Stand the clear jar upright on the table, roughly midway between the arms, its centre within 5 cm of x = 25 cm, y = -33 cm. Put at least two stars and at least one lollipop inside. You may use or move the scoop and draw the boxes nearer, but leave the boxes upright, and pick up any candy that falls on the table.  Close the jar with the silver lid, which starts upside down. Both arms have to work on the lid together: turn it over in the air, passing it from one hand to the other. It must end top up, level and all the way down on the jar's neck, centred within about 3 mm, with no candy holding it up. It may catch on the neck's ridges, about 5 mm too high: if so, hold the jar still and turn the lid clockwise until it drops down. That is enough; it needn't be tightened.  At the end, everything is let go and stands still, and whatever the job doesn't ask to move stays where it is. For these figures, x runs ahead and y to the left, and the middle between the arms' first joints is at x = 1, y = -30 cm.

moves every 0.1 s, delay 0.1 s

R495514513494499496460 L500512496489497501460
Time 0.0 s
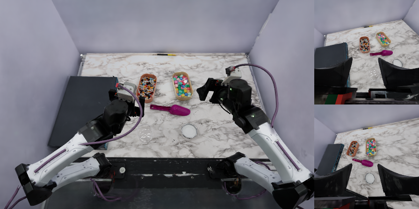C559 R554667372473537589594532516087 L475667363526527593596502473087

R490528526488498492460 L499525491478495501460
R486540538483497489460 L499534487469492502464
R485543544482496487485 L499535484465490500490
R487539542483496488489 L497541481462489500494
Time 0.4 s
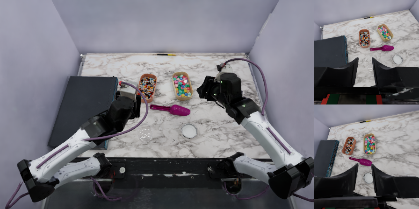C559 R550681382476555580596525511038 L476675361520548585597501477041

R488529540486495489500 L494542479461488500500
R487526542487495490500 L494539477461488499500
R487531542485495489500 L497538476460489499500
R489537540483495488500 L498538475460489499500
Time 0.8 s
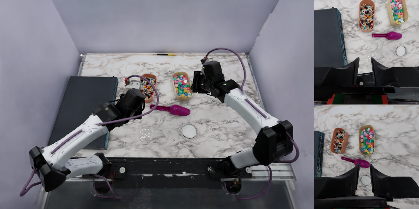C559 R546693395480570568598517512035 L474689357508577563599499489040

R490538539482495487500 L499537475460489500500
R491538538482495487500 L500535474461489500500
R492538536481495487500 L501533474461489500500
R494535530482496488500 L501528476465490499500
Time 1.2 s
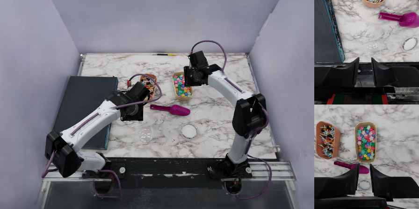C559 R540706410486583553599508514035 L473702351500595530600500500040

R497532524482496488500 L502523478468491499500
R501525513485497490500 L502515482475493498500
R504517507487497491500 L503509485481494498500
R507509498491498493500 L503501490488496498500
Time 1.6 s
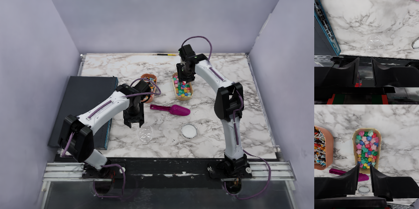C559 R537716419491591541599502516035 L473710347497600504600502507040

R508502495494499495500 L502497493493497499500
R509499493496499496500 L501495495495497500500
R508497496498500497500 L500494497497497500500
R506497498 L500494497497497500500
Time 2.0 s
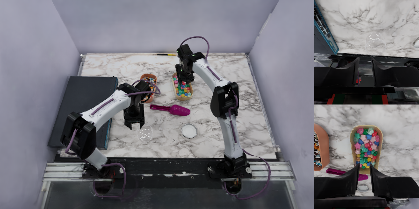C559 R537718418493593536599501517035 L474710345498600500600502508040

R506496500 L499495498497498500500
R505496501 L499496498497498500500
R504496502 L499498498
R504497502 L499499498
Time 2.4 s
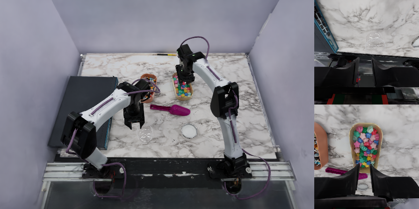C559 R538717417494593536598500517035 L473709345498600498600502510040

R503500501
R502501500
hold
hold
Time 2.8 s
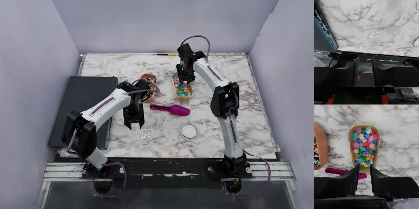C559 R539716418495593536599499517035 L473709345498600497599502510040

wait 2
R495508513505500501500 L500506501
R490514525509501502500 L501511501501500500500
R487519534513501503500 L501516502
R487522532512501503500 L500518501
R489526523509501502500 L499522500501501501500
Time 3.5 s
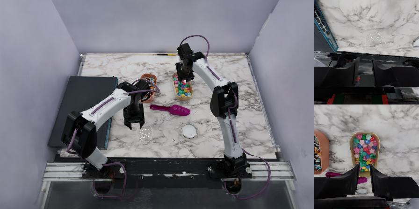C559 R537719424494590544599499516035 L474711345498600497599502510040

R492526514506501502500 L499523499
R494525509504500501500 L500523500
R494522506503500501500 L500520500
R494517506 L501518500
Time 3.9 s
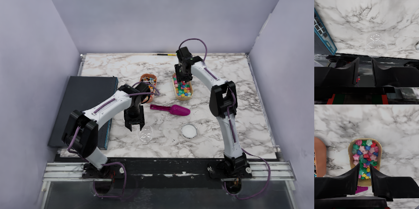C559 R537725426494588546599499516035 L473715345498600497599502510040

R494516505 L500518500
R495516504 L500518498
R495517502 L499518498
R496518501 L499518498
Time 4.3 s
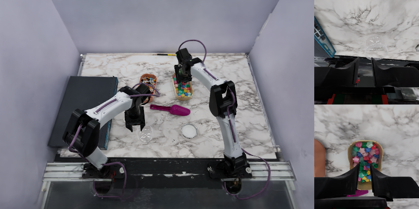C559 R536727427494588548599499515035 L474718345499600497599502510040

R496517501 L499516498
R496514501 L499514498
R496512502 L499511498
R496510501 L499509498
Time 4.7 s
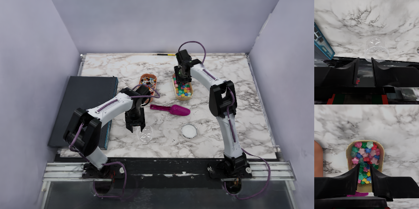C559 R536729427493587548599499515035 L474720345499600498599501510040

R496510501 L498508497
R496510500 L498508496
R496510500 L498508496
R497510500 L498507497
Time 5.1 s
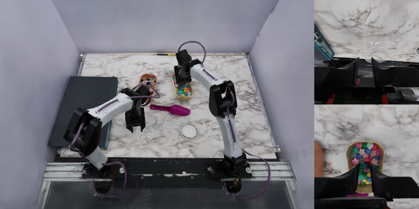C559 R536729427493587548599499515035 L474721345499600497599502510040

R498507500 L499504499
R499504500
R499504499
R499504498
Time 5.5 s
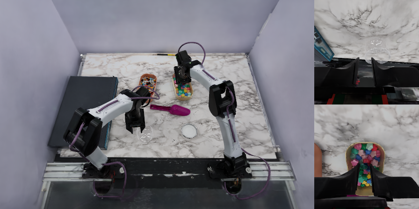C559 R536730428494586550599499515035 L474722345499600497599501510040

R500504497
R500503496
R500503496
R500503496
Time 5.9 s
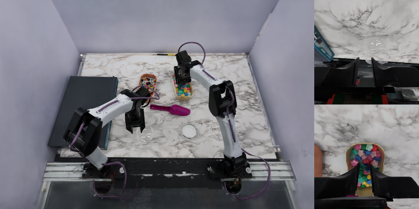C559 R536730428494586550599499515035 L473722345498600498599502510040

R500503496
R500503496
R500503496
R500503497498500500494 L500500499499500500494
R500503497498500500494 L500500499500500500494
R500503497498500500488 L500500500500500500488
R499503497498500500488 L500499500500500500488
R499502497498500500488 L500499500500500500488
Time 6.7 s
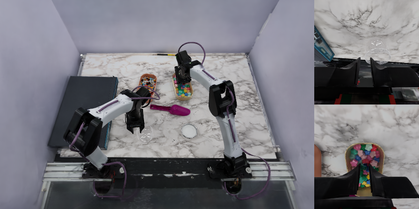C559 R537730429495586550599498514022 L473722345498600498599502510026

R499502497498500501488 L500499501500500500488
R499503497498500501490 L501499501500500500488
R499502497498500501490 L500499501500500500489
R499502497498500500494 L501499501500500500492
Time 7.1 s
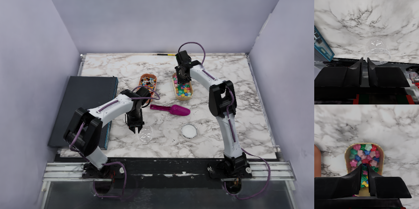C559 R537730428494586550599498515018 L473722345498600498599502510010

R499502497498500500494 L501499501500500500494
R499502497498500500494 L501499501500500500495
R499502497499500501504
R499502497
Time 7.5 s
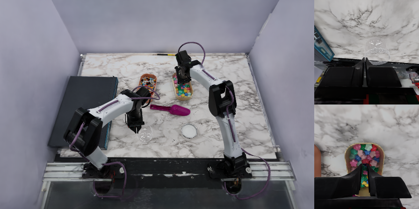C559 R537730428495587550599498515018 L473723345498600498599502510003

R499502498
R499499498 L510490505500500500504
R499497498 L519481508
R500494498 L532482513
R500490498 L538487514
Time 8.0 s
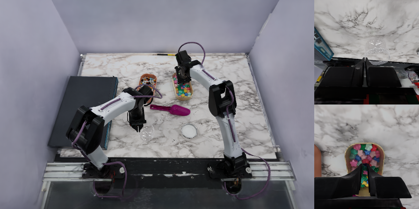C559 R536730428494587550599498514018 L479719348498600499600502509003

R499490498 L529495508
R499479499 L529499507
R500469501 L531497509
R501467503 L527495510
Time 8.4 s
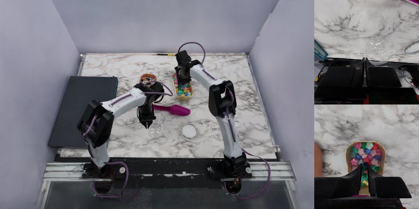C559 R536730425493589544599500515018 L489719351497600497600503509003

R500458510505500499500 L530496510
R500452515509500500500 L525496508
R499447518511501500500 L526496509
R500452518512501500500 L519496506
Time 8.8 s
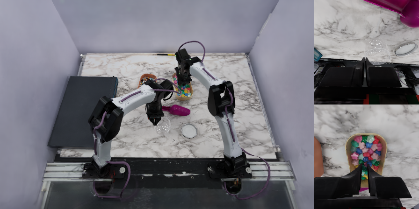C559 R536727423494592539599500516018 L500719355498600498600502509003

R500457519512501501500 L513500503
R499463520513501501500 L509502501
R500466521513501501500 L511503503
R499466523514501501500 L511504503
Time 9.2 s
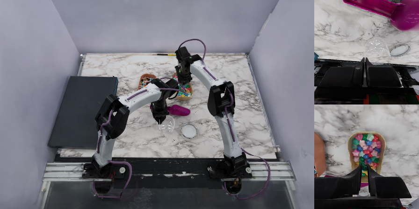C559 R536725422494593537599500516018 L504721356497600498600503510003

R499466523514501501500 L510502503
R498468522513501501500 L508501503
R500472519512501501500 L508500503
R501477515510501500500 L506501502
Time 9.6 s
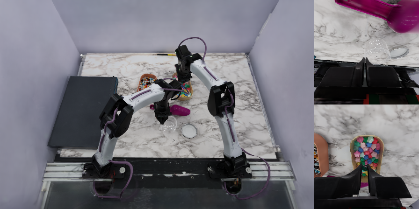C559 R536721425493590543599500515018 L506722357497600497599503510003

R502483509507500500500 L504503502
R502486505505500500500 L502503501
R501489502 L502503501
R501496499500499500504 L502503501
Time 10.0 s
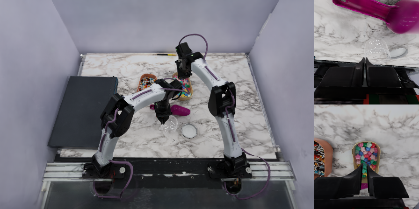C559 R536716428493587550599500514012 L507722357497600497599503510003

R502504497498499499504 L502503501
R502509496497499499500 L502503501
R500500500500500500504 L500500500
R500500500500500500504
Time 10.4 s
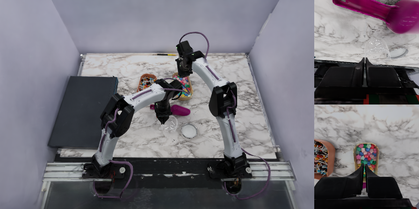C559 R536715429493586551599499515006 L507722357497600497599503510003

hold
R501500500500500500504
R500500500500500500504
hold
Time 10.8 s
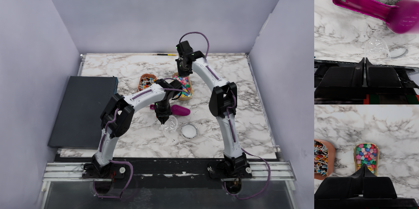C559 R536715429493586551599499515000 L507722357497600497599503510003

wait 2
R500504498499494500533 L500501500
R500508496498487499533
R499511494498481499526
R497511493497478500500 L500502500
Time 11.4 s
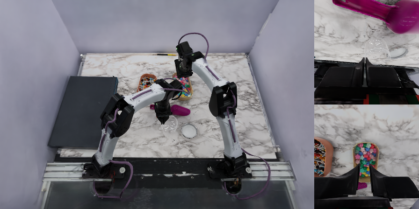C559 R536717427492587548597497522033 L507722357497600497599503510003

R496508495498476501500 L500502500
R497506497498476502500
R497507496498475502500
R497509494497475502500
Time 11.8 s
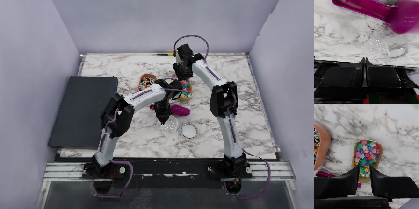C559 R536720426483589543591496542033 L507723357497600497599503510003

R497515495498481502500
R496518496498487503500
R497521497498493503500
R497516499499496504500
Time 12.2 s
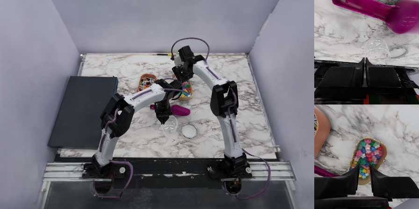C559 R536725424478590538584497555033 L507723357497600497599503510003

R497510502500497504500
R497509502500498504500
R497508502500499504500
R498511501499499504500
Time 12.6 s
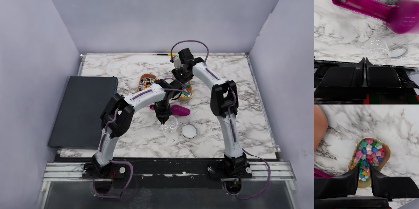C559 R535727424477589539583496556033 L507723357497600497599503510003

R498512500499499503500
R498511500499499503500
R498509500499499503500
R498507500498499503500
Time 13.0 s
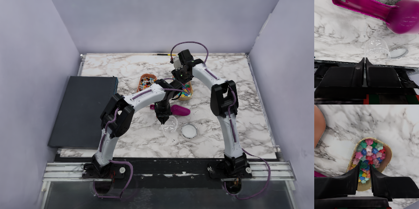C559 R535730424477589539583496556033 L507723357497600497599503510003

R498505500498499503500
R498505499498499503500
R498505499498499503500
R498505499498499503500
R499505499498499503500
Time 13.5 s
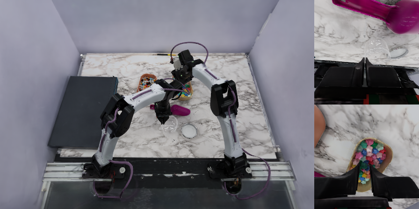C559 R535730424476589539583497556033 L507723357497600497599503510003

R500505500
R500505499
R499505499
R499505499
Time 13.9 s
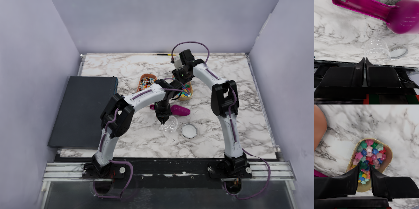C559 R535730425474588539582500557033 L507723357497600497599503510003

R499505499
R500505499
R500505499
R500505499499500499494
R500505499499500499494
R500504499499500499488
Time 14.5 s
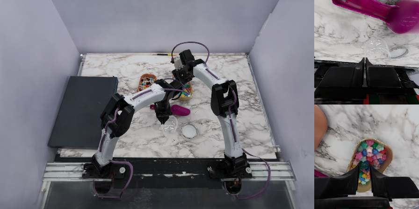C559 R535730424474589538582500557028 L507723357497600497599503510003

R499501499500500499488
R500501500500500499488
R501501500500501499489
R502501500500501499490
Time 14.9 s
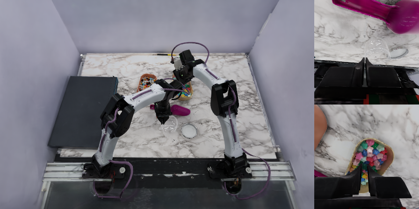C559 R535730425473589538582500557018 L507723357497600497599503510003

R501501500500501499494
R501501499500501499494
R501498500500501499494
R501496500500501499504
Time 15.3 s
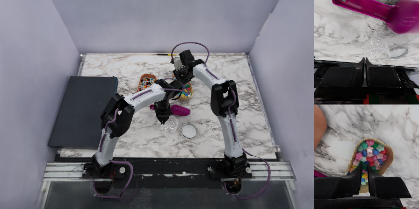C559 R535730425474589538582500557018 L507723357497600497599503510003

R502492500
R501489500
R501478500
R500467500
R500457500
R500454499
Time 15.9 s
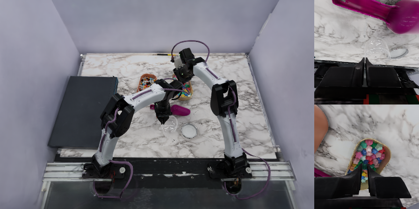C559 R535725426474588539582499557018 L507723357497600497599503510003

R501467496
R502481493
R503494491497500499500
R502497492497500499500
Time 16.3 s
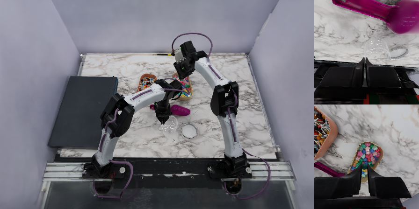C559 R535717426474588540582499557018 L507723357497600497599503510003

R501496495
R501496496
R500495498
R500495499
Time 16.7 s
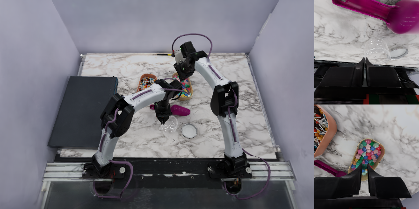C559 R536718425475589537582500557018 L507723357497600497599503510003

R499494500
R499494501
R499494501
R498495501
R499495501
R499495501
R499495501
R499495501 L500501500500500500522
R499495501 L500501500500500500522
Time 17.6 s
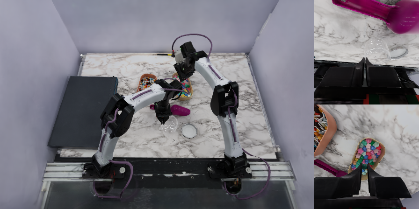C559 R536718424475589537582500557018 L507723357497600497599503510006

R499495501 L500500500500500500518
R499495501 L500496500
R502492481499506500500 L498474502
R505490461497513500500 L495454504
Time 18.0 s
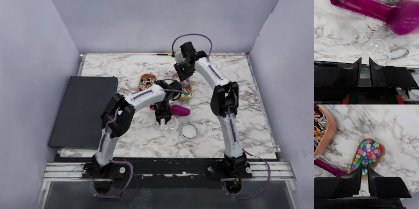C559 R536718424475589537583500556018 L507724357497600497599503510024

R506488442495519500500 L482451520503502500500
R505484438496523500500 L467458532505505500500
R500487442498525500500 L449475540506507502500
R499496442496527499500 L442482547509510502500
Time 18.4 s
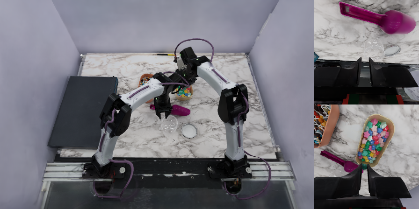C559 R536711404481591536590502543018 L503715365499600499600501510024

R497505440494528498500 L449484554513513501500
R494508439493528497500 L458485558515515500500
R490509438492529497500 L469488564517516499500
R488509437492529496500 L476490571518516499500
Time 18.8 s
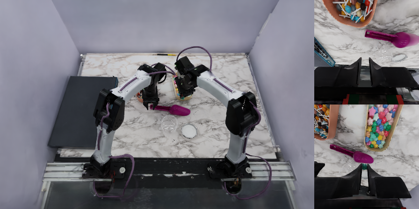C559 R531709386488593536597503523018 L489715379498600506600502502024

R486511437491530496500 L484496578518516499500
R485513437490530495500 L487504578517516500500
R486515444490529494500 L490506570515514501500
R489515451491527493500 L493502563514513501500
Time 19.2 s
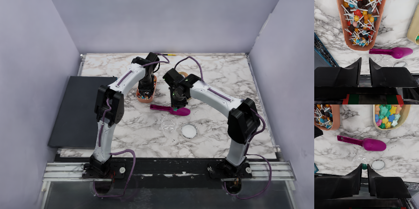C559 R520708369494595532600506502018 L486718399502598519600500491024

R495515463492523492500 L495496552513511501500
R499514474494519492500 L496493543512509501500
R505513487495514493500 L495491529509506501500
R508514494496510492500 L495490520507504501500
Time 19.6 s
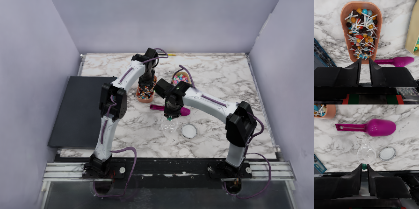C559 R515708359498596528599506487018 L486720410504597525599500483024

R511516498497507492500 L495489515506503501500
R511516499497505492500 L495489513505502500500
R511516500497504492500 L495489513505501500500
R511516500497503492500 L495489513505501500500
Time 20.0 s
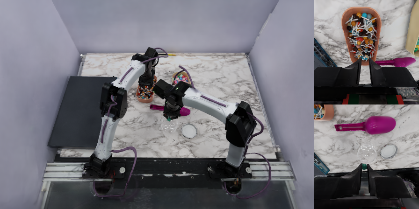C559 R515708358500596527598505482018 L486720411504596526598501482024

R510514499497502493500 L495491511504501500500
R507509499498501495500 L496495507503501501500
R504503499 L498499503
R502500500
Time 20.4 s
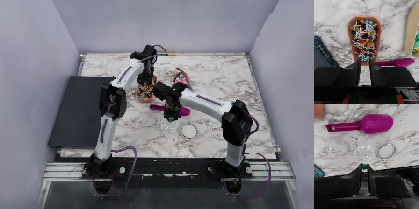C559 R517712358506597525598499481018 L484718414504595530598502481024

hold
hold
L501501498
L501501498
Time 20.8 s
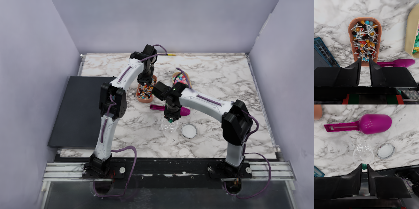C559 R517712358507597525598498481018 L485718415504595531598502481024

L501501498
L500501498
L499501498
L499501498
L499501498
R498507501 L498508512503499499500
R496513502 L497513525507499498500
R494518503501499500500 L497518535510499498500
R495518502 L496518532508499498500
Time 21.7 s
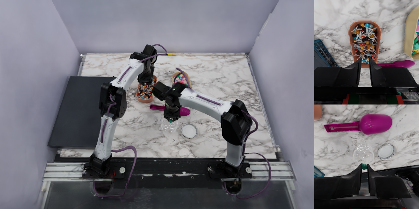C559 R517713358507597525598498481018 L485719419506594535598501481024

R497523501 L496524522505500499500
R500525499 L498524512
R501527499 L500523507
R500522500 L501516506
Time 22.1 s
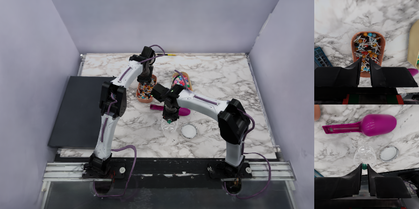C559 R516718359507597525598498481018 L484726423506593537598501482024

R499519500 L501512506
R499517500 L501511506
R501517499 L500512504
R502518499 L500512503
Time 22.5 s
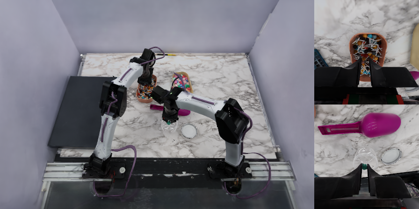C559 R516722359506597525598499480018 L484729424506592539598501482024

R502518499 L500512502
R502517498 L499513502
R502516498 L500512502
R502513498 L500511502
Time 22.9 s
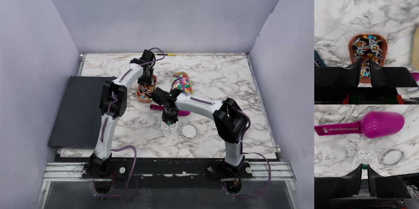C559 R516725359506597525598499480018 L484730424507592539598501482024

R502510498 L499509501
R503508497 L499508501
R503508497 L499508500
R504508497 L499507500
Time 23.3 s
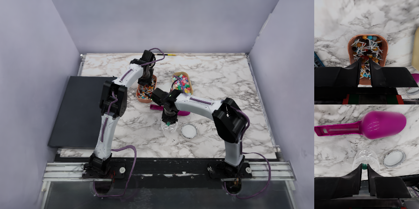C559 R515725359506597525598499480018 L484731424507592540598501482024

R504508497 L499507500
R504506497 L499507500
R501503499 L499506499
L499506499
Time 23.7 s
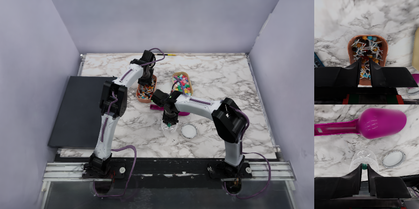C559 R516727359507597525598498480018 L484731424507591540598501481024

L499506499
L499505499
L499505498
L499505498
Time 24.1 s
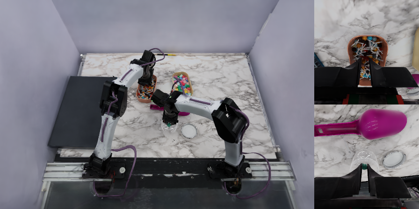C559 R516727359507596526598498480018 L484731425507591540598501481024

L499505498
L499505498
L499505498
L499504498
L499504498
L499504498
L499504498
L499504498
R500500499500500500514 L499504498499499500494
R500499499500500500509 L499504498499499501494
R500499499500500500507 L499504498499499501494
L498505496498499501489
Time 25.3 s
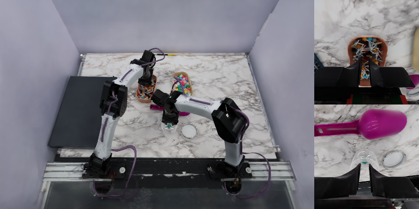C559 R516727359507596526598498480027 L485731425507591541598500481019

L498504496498499501489
L498504495498499501491
L497503494497499501493
L497503494497500501495
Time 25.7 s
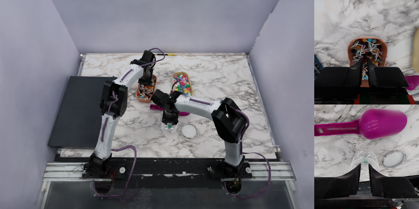C559 R516727359507596526598498481027 L485732426508591541598500481013

L497503494497500501495
R501477500 L497500494497500501504
R501454500 L497497494497500501500
R511444514501499501500 L497494495
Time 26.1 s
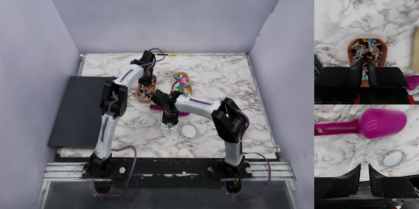C559 R517725358509597524598496481027 L485732426508591541598500481013

R521441528503497502500 L498490496
R539459539503493501500 L498478496
R551476549503491500500 L498466496
R548489557503487500500 L499459497
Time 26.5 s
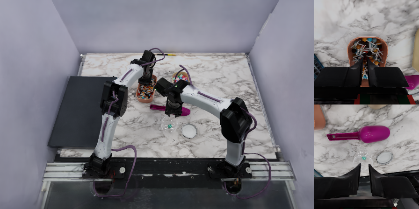C559 R525713369507596527598498482027 L484732424506592538598501481013

R539495560504484501500 L500452500
R523498566505481503500 L502449506505500498500
R511501573506480504500 L504449510508500497500
R501507578505480505500 L505456510509500497500
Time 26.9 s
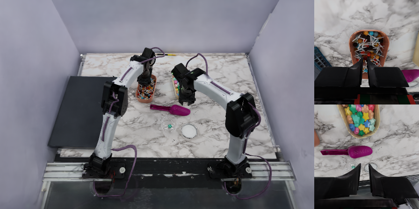C559 R538712386507595530600495493027 L483727421504595532598503482013

R498510579505481504500 L506462511509500497500
R495509571505483504500 L507464513510500497500
R493506564505484505500 L507463515510500496500
R493503548504487504500 L508464516511500496500
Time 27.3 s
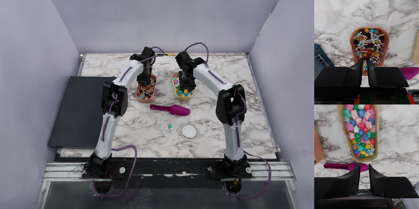C559 R539717408502594534600495506027 L482726420503595530598503482013

R493501537503489504500 L508464516511500496500
R496500520501493504500 L507468514510500496500
R498500509499495504500 L506473510508500497500
R499499504499497504500 L505478507507500497500
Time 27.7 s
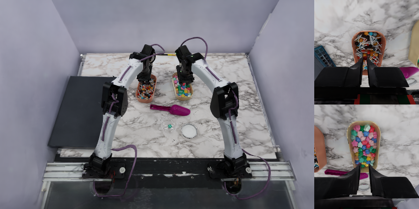C559 R538718416499593537599496514027 L483723423504594534598502482013

R498498504500498504500 L504481505506500498500
R498498506500499504500 L502484504505500498500
R498498506500499504500 L501489503503500499500
R498498506501499503500 L500497501
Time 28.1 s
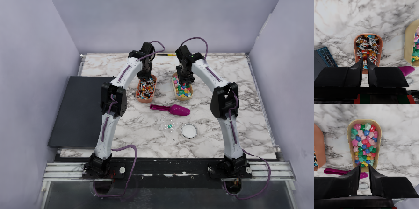C559 R538717416497593536599497515027 L484717425506592540598501482013

R499500504 L500505499
R499501501 L500507499
R498501501 L500506499
R498501501 L500506499
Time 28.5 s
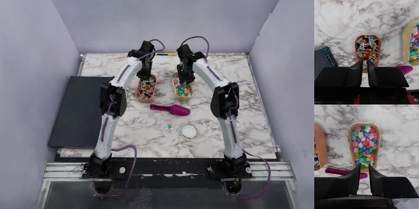C559 R538717417496593536599499515027 L484716425506591540598501482013

R499501501 L500506499
L499506499
L499506499
L499506498
L500506498
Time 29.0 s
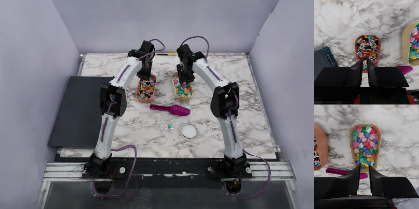C559 R538717417495593537599499515027 L484716425507591540598501482013

L500506498
R500502499 L499506499
R501502499 L499506499
R501502498 L500504499
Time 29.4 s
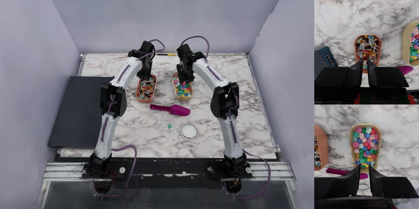C559 R538717417495593537599499515027 L484717425506592539598501482013

R500502498
R500501499
hold
hold
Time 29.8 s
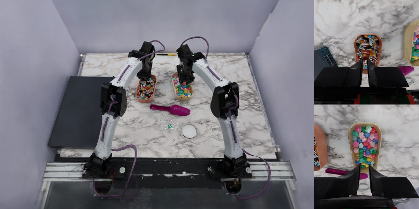C559 R538717417495593536599499515027 L484718425506592538598501482013

hold
R497506494497500500506 L500497485500498500500
R493513488494500499506 L501495470499496500500
R491520483491501498505 L501492457498494500500
R492526484492501498500 L507478455501493498500
R493527486494501499500 L514467459505493496500
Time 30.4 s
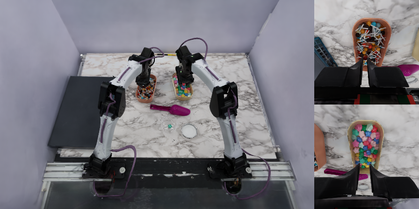C559 R537722415497595532599498516033 L481723412500596530599504486013

R497524491496502500500 L514468459506492496500
R499521496 L514476458504492497500
R497517501500502502500 L514483456502491498500
R497517502501502502500 L515487456501491498500
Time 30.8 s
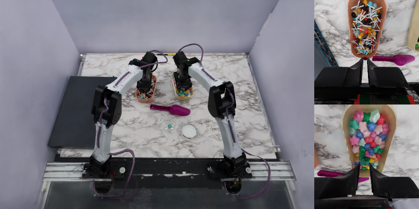C559 R536728412498596529599497517033 L484716400500595531600502493013

R497514501 L518489455500491498500
R498510500 L519488454500491498500
R497505500 L520488454500491499500
R498503500 L521490452499491500500
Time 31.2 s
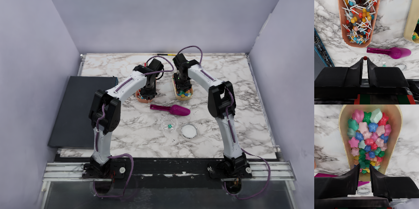C559 R536731413497596530599498517033 L491714387499595530600501499013

R498503498 L522492452498490500500
R499503498 L522494453497490500500
R499503498 L522496454496489501500
R499503498 L523497456496489501500
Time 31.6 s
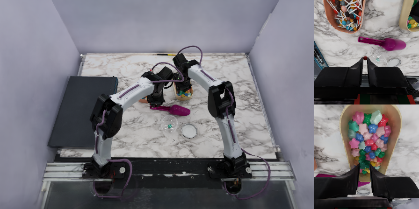C559 R536731413497595530599498516033 L500713375498596528600501506013

R499502498 L522497460497490501500
R499502498 L516496470498492501500
R499502498 L514496478499492501500
R500502498 L512497483499493502500
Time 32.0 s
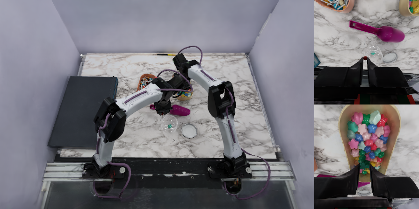C559 R536731413498595530599498515033 L507713365496597525599500513013

R500502498 L512500484498494502500
R500502498 L511503483498495503500
R499502497 L507505484497496503500
R499502497 L505503486498497503500
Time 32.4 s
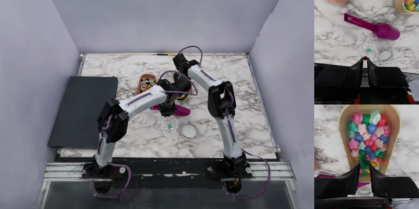C559 R536731413498595530599498515033 L512712362496597524598500518013

R499502498 L504502488498498503500
R500502498 L505502488499498503500
R500502498 L505502488499498503500
R499502498 L504503488498499503500
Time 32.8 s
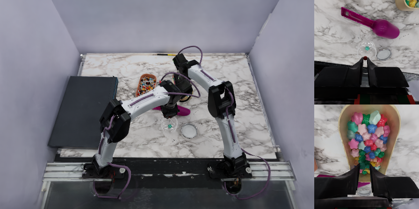C559 R536731413498595530599498515033 L515712360495597524598500520013

R499502497 L501503490499499503500
R499502497 L498502493499499503500
R499502498 L497502493499500503500
R500502498 L497502494499500503500
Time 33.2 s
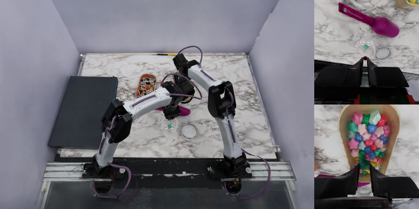C559 R536731413498595530599498515033 L516712359495597523598500522013

R499502498 L497502494499501503500
R500502498 L497502494499501503500
R500502498 L497502495
R500502498 L498502497
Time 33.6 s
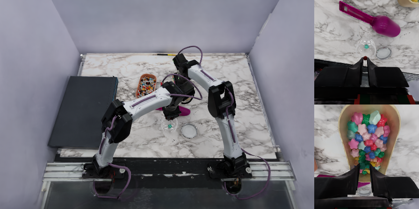C559 R536731413498595530599498515033 L515713358494597522598501521013

R499502498 L498502499
R499502497
R499502498
R500502498
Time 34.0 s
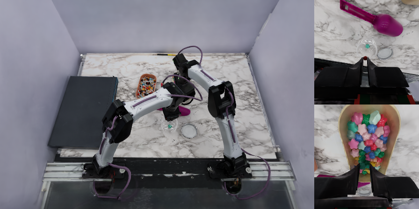C559 R536731413498595530599498515033 L515713358492597522598503521013

R500502498
R500502498499500500494
R499502498499500500494
R499502498499500500488
R498502497499499501488
R498502497499499501488
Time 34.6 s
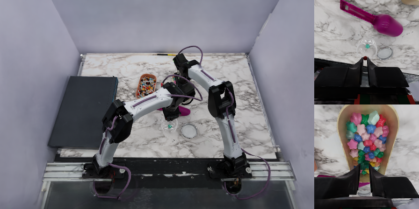C559 R537731413498595531599497514026 L515713358492597522598503521013

R498502497498499501488
R498502497498499501494
R498502497498499501494
R498499497498499500494 L501509504
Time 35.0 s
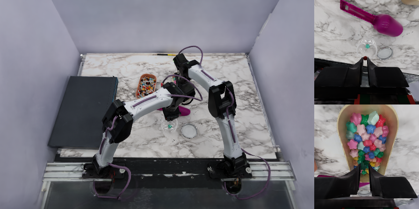C559 R537731413498595531599497514025 L515713358492597522598503521013

R498497497498499500504 L502518508501500499500
R498493497 L502528508
R498490497 L500537507
R498481497 L499539504
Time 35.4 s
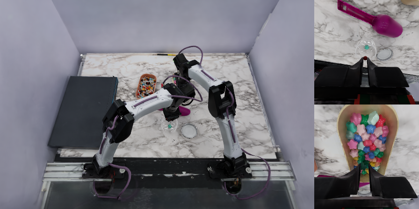C559 R537731413498595531599498514025 L516718358493597522598503521013

R498474498 L500535504
R498468500500499500504 L501528505
R499470502 L501519506
R500472502 L500513505
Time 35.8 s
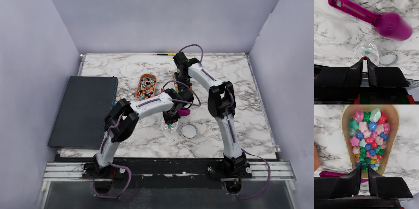C559 R536727412496596528599500514020 L516726358492597522598503521013

R501474501 L499509504
R501472503503499499500 L498508502
R500473504503499499500 L496508502
R501474504503499499500 L496508501
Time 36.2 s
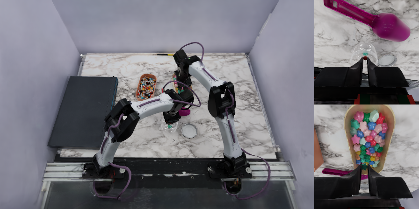C559 R536724412497596527599500514020 L517726359494597523598501521013

R501474504503499499500 L496507501
R501476503503499499500 L497504501
R501480503 L498502502
R501483503 L498500502
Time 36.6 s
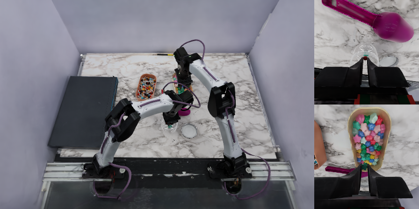C559 R536721412496596527599500514020 L516728359493597523598502521013

R501485503503499499500
R501486504503499499500
R501486504503499499500
R501487504503499499500
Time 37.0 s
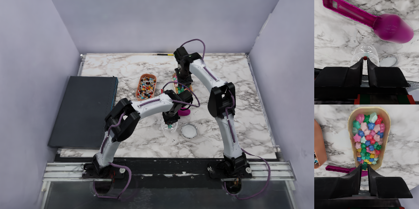C559 R536719412496596527599500514020 L516728359493597523598502520013

R500490503
R501496500
R502498500
R502499500
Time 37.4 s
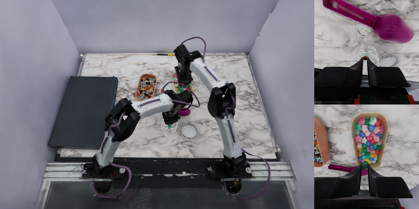C559 R535717412496596528599500514020 L516728359493597523598502520013

R502499501
R502499502
R502499501
hold
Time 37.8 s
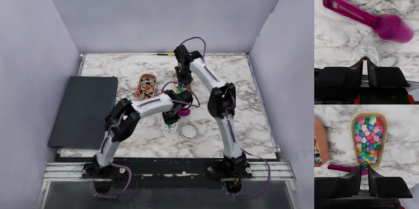C559 R536717412496596529599499515020 L516728359493597523598502520013

hold
hold
hold
L500499499500500500514
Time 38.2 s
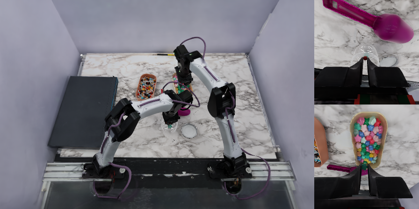C559 R536717413497596529599499515020 L516728359493597523598502520013

L500499499500500500511
L500499499500500500508
hold
R503495481500504500500 L500475500
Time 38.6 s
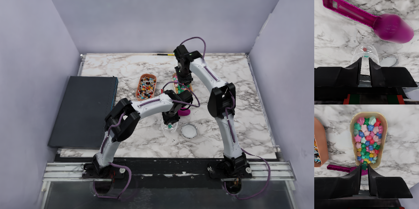C559 R536717413497596529599499515020 L516728359493597523598502520023

R506491461499507500500 L500451500
R504485444499510501500 L485437501503501500500
R496471444504513503500 L470430502506503499500
R486469449507514505500 L445442498511506501500
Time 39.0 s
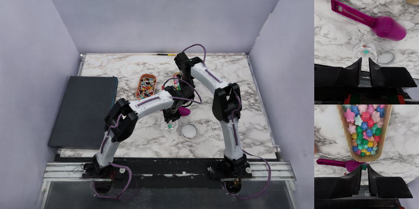C559 R539717396501598522599496512020 L514717360493597524598502520023

R483478449506516504500 L429451499515509502500
R479489448503517503500 L423463499518511503500
R476496447501518502500 L429468504521513502500
R471498448500518501500 L443471510521513501500
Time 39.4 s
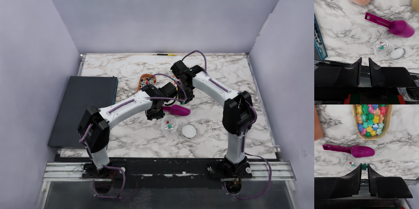C559 R532712378502597525600497502020 L489705357492593535599504513023

R469498449501519501500 L453473513521513500500
R471498455500518501500 L467478514518511500500
R476500458499518500500 L476483513514509500500
R485500469499516499500 L489487512510507500500
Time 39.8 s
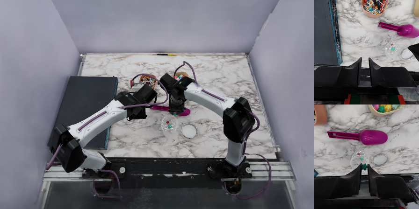C559 R519712364502597526600500493020 L474700357495587549600504504023

R491500476499515499500 L498491512507505499500
R499500487499512498500 L503493510506503498500
R504500493499509498500 L505494508505502498500
R506500496499507498500 L504494508505501497500
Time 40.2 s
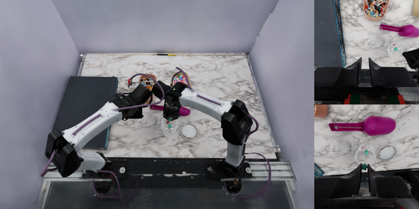C559 R516712359504597526599500485020 L473699358496586551600505500023

R507500497499505497500 L504493507505500497500
R507500497499504497500 L504494506504500497500
R507500497499504497500 L503495505503500498500
R505500498500503498504 L502497503
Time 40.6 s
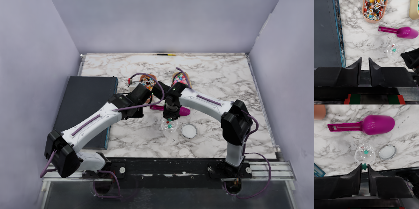C559 R517712358505597525598499482020 L474698360498584554600503500023

R503500499 L501499502
hold
hold
hold
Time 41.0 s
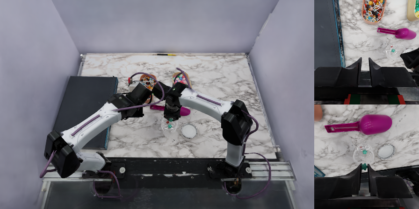C559 R517712358507597525598498480020 L474698360498584555600503499023

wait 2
R497510500
R495520501
R494527502
R493528504
R492527506
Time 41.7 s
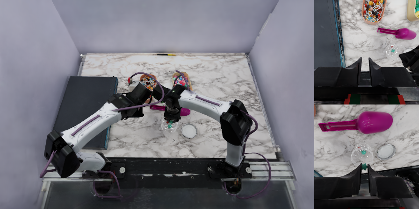C559 R518716357508597524598497480020 L474698360498584555600503500023

R492523506
R493522505
R493521505
R495521504
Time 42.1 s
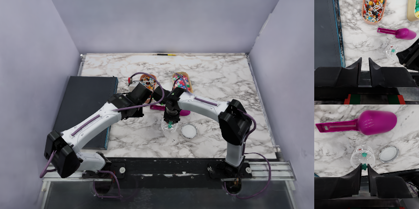C559 R517720357507596525598498480020 L474698360498584555600503500023

R495521504
R496521503
R496521503
R496519503
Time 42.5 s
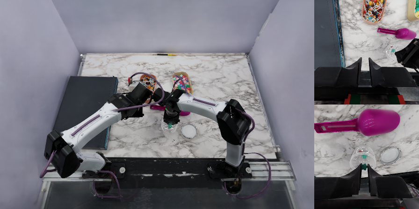C559 R517723357507596525598498480020 L474698360498584555600503500023

R495516504
R495514504
R496512503
R497511503
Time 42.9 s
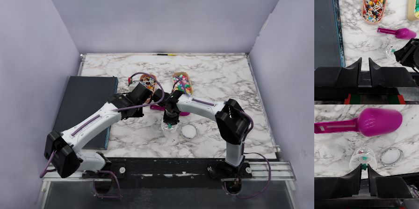C559 R517724358506596526598499480020 L474698360498584555600503500023

R497511502
R497511502
R498510502
R499507501
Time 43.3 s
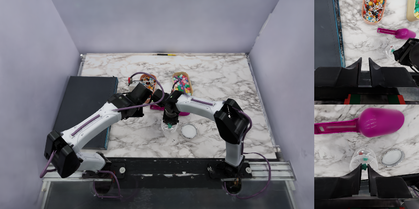C559 R516726358507597525598498480020 L474698361498584555600502500023

R499502501
hold
hold
hold
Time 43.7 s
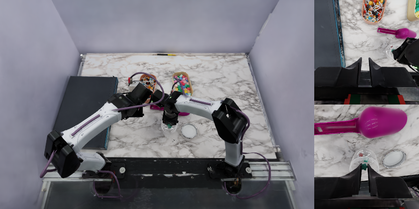C559 R516727358507597525598498480020 L474698360498584555600503500023

R500499500500500500514
R500499500500500500509
R500498500500500500507
hold
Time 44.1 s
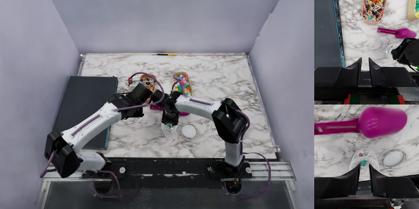C559 R516727358507597525598498480029 L474698360498584555600503500023

R500476500
R500454500
R514449500498496500500
R529451500497493501500
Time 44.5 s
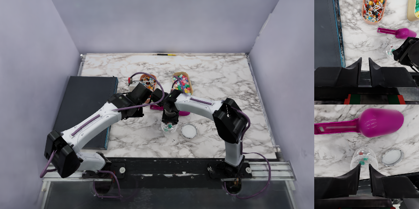C559 R515721359507596526598499480029 L474698360498584555600503500023

R548473495493486499500
R557490493489480498500
R558506491486474498500
R553513489485471499500
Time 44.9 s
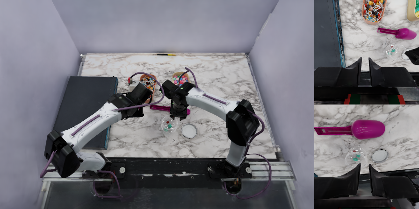C559 R530716360507598520599495490029 L474698360498584555600503500023

R548512491485469502500
R544509494487468504500
R537505497490470506500
R532504497491472506500
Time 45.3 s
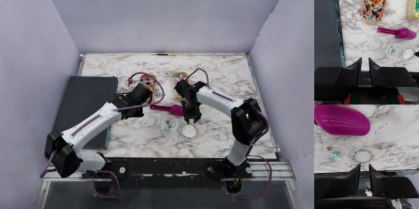C559 R547722357507600506599492514029 L474698360498584555600503500023

R523502497493477506500
R516501498495481506500
R508499498497486506500
R502497497498491506500
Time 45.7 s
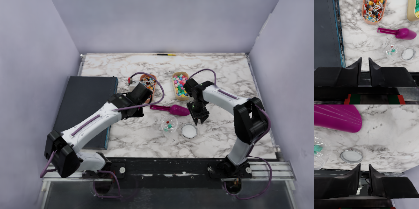C559 R554724357506600500595494530029 L474698360498584555600503500023

R498496498499494506500
R497495498500496505500
R497495498500497505500
R497495498500498505500
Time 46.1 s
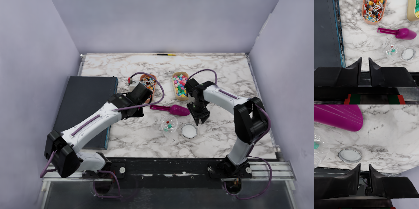C559 R554724357505600500594496534029 L474698360498584555600503500023

R498495498500498504500
R499496499500499503500
R499499499
hold
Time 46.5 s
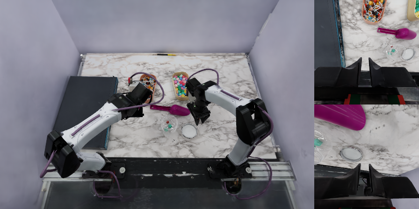C559 R554722357501600500593499536029 L474698360498584555600503500023

hold
hold
hold
hold
R497508497 L500500500500500500540
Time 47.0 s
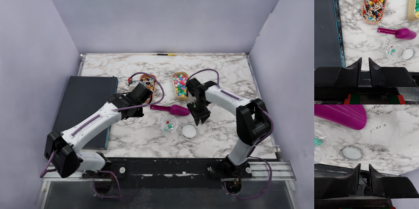C559 R554723356501600500593499536029 L474698360498584555600503500023

R494516493 L500500500500500500540
R495515493 L500500500500500500540
R494518495 L500500500500500500526
R493517499 L500500500500500500522
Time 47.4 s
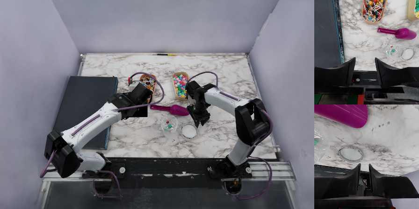C559 R554726354501600499593499537029 L474698360498584555600503500076

R493519499 L500500500500500500510
R494516499
R495515499
R496515500
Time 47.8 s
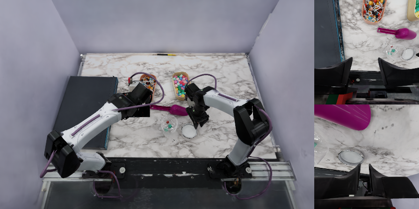C559 R553729354500600501593500537029 L474698360498584555600503500086

R497516498
R497516498498502499500
R497516498498502499500
R497516498
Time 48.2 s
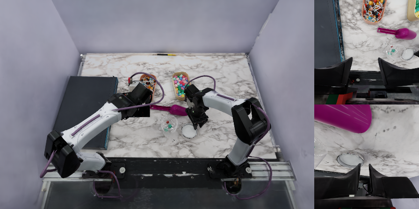C559 R553732355500600501593500537029 L474698360498584555600503500086

R497513498
R498510498
R497507498
R498506498
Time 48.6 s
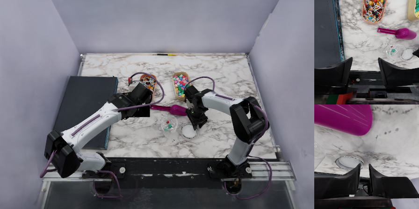C559 R553734355500600501593500537029 L474698360498584555600503500086

R498506497498502498500
R498506497498502498500
R498505497
R498503499
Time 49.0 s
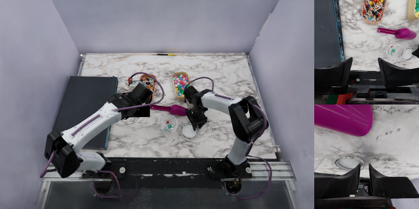C559 R552736354501600499593499536029 L474698360498584555600503500086

R499500500
hold
hold
hold
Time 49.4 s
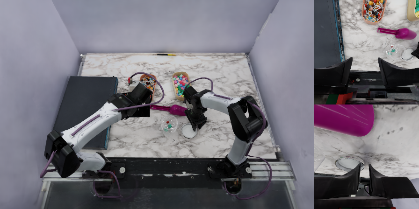C559 R552736354501600499594499535029 L474698360498584555600503500086

hold
hold
hold
R500500501500500500472
R500500501500500500472
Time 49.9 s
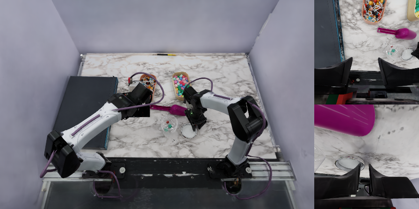C559 R552736354500600499594500535019 L474698360498584555600503500086

R501500501500500500482
R502500502
R502500502
R502500502
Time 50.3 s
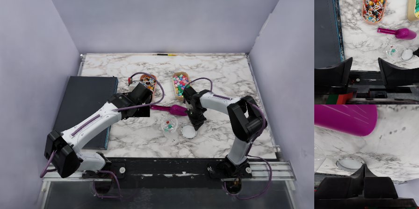C559 R551736353500600499594500535002 L474698360498584555600503500086

R501482501502502504499 L507494499500506491500
R500463501503506507499 L515488499500512482500
R499454502506513518499 L523482498502519475500
R496447503509520527499 L529478497505525470500
R492449501509523535499 L534481494508530471500
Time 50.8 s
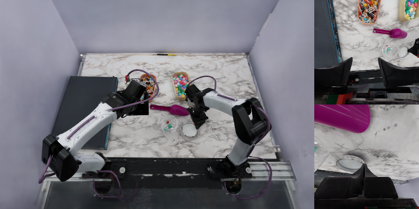C559 R552727356491599505596507526002 L476693361517582555599486492086

R489457496506523539499 L536483494509532472500
R480463495503520542499 L538483494512534473500
R474462498503518544499 L538480495515535473500
R467459500504515547499 L538477495518535474500
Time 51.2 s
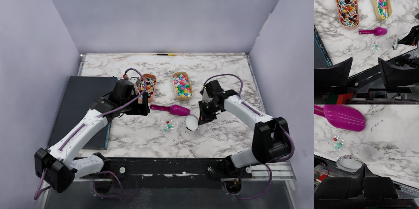C559 R552717355462591517593537504002 L483690361547571552588465468086

R463456502504512549499 L538474494521535474500
R457455504503508551499 L537471494524535476500
R454454505503504552499 L535471493526535477500
R452455506502499551499 L533469492529535478500
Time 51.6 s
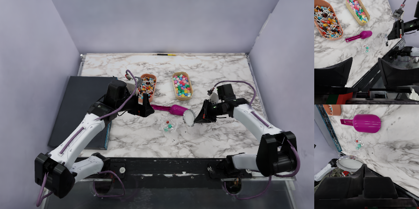C559 R544709356433569526570571492002 L490686361572552545568455443086

R453455505503496550499 L532469491531535479500
R456454506504492545499 L530470490532534481500
R458457504505489541499 L529471490533534482500
R460457502506485536499 L527474490533533484500
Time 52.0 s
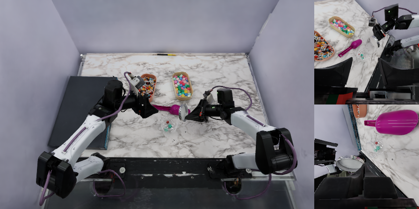C559 R532704358412539526538592488002 L498679361590528533542461418086

R463457499507483533499 L525476488534532485500
R467457498508481529499 L521478487533529488500
R470459495509480525499 L518480486531526489500
R477462492509482520499 L513485486526522492500
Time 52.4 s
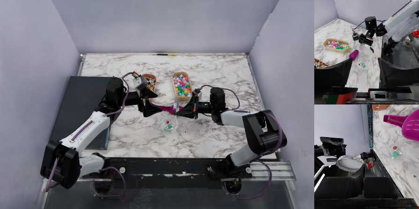C559 R522700361402516515515598489002 L505673361598511516518480404086

R482462494511484517499 L511488486522518493500
R490465495512488513499 L507492486516513496500
R496472494511492509499 L504495487511510497500
R499479493509494506499 L502498489507508498500
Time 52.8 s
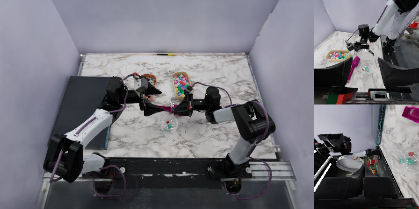C559 R517694361400505506504600493002 L507670360600504507508494400086

R500483493507495504499 L502500490505507498500
R500485493507495503499 L502501491504506499500
R500487494507496503499 L502502491503505499500
R499488495506497503499 L501503492502504500500
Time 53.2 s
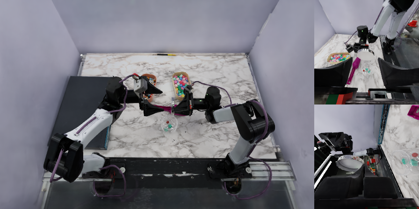C559 R517693360400503504503600495002 L507669360600503504504497400086

R499489496505498502499 L501504493
R500491498504499502499 L501505495
R500494499 L501504496
R500497501 L501501498
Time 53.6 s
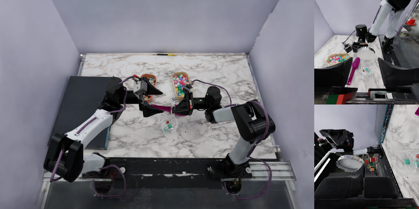C559 R517690359400501501501600500002 L507670358600503502502498400086

hold
hold
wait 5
L513494501500501499500
L524491502500503499500
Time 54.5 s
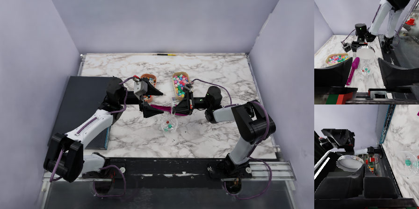C559 R517690359400500501500600500002 L508670358600503501501498400086

L525490503500503498500
L525490508
L522491510500497498500
L519490509500497498500
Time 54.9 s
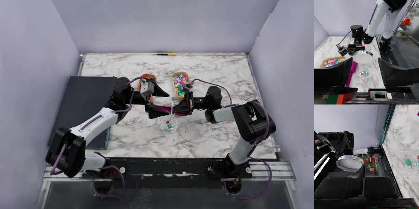C559 R517690359400500501500600500002 L515670356600503495496498400086

L515491509501497498500
L510494510501497498500
L509498509501497498500
L507502508
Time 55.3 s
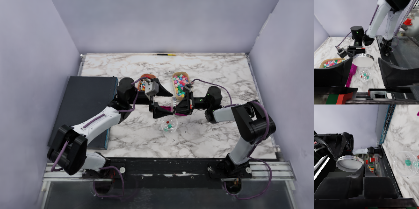C559 R517690359400500501500600500002 L518670356600503497497498400086

L505504507
L503504506
L502506505
L502509504
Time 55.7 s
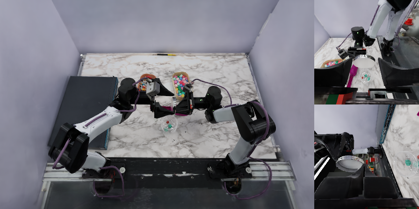C559 R517690359400500501500600500002 L519670357600502497497500400086

L502513504
L502512504
L501509505
L501506504
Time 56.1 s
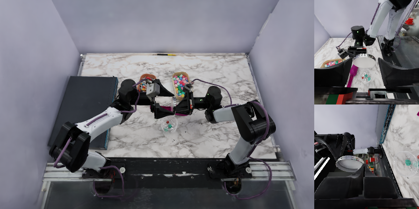C559 R517690359400500501500600500002 L519672357600501498498500400086

L501505504
L501505503
L501505503
L501505503
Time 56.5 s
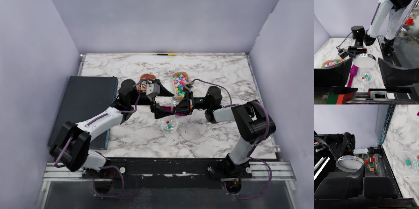C559 R517690359400500501500600500002 L519673357600501498498500400086

L500503503
L500501502
hold
hold
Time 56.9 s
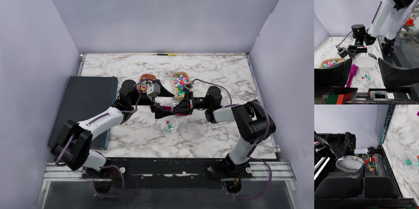C559 R517690359400500501500600500002 L520674358600501498498498400086

hold
hold
L500500500500500500484
L500500500500500500484
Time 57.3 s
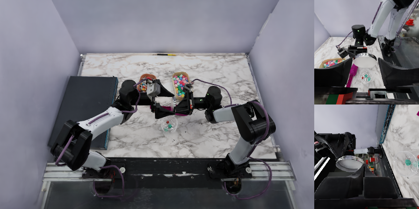C559 R517690359400500501500600500002 L520673358600501499499498400082

L500500500500501500488
L500500499500501500491
L500500499500501500491
L500500500500501500491
R501500500500500500540
R501500500500500500540
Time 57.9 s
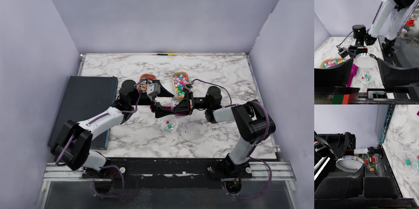C559 R517690359400500501500600499007 L520674358600501499499498400081

R500499500500500500540
R500499500500500500540 L499498499
R516499500500500500540 L499498499
R530499500501500500533 L500498499
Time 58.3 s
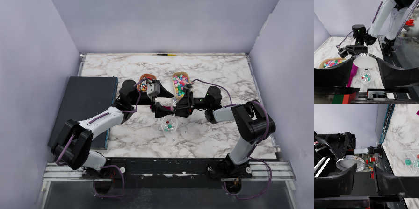C559 R517690359400501501501600499077 L520674358600501498498498400080

R543499499501499500510
R551499496501498500505
R536510485512499499500 L499503501488497503490
R520521477523500498500 L499508501477494507490
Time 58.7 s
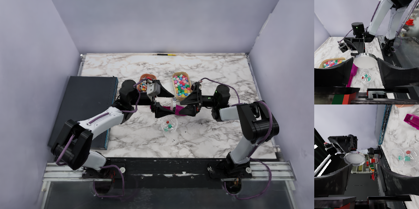C559 R530690364400501507501600500087 L520674358600501498498497400080

R506531473532502496500 L498513502466490510490
R502535476538504494500 L498513503461488511490
R500535481542505493500 L498510504460486511490
R499534485544507491500 L498510503460485511490
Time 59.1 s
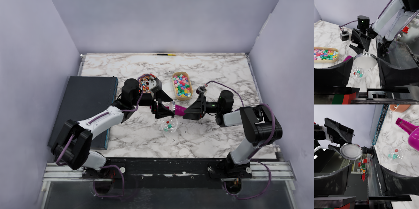C559 R531699357401503511506596526087 L519680358599513504508465407080

R499535487545507490500 L498510502460484512490
R500536488545507488500 L498511501460483513490
R499536491545506487500 L498512501460482513490
R498534494546505486500 L497514501460481514490
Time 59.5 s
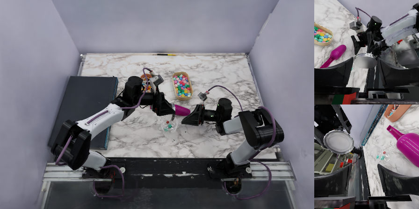C559 R531710353402510519519580557087 L518684359596527511526436428080

R496532497547504485500 L497518501460480515490
R495531500547504484500 L497520501460479516490
R494532503545504482500 L497522500461478517490
R494532506545504481500 L496522500462478517490
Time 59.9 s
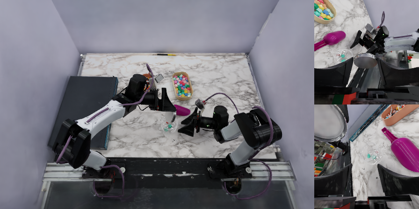C559 R528721350405517526531550581087 L517688359588545514547420462080

R495525509540503483500 L495521500463476518490
R497519510536502485500 L495520500464475518490
R500511510529502489500 L495520499466474520490
R500506508525502491500 L494520499467473520490
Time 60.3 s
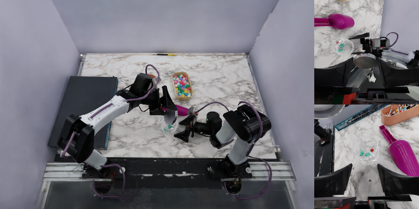C559 R525729351408524532537518591087 L516694359576563514564423501080

R501504505519501494500 L493521499469472522490
R501502502515501495500 L491522498470471523490
R502499501511500498500 L490523498471470524490
R503497499508500499500 L490523497473470525490
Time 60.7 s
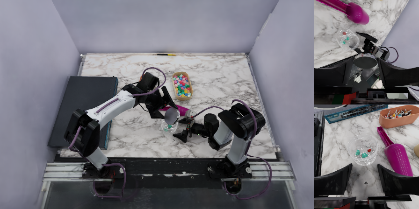C559 R525731353410526536538504592087 L516699360559580511572442538080

R503497498505499500500 L488523497475469527490
R503497496504499500500 L488522496477469529490
R502497496503499500500 L486522495479468530490
R502497496503499500500 L484523495481467532490
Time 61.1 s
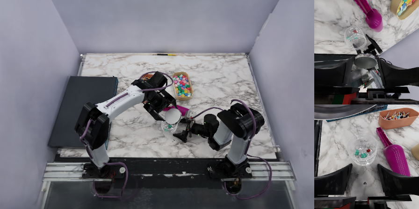C559 R525732353411526537538502592087 L516705361537593505568469567080

R501496499 L482521494485470531490
R500496500 L481519493487472530490
R499496501 L481514493491478526490
R499496500 L482510493493482522490
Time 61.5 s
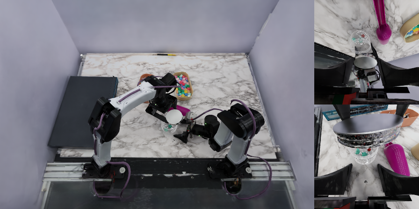C559 R525731352411526537538500593087 L515711361514599500552492585080

R499497500 L483506493495489516490
L485502493497494512490
L487500493498497509490
R500502499 L489499494499499508490
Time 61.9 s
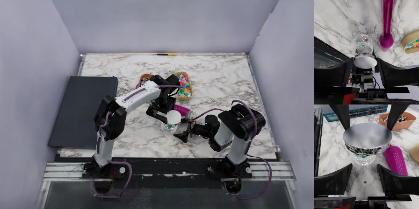C559 R525730353410524537538499592087 L514713361506600498544499590080

R500502499 L491499494499500507490
R500502499 L491499494499501506490
R500502499 L492499494499501505490
R500502499 L493501495499500504490
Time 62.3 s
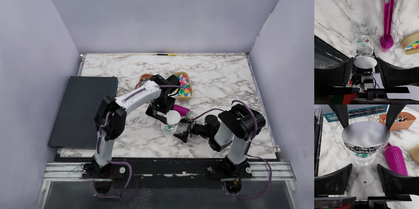C559 R525730353410524537538499593087 L512712360502600498544501590080

R500502499 L495501497
R500502499 L498500499
R501502499
R501502500
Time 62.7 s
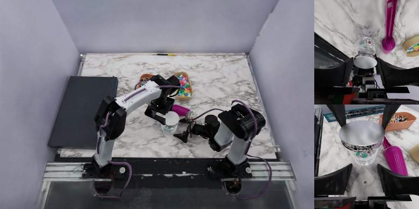C559 R525730353410524537538499593087 L511712359499600497544503590080

R501502500
hold
R501502500
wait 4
R495501500 L500506501503500503490
R490500501 L499513501506500506490
R487500504 L499518501506500506490
R485499507 L498523501504500505490
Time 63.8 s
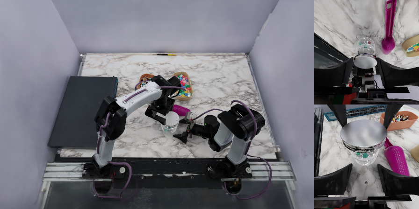C559 R524731351410525535536499593087 L512713359497600501544500590080

R488498510 L495522501501500503490
R489499510 L494520502
R490499509 L495516501
R488499509 L495515501
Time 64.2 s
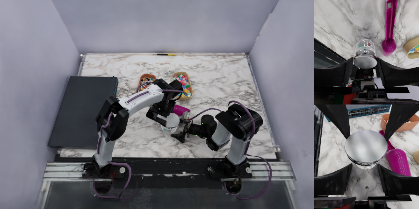C559 R521731353410526536536499593087 L512717359496600502544499590080

R488498509 L495514501
R488497509 L494513500
R488498509 L494513500
R490498508 L493512499
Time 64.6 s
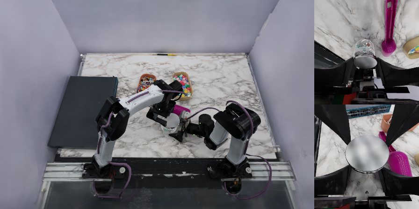C559 R518731354410526536537498593087 L512718360497600503544499590080

R493498507 L493511499
R495498505 L493511499499500503490
R496498505 L493510499499500503490
R496497505 L493510499
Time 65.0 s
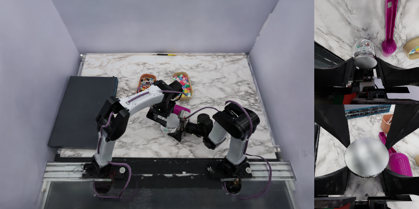C559 R518731354410526536537499593087 L512719360496600503544499590080

R496497505 L494509499
R496497504 L496506500
R497498503 L496506500
L498505500
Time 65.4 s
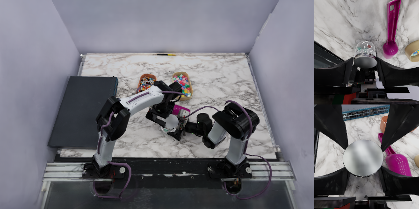C559 R517731355410525537538499593087 L510720359494600502544501590080

L500503501
L501503500
L501503500
L501503500
L501503500
L501503500
L501503500
L501503500
L501503500
L501503500
R500500500500500500489 L499503501
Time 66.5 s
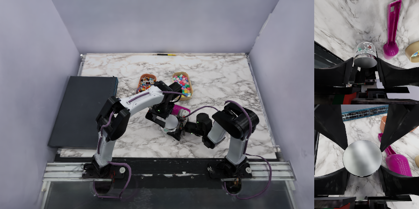C559 R517731356410525537538500593087 L510720359493600502544501590080

R500500500500500500489 L498504501
R500500500500500500491 L497505504500508500490
R500500500500500500492 L496506507500515500490
R500500500500500500492 L498507509500523500490
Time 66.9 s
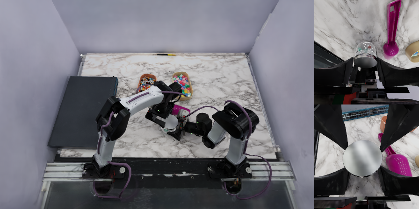C559 R516731356410525537538500593084 L510720359495600502548501588080

R500500500500500500492 L499508510500526501490
L502509509501528502490
L504509507501528503490
L504509505501524503490
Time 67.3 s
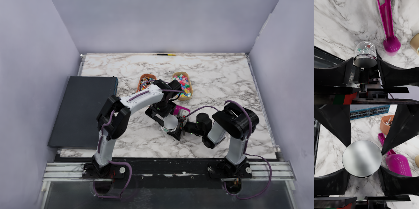C559 R516731356410525537538500593084 L511720360497600503566500575079

L505510505502524503490
L505511505502526503490
L504511505501520503490
L503511505501515503490
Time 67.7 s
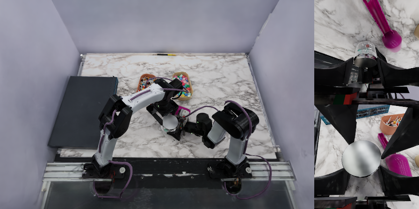C559 R517731356411525537538500592084 L512720361498600504579499562079

L502511503501510503490
L502511503501507503490
L502511503501506503490
L502511502501506503490
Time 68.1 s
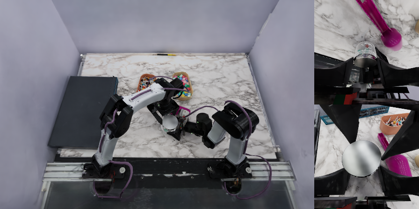C559 R517731356411525537538500592084 L512720361498600504581499558079

L502511502501505503490
L502511502501505503490
L502511502501505503490
L502511502501505503490
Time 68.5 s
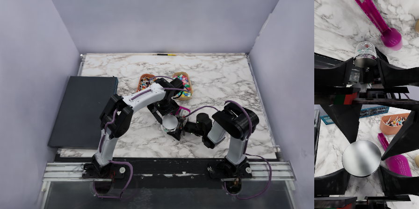C559 R517731356411525537538500592084 L512720361498600504582499558079

L502511502501504503490
L502511502501504503490
L502511502501504503490
L503511504501512503490
L504511506501520503490
L505511509501527503490
L505511511502530503490
L504511510502523503490
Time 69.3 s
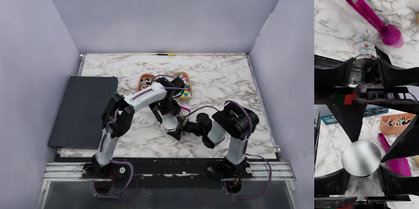C559 R517731356411525537538500592084 L513720362499600504590499543079

L505511509502524503490
L506511509503525503490
L508511506502529502490
L509511504503531502490
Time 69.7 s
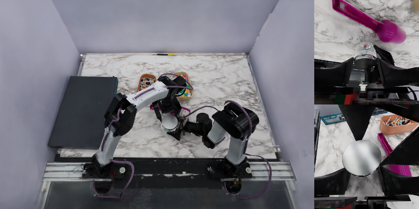C559 R517731356411525537539500592084 L514721363500600504597499525078

L508511502502525502490
L506510502502518502490
L505510501502513502490
L504508499501509502504
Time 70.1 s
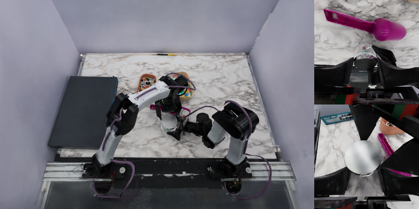C559 R517731356411525537538500592084 L515722365501600505600499510077

L504506498501507502500
L504505498501506502500
L504505498501506502500
L504506498501506502500
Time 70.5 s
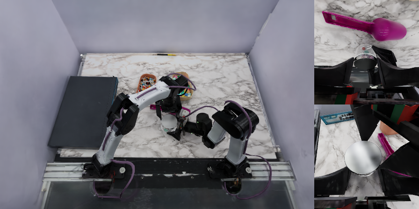C559 R517731356411525537538500592084 L515722365501600505600499508078

L504506498501506502500
L504506498501505502500
L503505498500505502500
L503505498500504502500
L503505498500504502500
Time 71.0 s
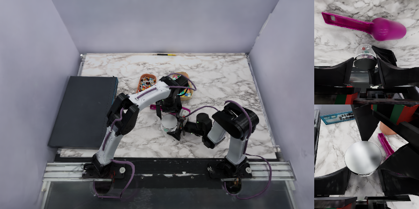C559 R517731356411525537538500592084 L515722365501600506600499507078

L503505498500503502500
L503505498500503502500
L501503499500502501514
L500500500500500500510
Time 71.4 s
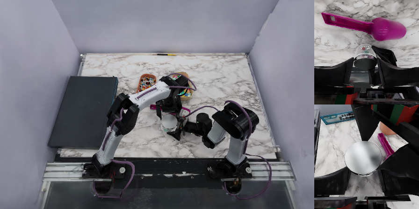C559 R516731356411525537538500592084 L515722365501600506600499507078

L500499500500500500508
L502496500
L504493501
L505493501
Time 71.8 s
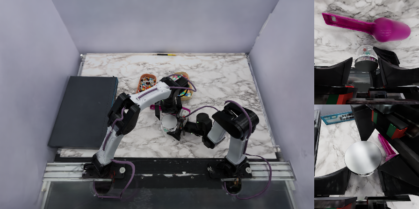C559 R516731356410525537538500593084 L514723364499600505600501506086

L505493501
L504493501
L504494501
L504494501
L504494501
L504494501
L504494501
L503494501
L503494501
L503494501
L503494501
L503495501
L503495501
L502496501
L502496501
L502497501
L502497501
L501498501
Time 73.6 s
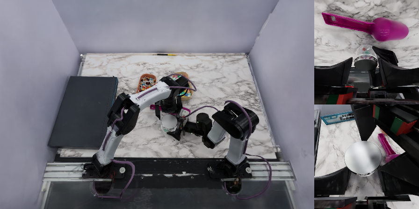C559 R516731356410525537538500593084 L515722365500600505600500506086

hold
hold
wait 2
L500501499495500502500
L500501498490500504500
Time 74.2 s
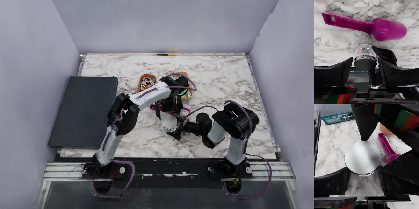C559 R516731356410525537538500593084 L515722365501600506600499506086

L496503500490493504500
L488515500489485506500
L483524495489478506500
L482524494490473506500
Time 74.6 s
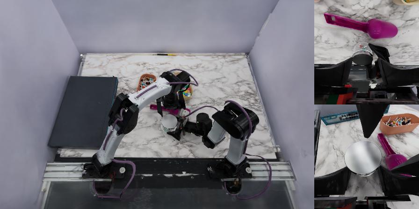C559 R517730356411525537538500592084 L518716366504600504599496513086

L480524493491472506500
L479520491492471506500
L481514492494471504500
L481514491494470504500
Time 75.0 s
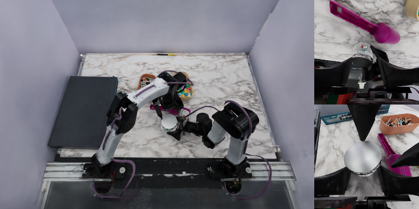C559 R516731356410525537538500592084 L515719365502600501593498538086

L482513492495470504500
L483511493495470504500
L484511492495470504500
L483511491496470504500
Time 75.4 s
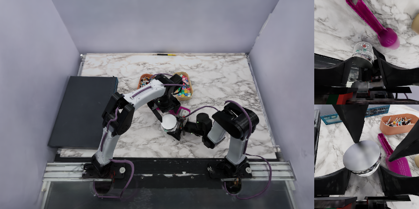C559 R516731356410525537538500592084 L513720364502600500580499560086

L483511491496469504500
L483510491496469504500
L484510491496470504500
L484511489495470504500
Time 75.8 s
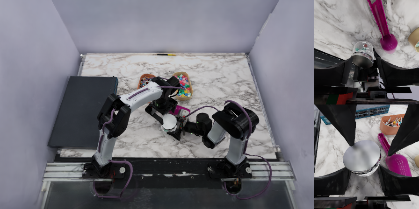C559 R516731356410525537538500592084 L512719362503600501561498579086

L487511489495478504500
L491512490495485505500
L494512490495492505500
L496513488495495506500
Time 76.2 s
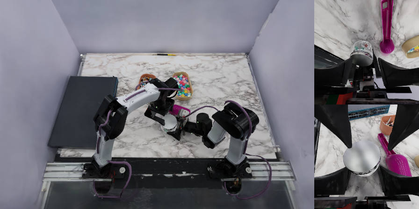C559 R516731356410525537538500592084 L512719362504600501546497589086

L495513487495498506500
L494513488495499506500
L492513491495499506500
L490513492495499506500
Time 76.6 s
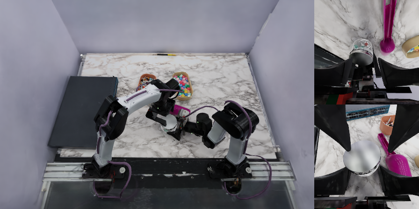C559 R516731356410525537538500592084 L513719361504600501544497590086

L490513492495500505500
L491513492496500505500
L491513493496500505500
L491513493496500505500
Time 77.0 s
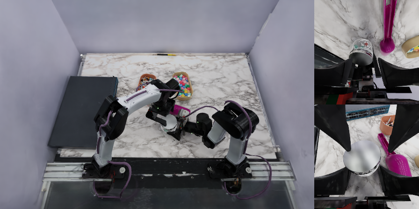C559 R516731356410525537538500592084 L513719361504600501544497590086

L491512493496500505500
L492511493496500505500
L494509495497500504500
L495508497498500503500
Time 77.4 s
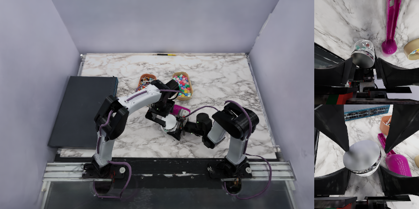C559 R516731356410525537538500592084 L512720360502600498544501590086

L497507498
L498505500
L500502503
L501501503
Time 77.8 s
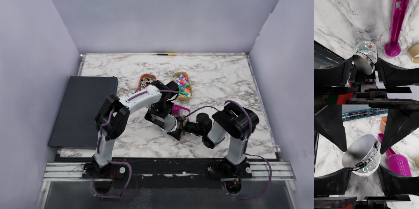C559 R516731356410525537538499593084 L511721358500600496544503590086

L501501503
L501501503
L501501503
L501501503
L500501503
L500501502
L500501502
L500501502
L499501502
L500500502
L500500502
L500501502
L500501502
L500500502
L500500502500500500484
L500500502500500500484
L500500503501500500488
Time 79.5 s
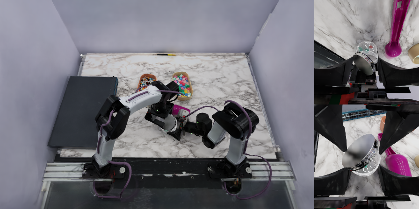C559 R516731356410525537538499593084 L511722358499600496544504590081

L500500503501500500490
L500500503501500500490
L500500503501500500490
L500500503
L500500503
L500500503
L500500503
L500500503
L500500503
L500500503
L500500503
L500500503
L500500503
L500499502
L500501504501508500490
L500502505501516500490
L501503506501523499490
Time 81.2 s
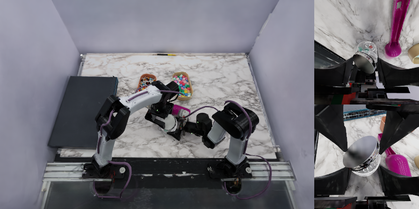C559 R516731356410525537538499593084 L511722358499600496544504590081

L501504507501530499490
L502505507501536499490
L503506506502540499490
L504506505502541499490
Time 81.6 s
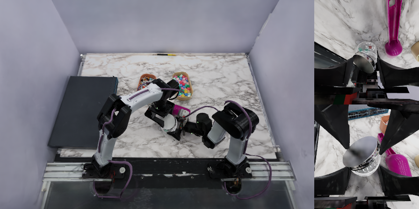C559 R517731356411525537538500592084 L510721360498600495559505581077

L505507504502542499494
L507507502501542499495
L509507500499541498500
L509506496497530497500
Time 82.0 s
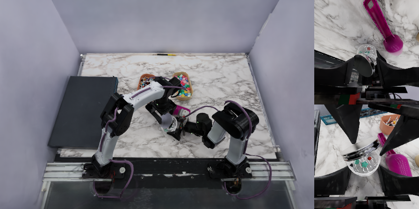C559 R516731356411525537538501592084 L509723363493600501581505558073

L511500493496521496500
L510498490496513495500
L509498489495509496500
L509498488495507496500
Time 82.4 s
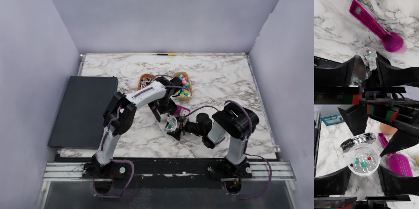C559 R516731356411525537539502592084 L510724365494600503588504548071

L509498488494506496500
L508498488494505496500
L508498487494504496500
L508498487494504496500
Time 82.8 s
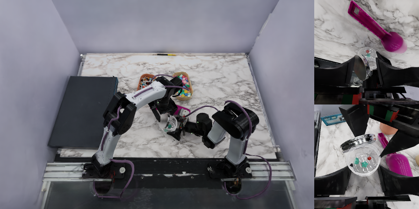C559 R516731356411525537538501592084 L510724365495600503589503546071

L508498487494504497500
L508498488495503497500
L508498489495503497500
L508498489495502497500
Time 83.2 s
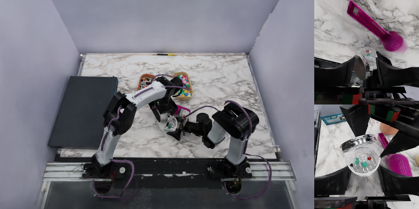C559 R516731356410525537538500593084 L510724365495600503590503544071

L507498490495502497500
L507498490495502497500
L507498490495502497500
L507498490495502497500
L507498490495502497500
L507498490495501497500
L507498490495501497500
L507498490495501497500
L507498490495501497500
L507498490495501497500
L505499494497501498500
L504501498500500500500
L504501498
L505499497
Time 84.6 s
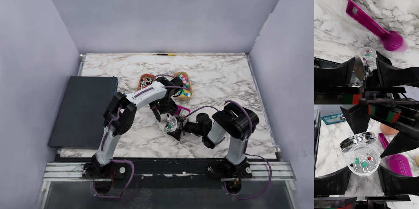C559 R516731356410525537538500593084 L510724365494600504590503544070

L505497497
L506495497
L507493496
L508491496
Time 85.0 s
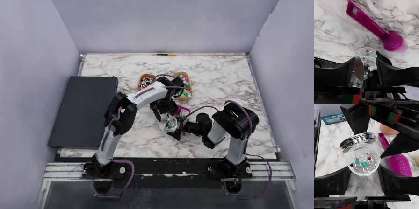C559 R516731356410525537538500593084 L510724365493600504590505543070

L509490495
L510489495498499497500
L510488495498499497500
L511488495498499496500
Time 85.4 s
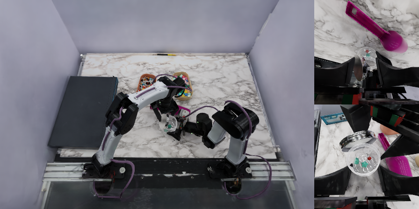C559 R516731356410525537538500593084 L511724365491599505590506542071

L511487495498499496500
L511488495498498495500
L511488495498498495500
L511488495498498494500
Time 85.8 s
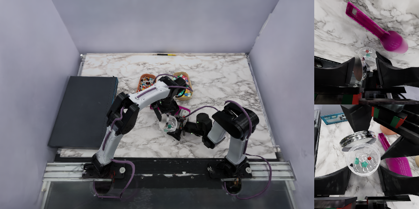C559 R516731356410525537538500593084 L511724365490599505590507542071

L511488495498498494500
L511488495498498494500
L511488495499498494500
L511489496499498494500
L510490496499499494500
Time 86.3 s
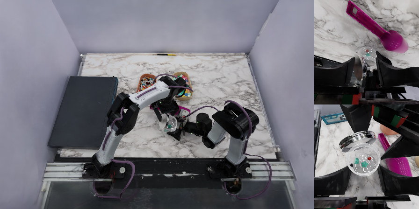C559 R516731355410525536538500593084 L511723364489599504590508543071

L509490497499499495500
L509491498499500495500
L508491498499500495500
L507494499500500495500
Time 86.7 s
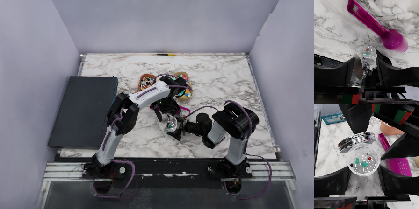C559 R516730355410525536537499593084 L511722364490599503589508544071

L506496499500501496500
L506496500501501496500
L505496500501501496500
L505496500501501497500
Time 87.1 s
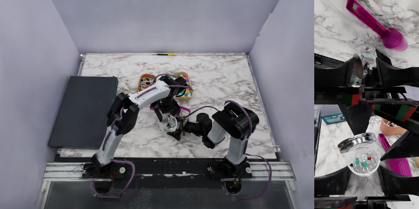C559 R516731355410525536537499593084 L512722364491600502590507544071

L505497500501500497500
L503500502
L500504503
L491507506502500505500
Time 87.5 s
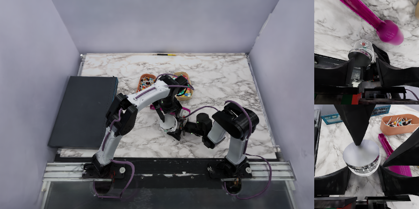C559 R516731355410525536537499593084 L518719361501600500591499542071

L481508510503498509500
L500500500500500500500
L500500500
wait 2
L500501501
L501502501
L502502501499500498500
L504503502498500497500
L505503502497500496500
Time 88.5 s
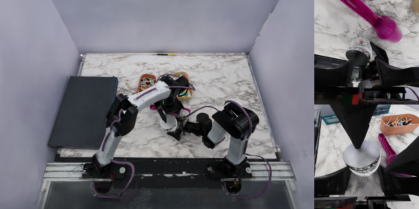C559 R516731355410525536538500593084 L518719361502600500590498543071

L506502503497500495500
L507503503497500495500
L507503503497501495500
L507503503498501495500
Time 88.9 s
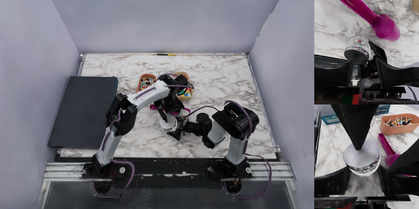C559 R516731356410525537538500593084 L519718361506600497590495544070

L507503503498501495500
L507504503499501496500
L506504503499502497500
L506504503499502497500
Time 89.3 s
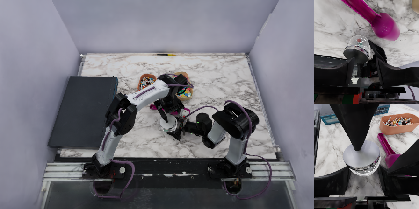C559 R517731356411525537538500592084 L520718361508600496589495544070

L506504504499502497500
L506504504500502497500
L505504504
L505504504
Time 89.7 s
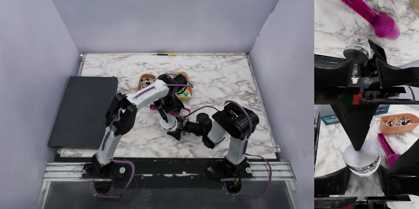C559 R517731356411525537538500592084 L520718361509599495590494544070

L505504503
L505504503
L505504503
L504504503
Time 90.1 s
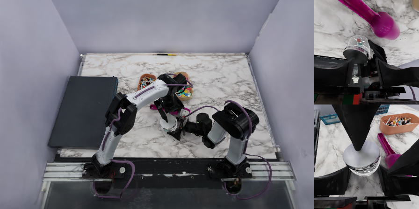C559 R517731356411525537539500592084 L520718361510599495590493543070

L504503503
L504503502
L504503502
L504504502
L504503503
L504503502
L504503502
L504503502
L495497501501496499517
L486490500500492499517
L481491500501485497513
R499499498 L480492502502479496500
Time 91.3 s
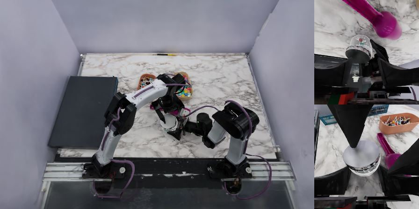C559 R517731356411525538539500592084 L519718360512599492589493545085

R499500498 L475492504503474497500
L470492503502472499500
L466495502500471501500
L463496500499471503500
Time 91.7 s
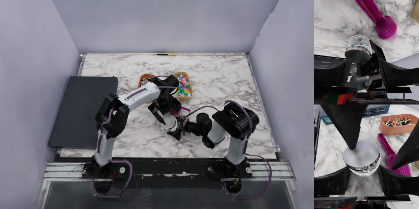C559 R516731356410525537538499593084 L517718361522597497577484562086

L462497499499472504500
L462498498499474505500
R502500501 L464497496498477505500
R502500502 L469497496499483506500
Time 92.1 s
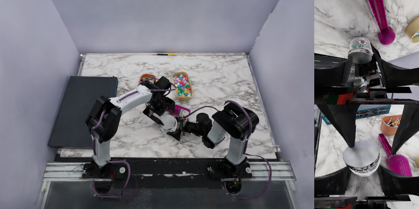C559 R516731355410525536537499593084 L512718362526596501561482577086

R502500501 L470497496499485507500
R502500502 L469497495498485507500
R501500502 L466498494498484507500
L464499493497483507500
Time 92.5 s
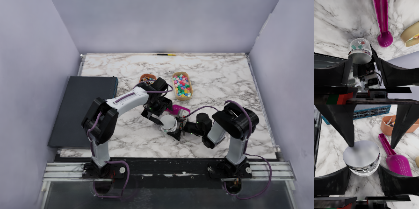C559 R516731355410525536537499593084 L511718362528596504552481583086

L467498493498486507500
L471498493498489508500
L474498493498492508500
L474499493498494509500
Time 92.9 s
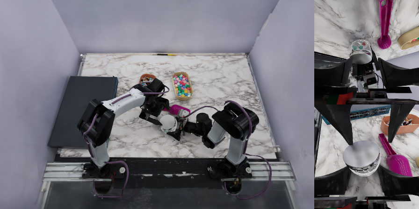C559 R516731355410525536537499593084 L509718363529595505545481587086

L474499492498495509500
L474500492498495509500
L475500491498495509500
L478502491497497509500
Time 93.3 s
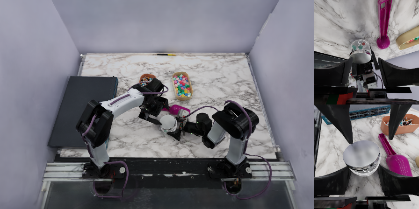C559 R516731355410525536537499593084 L507716363529596508543480588086

L484505491496498508500
L489507492496499506500
L493505493497500504500
L497504496498500502500
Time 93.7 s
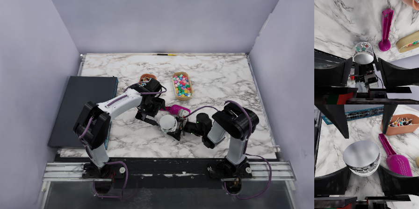C559 R516731355410525536537500593084 L503717361522597506542484589086

L499503497
L501502499
L502501499
L502501500
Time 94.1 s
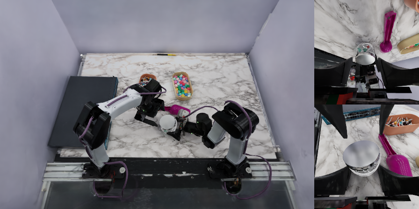C559 R516731355410525536537500593084 L502717361521598506542486589086

L502500500
hold
L502500500
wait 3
L501508501497501499500
L501515501494501499500
L501516501494501499500
L504516501496501499500
L507511501498502498500
L510506499500502498500
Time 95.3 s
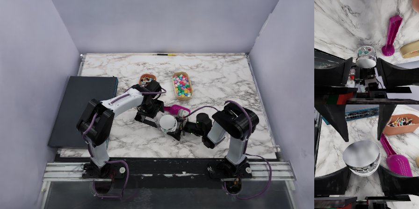C559 R516731355410525536537500593084 L502721361521598501542490590086

L512505497
L510504497
L511503495
L512502495
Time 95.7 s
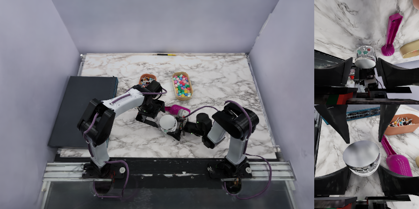C559 R516731355410525536537500593084 L503722361521598501542490590086

L512502496
L513501496
L513500497
L512500498
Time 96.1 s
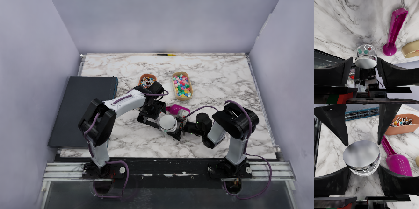C559 R516731355410525536537500593084 L505722359521598500542491590086

L510499500
L508499501
L508499502
L508499502
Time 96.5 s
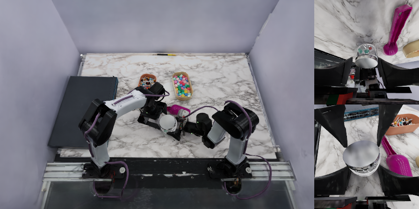C559 R516731355410525536537500593084 L506723358521598500542491590086

L508499502
L507498502
L506497503
L504496503
L503497502
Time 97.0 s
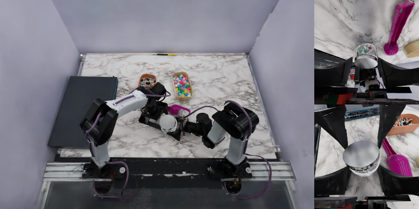C559 R516731355410525536537500593084 L507723359521598500543490590086

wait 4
L500500499
L501500498
L502499497
L502499496
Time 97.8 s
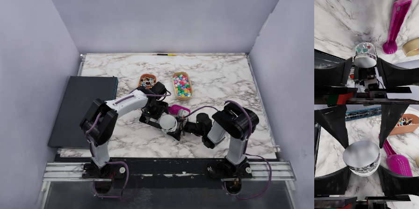C559 R516731355410525536537500593084 L508722359522598501543490590086

L501499497
hold
hold
hold
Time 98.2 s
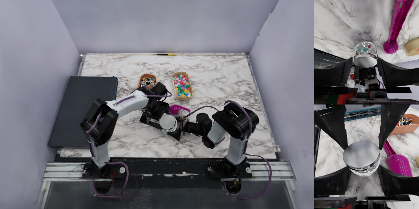C559 R516731355410525536537500593084 L508722358522598501543490590086

L499499499500500500485
L499499499500500500485
L499500499500500500488
L499499499500500500488
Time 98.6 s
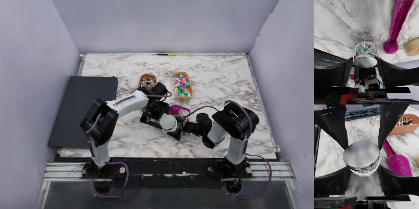C559 R516731355410525536537500593084 L508722358522598501543490590083

L499499499500500500488
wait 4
L500498500500500501490
L501496500501499503490
L502495500500499507490
L505494502500500510490
L506496503500500510490
L504504502498499512490
L498511500497499513490
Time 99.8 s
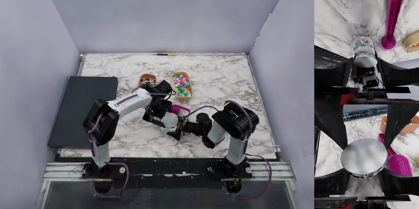C559 R516731355410525536537500593084 L513718359518598502544490589083

L496511500497499514490
L494511500497499513490
L492511500498499513490
L491512499498499513490
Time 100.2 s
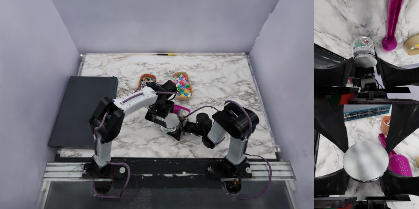C559 R516731355410525536537500593084 L513719359510599500544495590083

L490513499498499512490
L491512500498500510490
L491512500499500508490
L492511501499500507490
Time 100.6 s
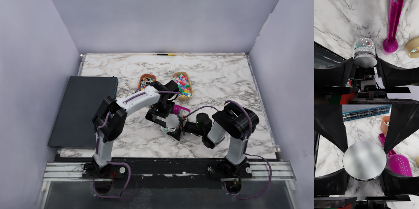C559 R516731355410525536537500593084 L512719359505600499544499590083

L493511501499500506490
L494510501499500506490
L495510501499500506490
L496510501499500505490
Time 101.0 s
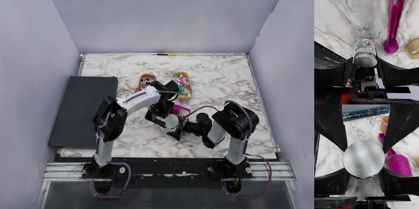C559 R516731355410525536537500593084 L511720359502600499544500590083

L498509501500500503490
L500506500
L501506501
L500506500
L500506500
L500506500
L500506500
L500506500
L500506500
L500506500
L500506500
L499503500
L498500500
L497501500
L496501501
L495502501
L494504501
L495505501
L495507500
L495506500
L495506501
L495506500
L495506500
L495506500
L495506500
L495506500
L495506500
L495506501
L495506500
L495506500
L495506500
L495506500
L495506502500508501490
L495505503500515501490
L496506505500523501490
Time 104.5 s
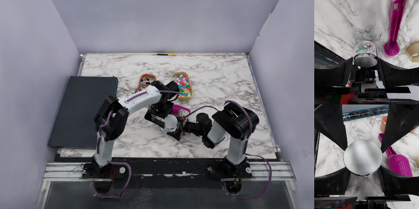C559 R516731355410525536537500593084 L511720358500600499546501589083

L496507506500528501490
L497508506500532501490
L497509506500534502490
L500507505500533501490
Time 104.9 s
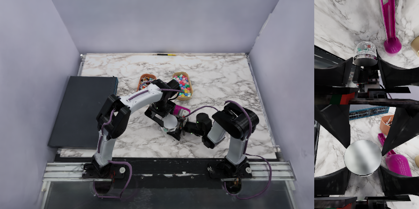C559 R516731356411525537538500592084 L511723360499600499565502576082

L503502505500532500490
L501501502500524500490
L500501501500516500490
L498501500500509500490
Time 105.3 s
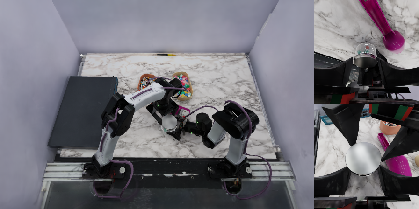C559 R516731356411525537538500592084 L512723362499600499580502559082

L498501499500506500490
L498501499500505500490
L498501499500504501490
L498501499499504501490
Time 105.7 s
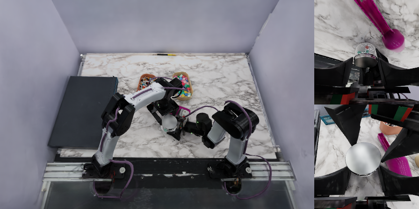C559 R516731356411525537538500592084 L512723362499600500582501557082

L498501499
hold
hold
hold
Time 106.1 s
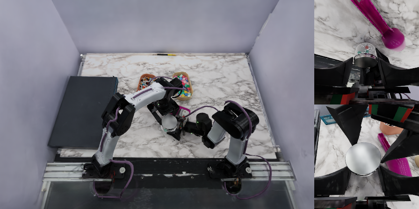C559 R516731356411525537538500592084 L512723362499600500584501554082

L498501499
L498501500
R500500500500500500514 L499500500500499501514
L499499501500500500505
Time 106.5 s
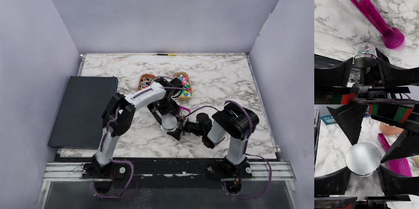C559 R516731356411525537538500592084 L512723362499600500584501554082

R501500500 L499499501500500500505
R502500501 L500495501
R506499501 L500486505502499497500
R511498500 L498483508502499497500
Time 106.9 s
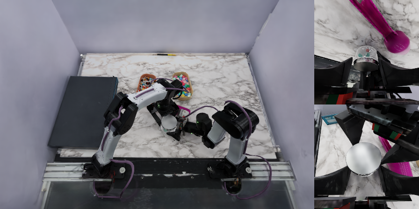C559 R516731355410525536537500593087 L511726362496600498585505553086

R520495497 L497475510505499498500
R527491494 L497468511507499500500
R529483491 L498457511512499503500
R528479490 L498448510516498505500
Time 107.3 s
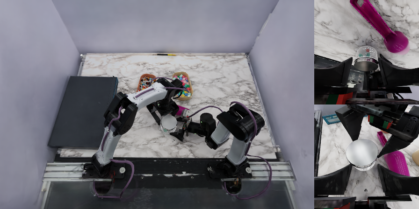C559 R523728354411525537539501592087 L510724363493600501585505552086

R522474490 L498442507519498507500
R518475490498499498500 L499439502520498507500
R512490489495499496500 L498447501516497504500
R509506491492500495500 L496457502512495500500
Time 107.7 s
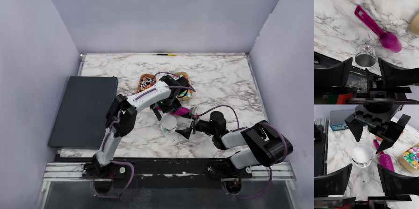C559 R527714353409518538538495592087 L511715365483597515587507550086

R505518494491500494500 L494466503508494498500
R504518498493501495500 L495469504507495496500
R503510501496501497500 L498469504507496494500
R502505503 L501469504507496493500
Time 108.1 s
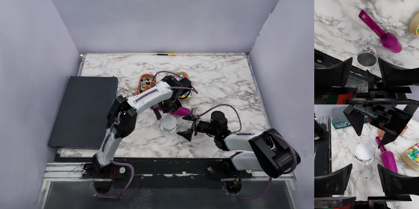C559 R528718350410524536537500593087 L509714364479596517586509551086

R502503503 L501471504506496493500
R501500504 L501475503505497494500
R500498504 L501485502503498496500
R499497504 L500496501
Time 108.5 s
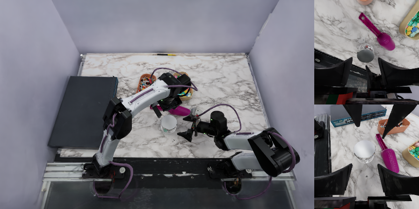C559 R529719351410526536538501593087 L510706365485596522584501554086

R499497502 L500504500
R499498501 L500506500
L500505500
L500505500
L500505500
L501505500
L501505500
L501505500
L501505500
L501505500
L500504500
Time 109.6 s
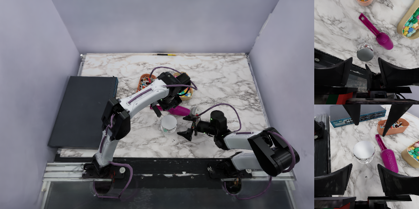C559 R529719351410526536538501593087 L510706365485596522584501554086

L501502500
hold
hold
hold
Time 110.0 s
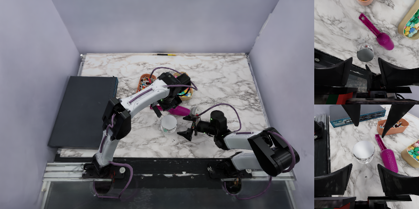C559 R529719351411526537538501592087 L510706365484596522584501554086

hold
hold
hold
hold
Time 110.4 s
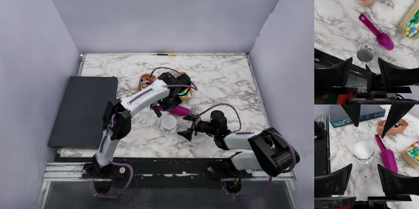C559 R529719351411526537538501592087 L510706365484596522584501554086

hold
hold
hold
hold
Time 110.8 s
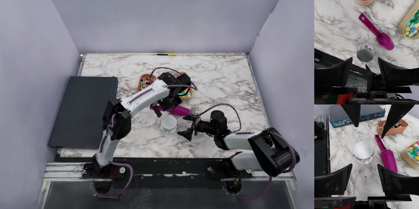C559 R529718351411525537538501592087 L510706365484596522584501554086

hold
hold
hold
hold
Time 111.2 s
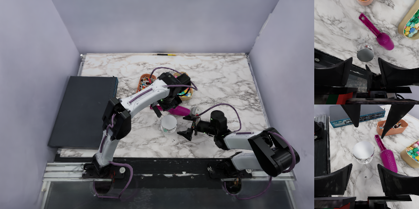C559 R529718351411525537538500592087 L510706365484596522584501554086

done
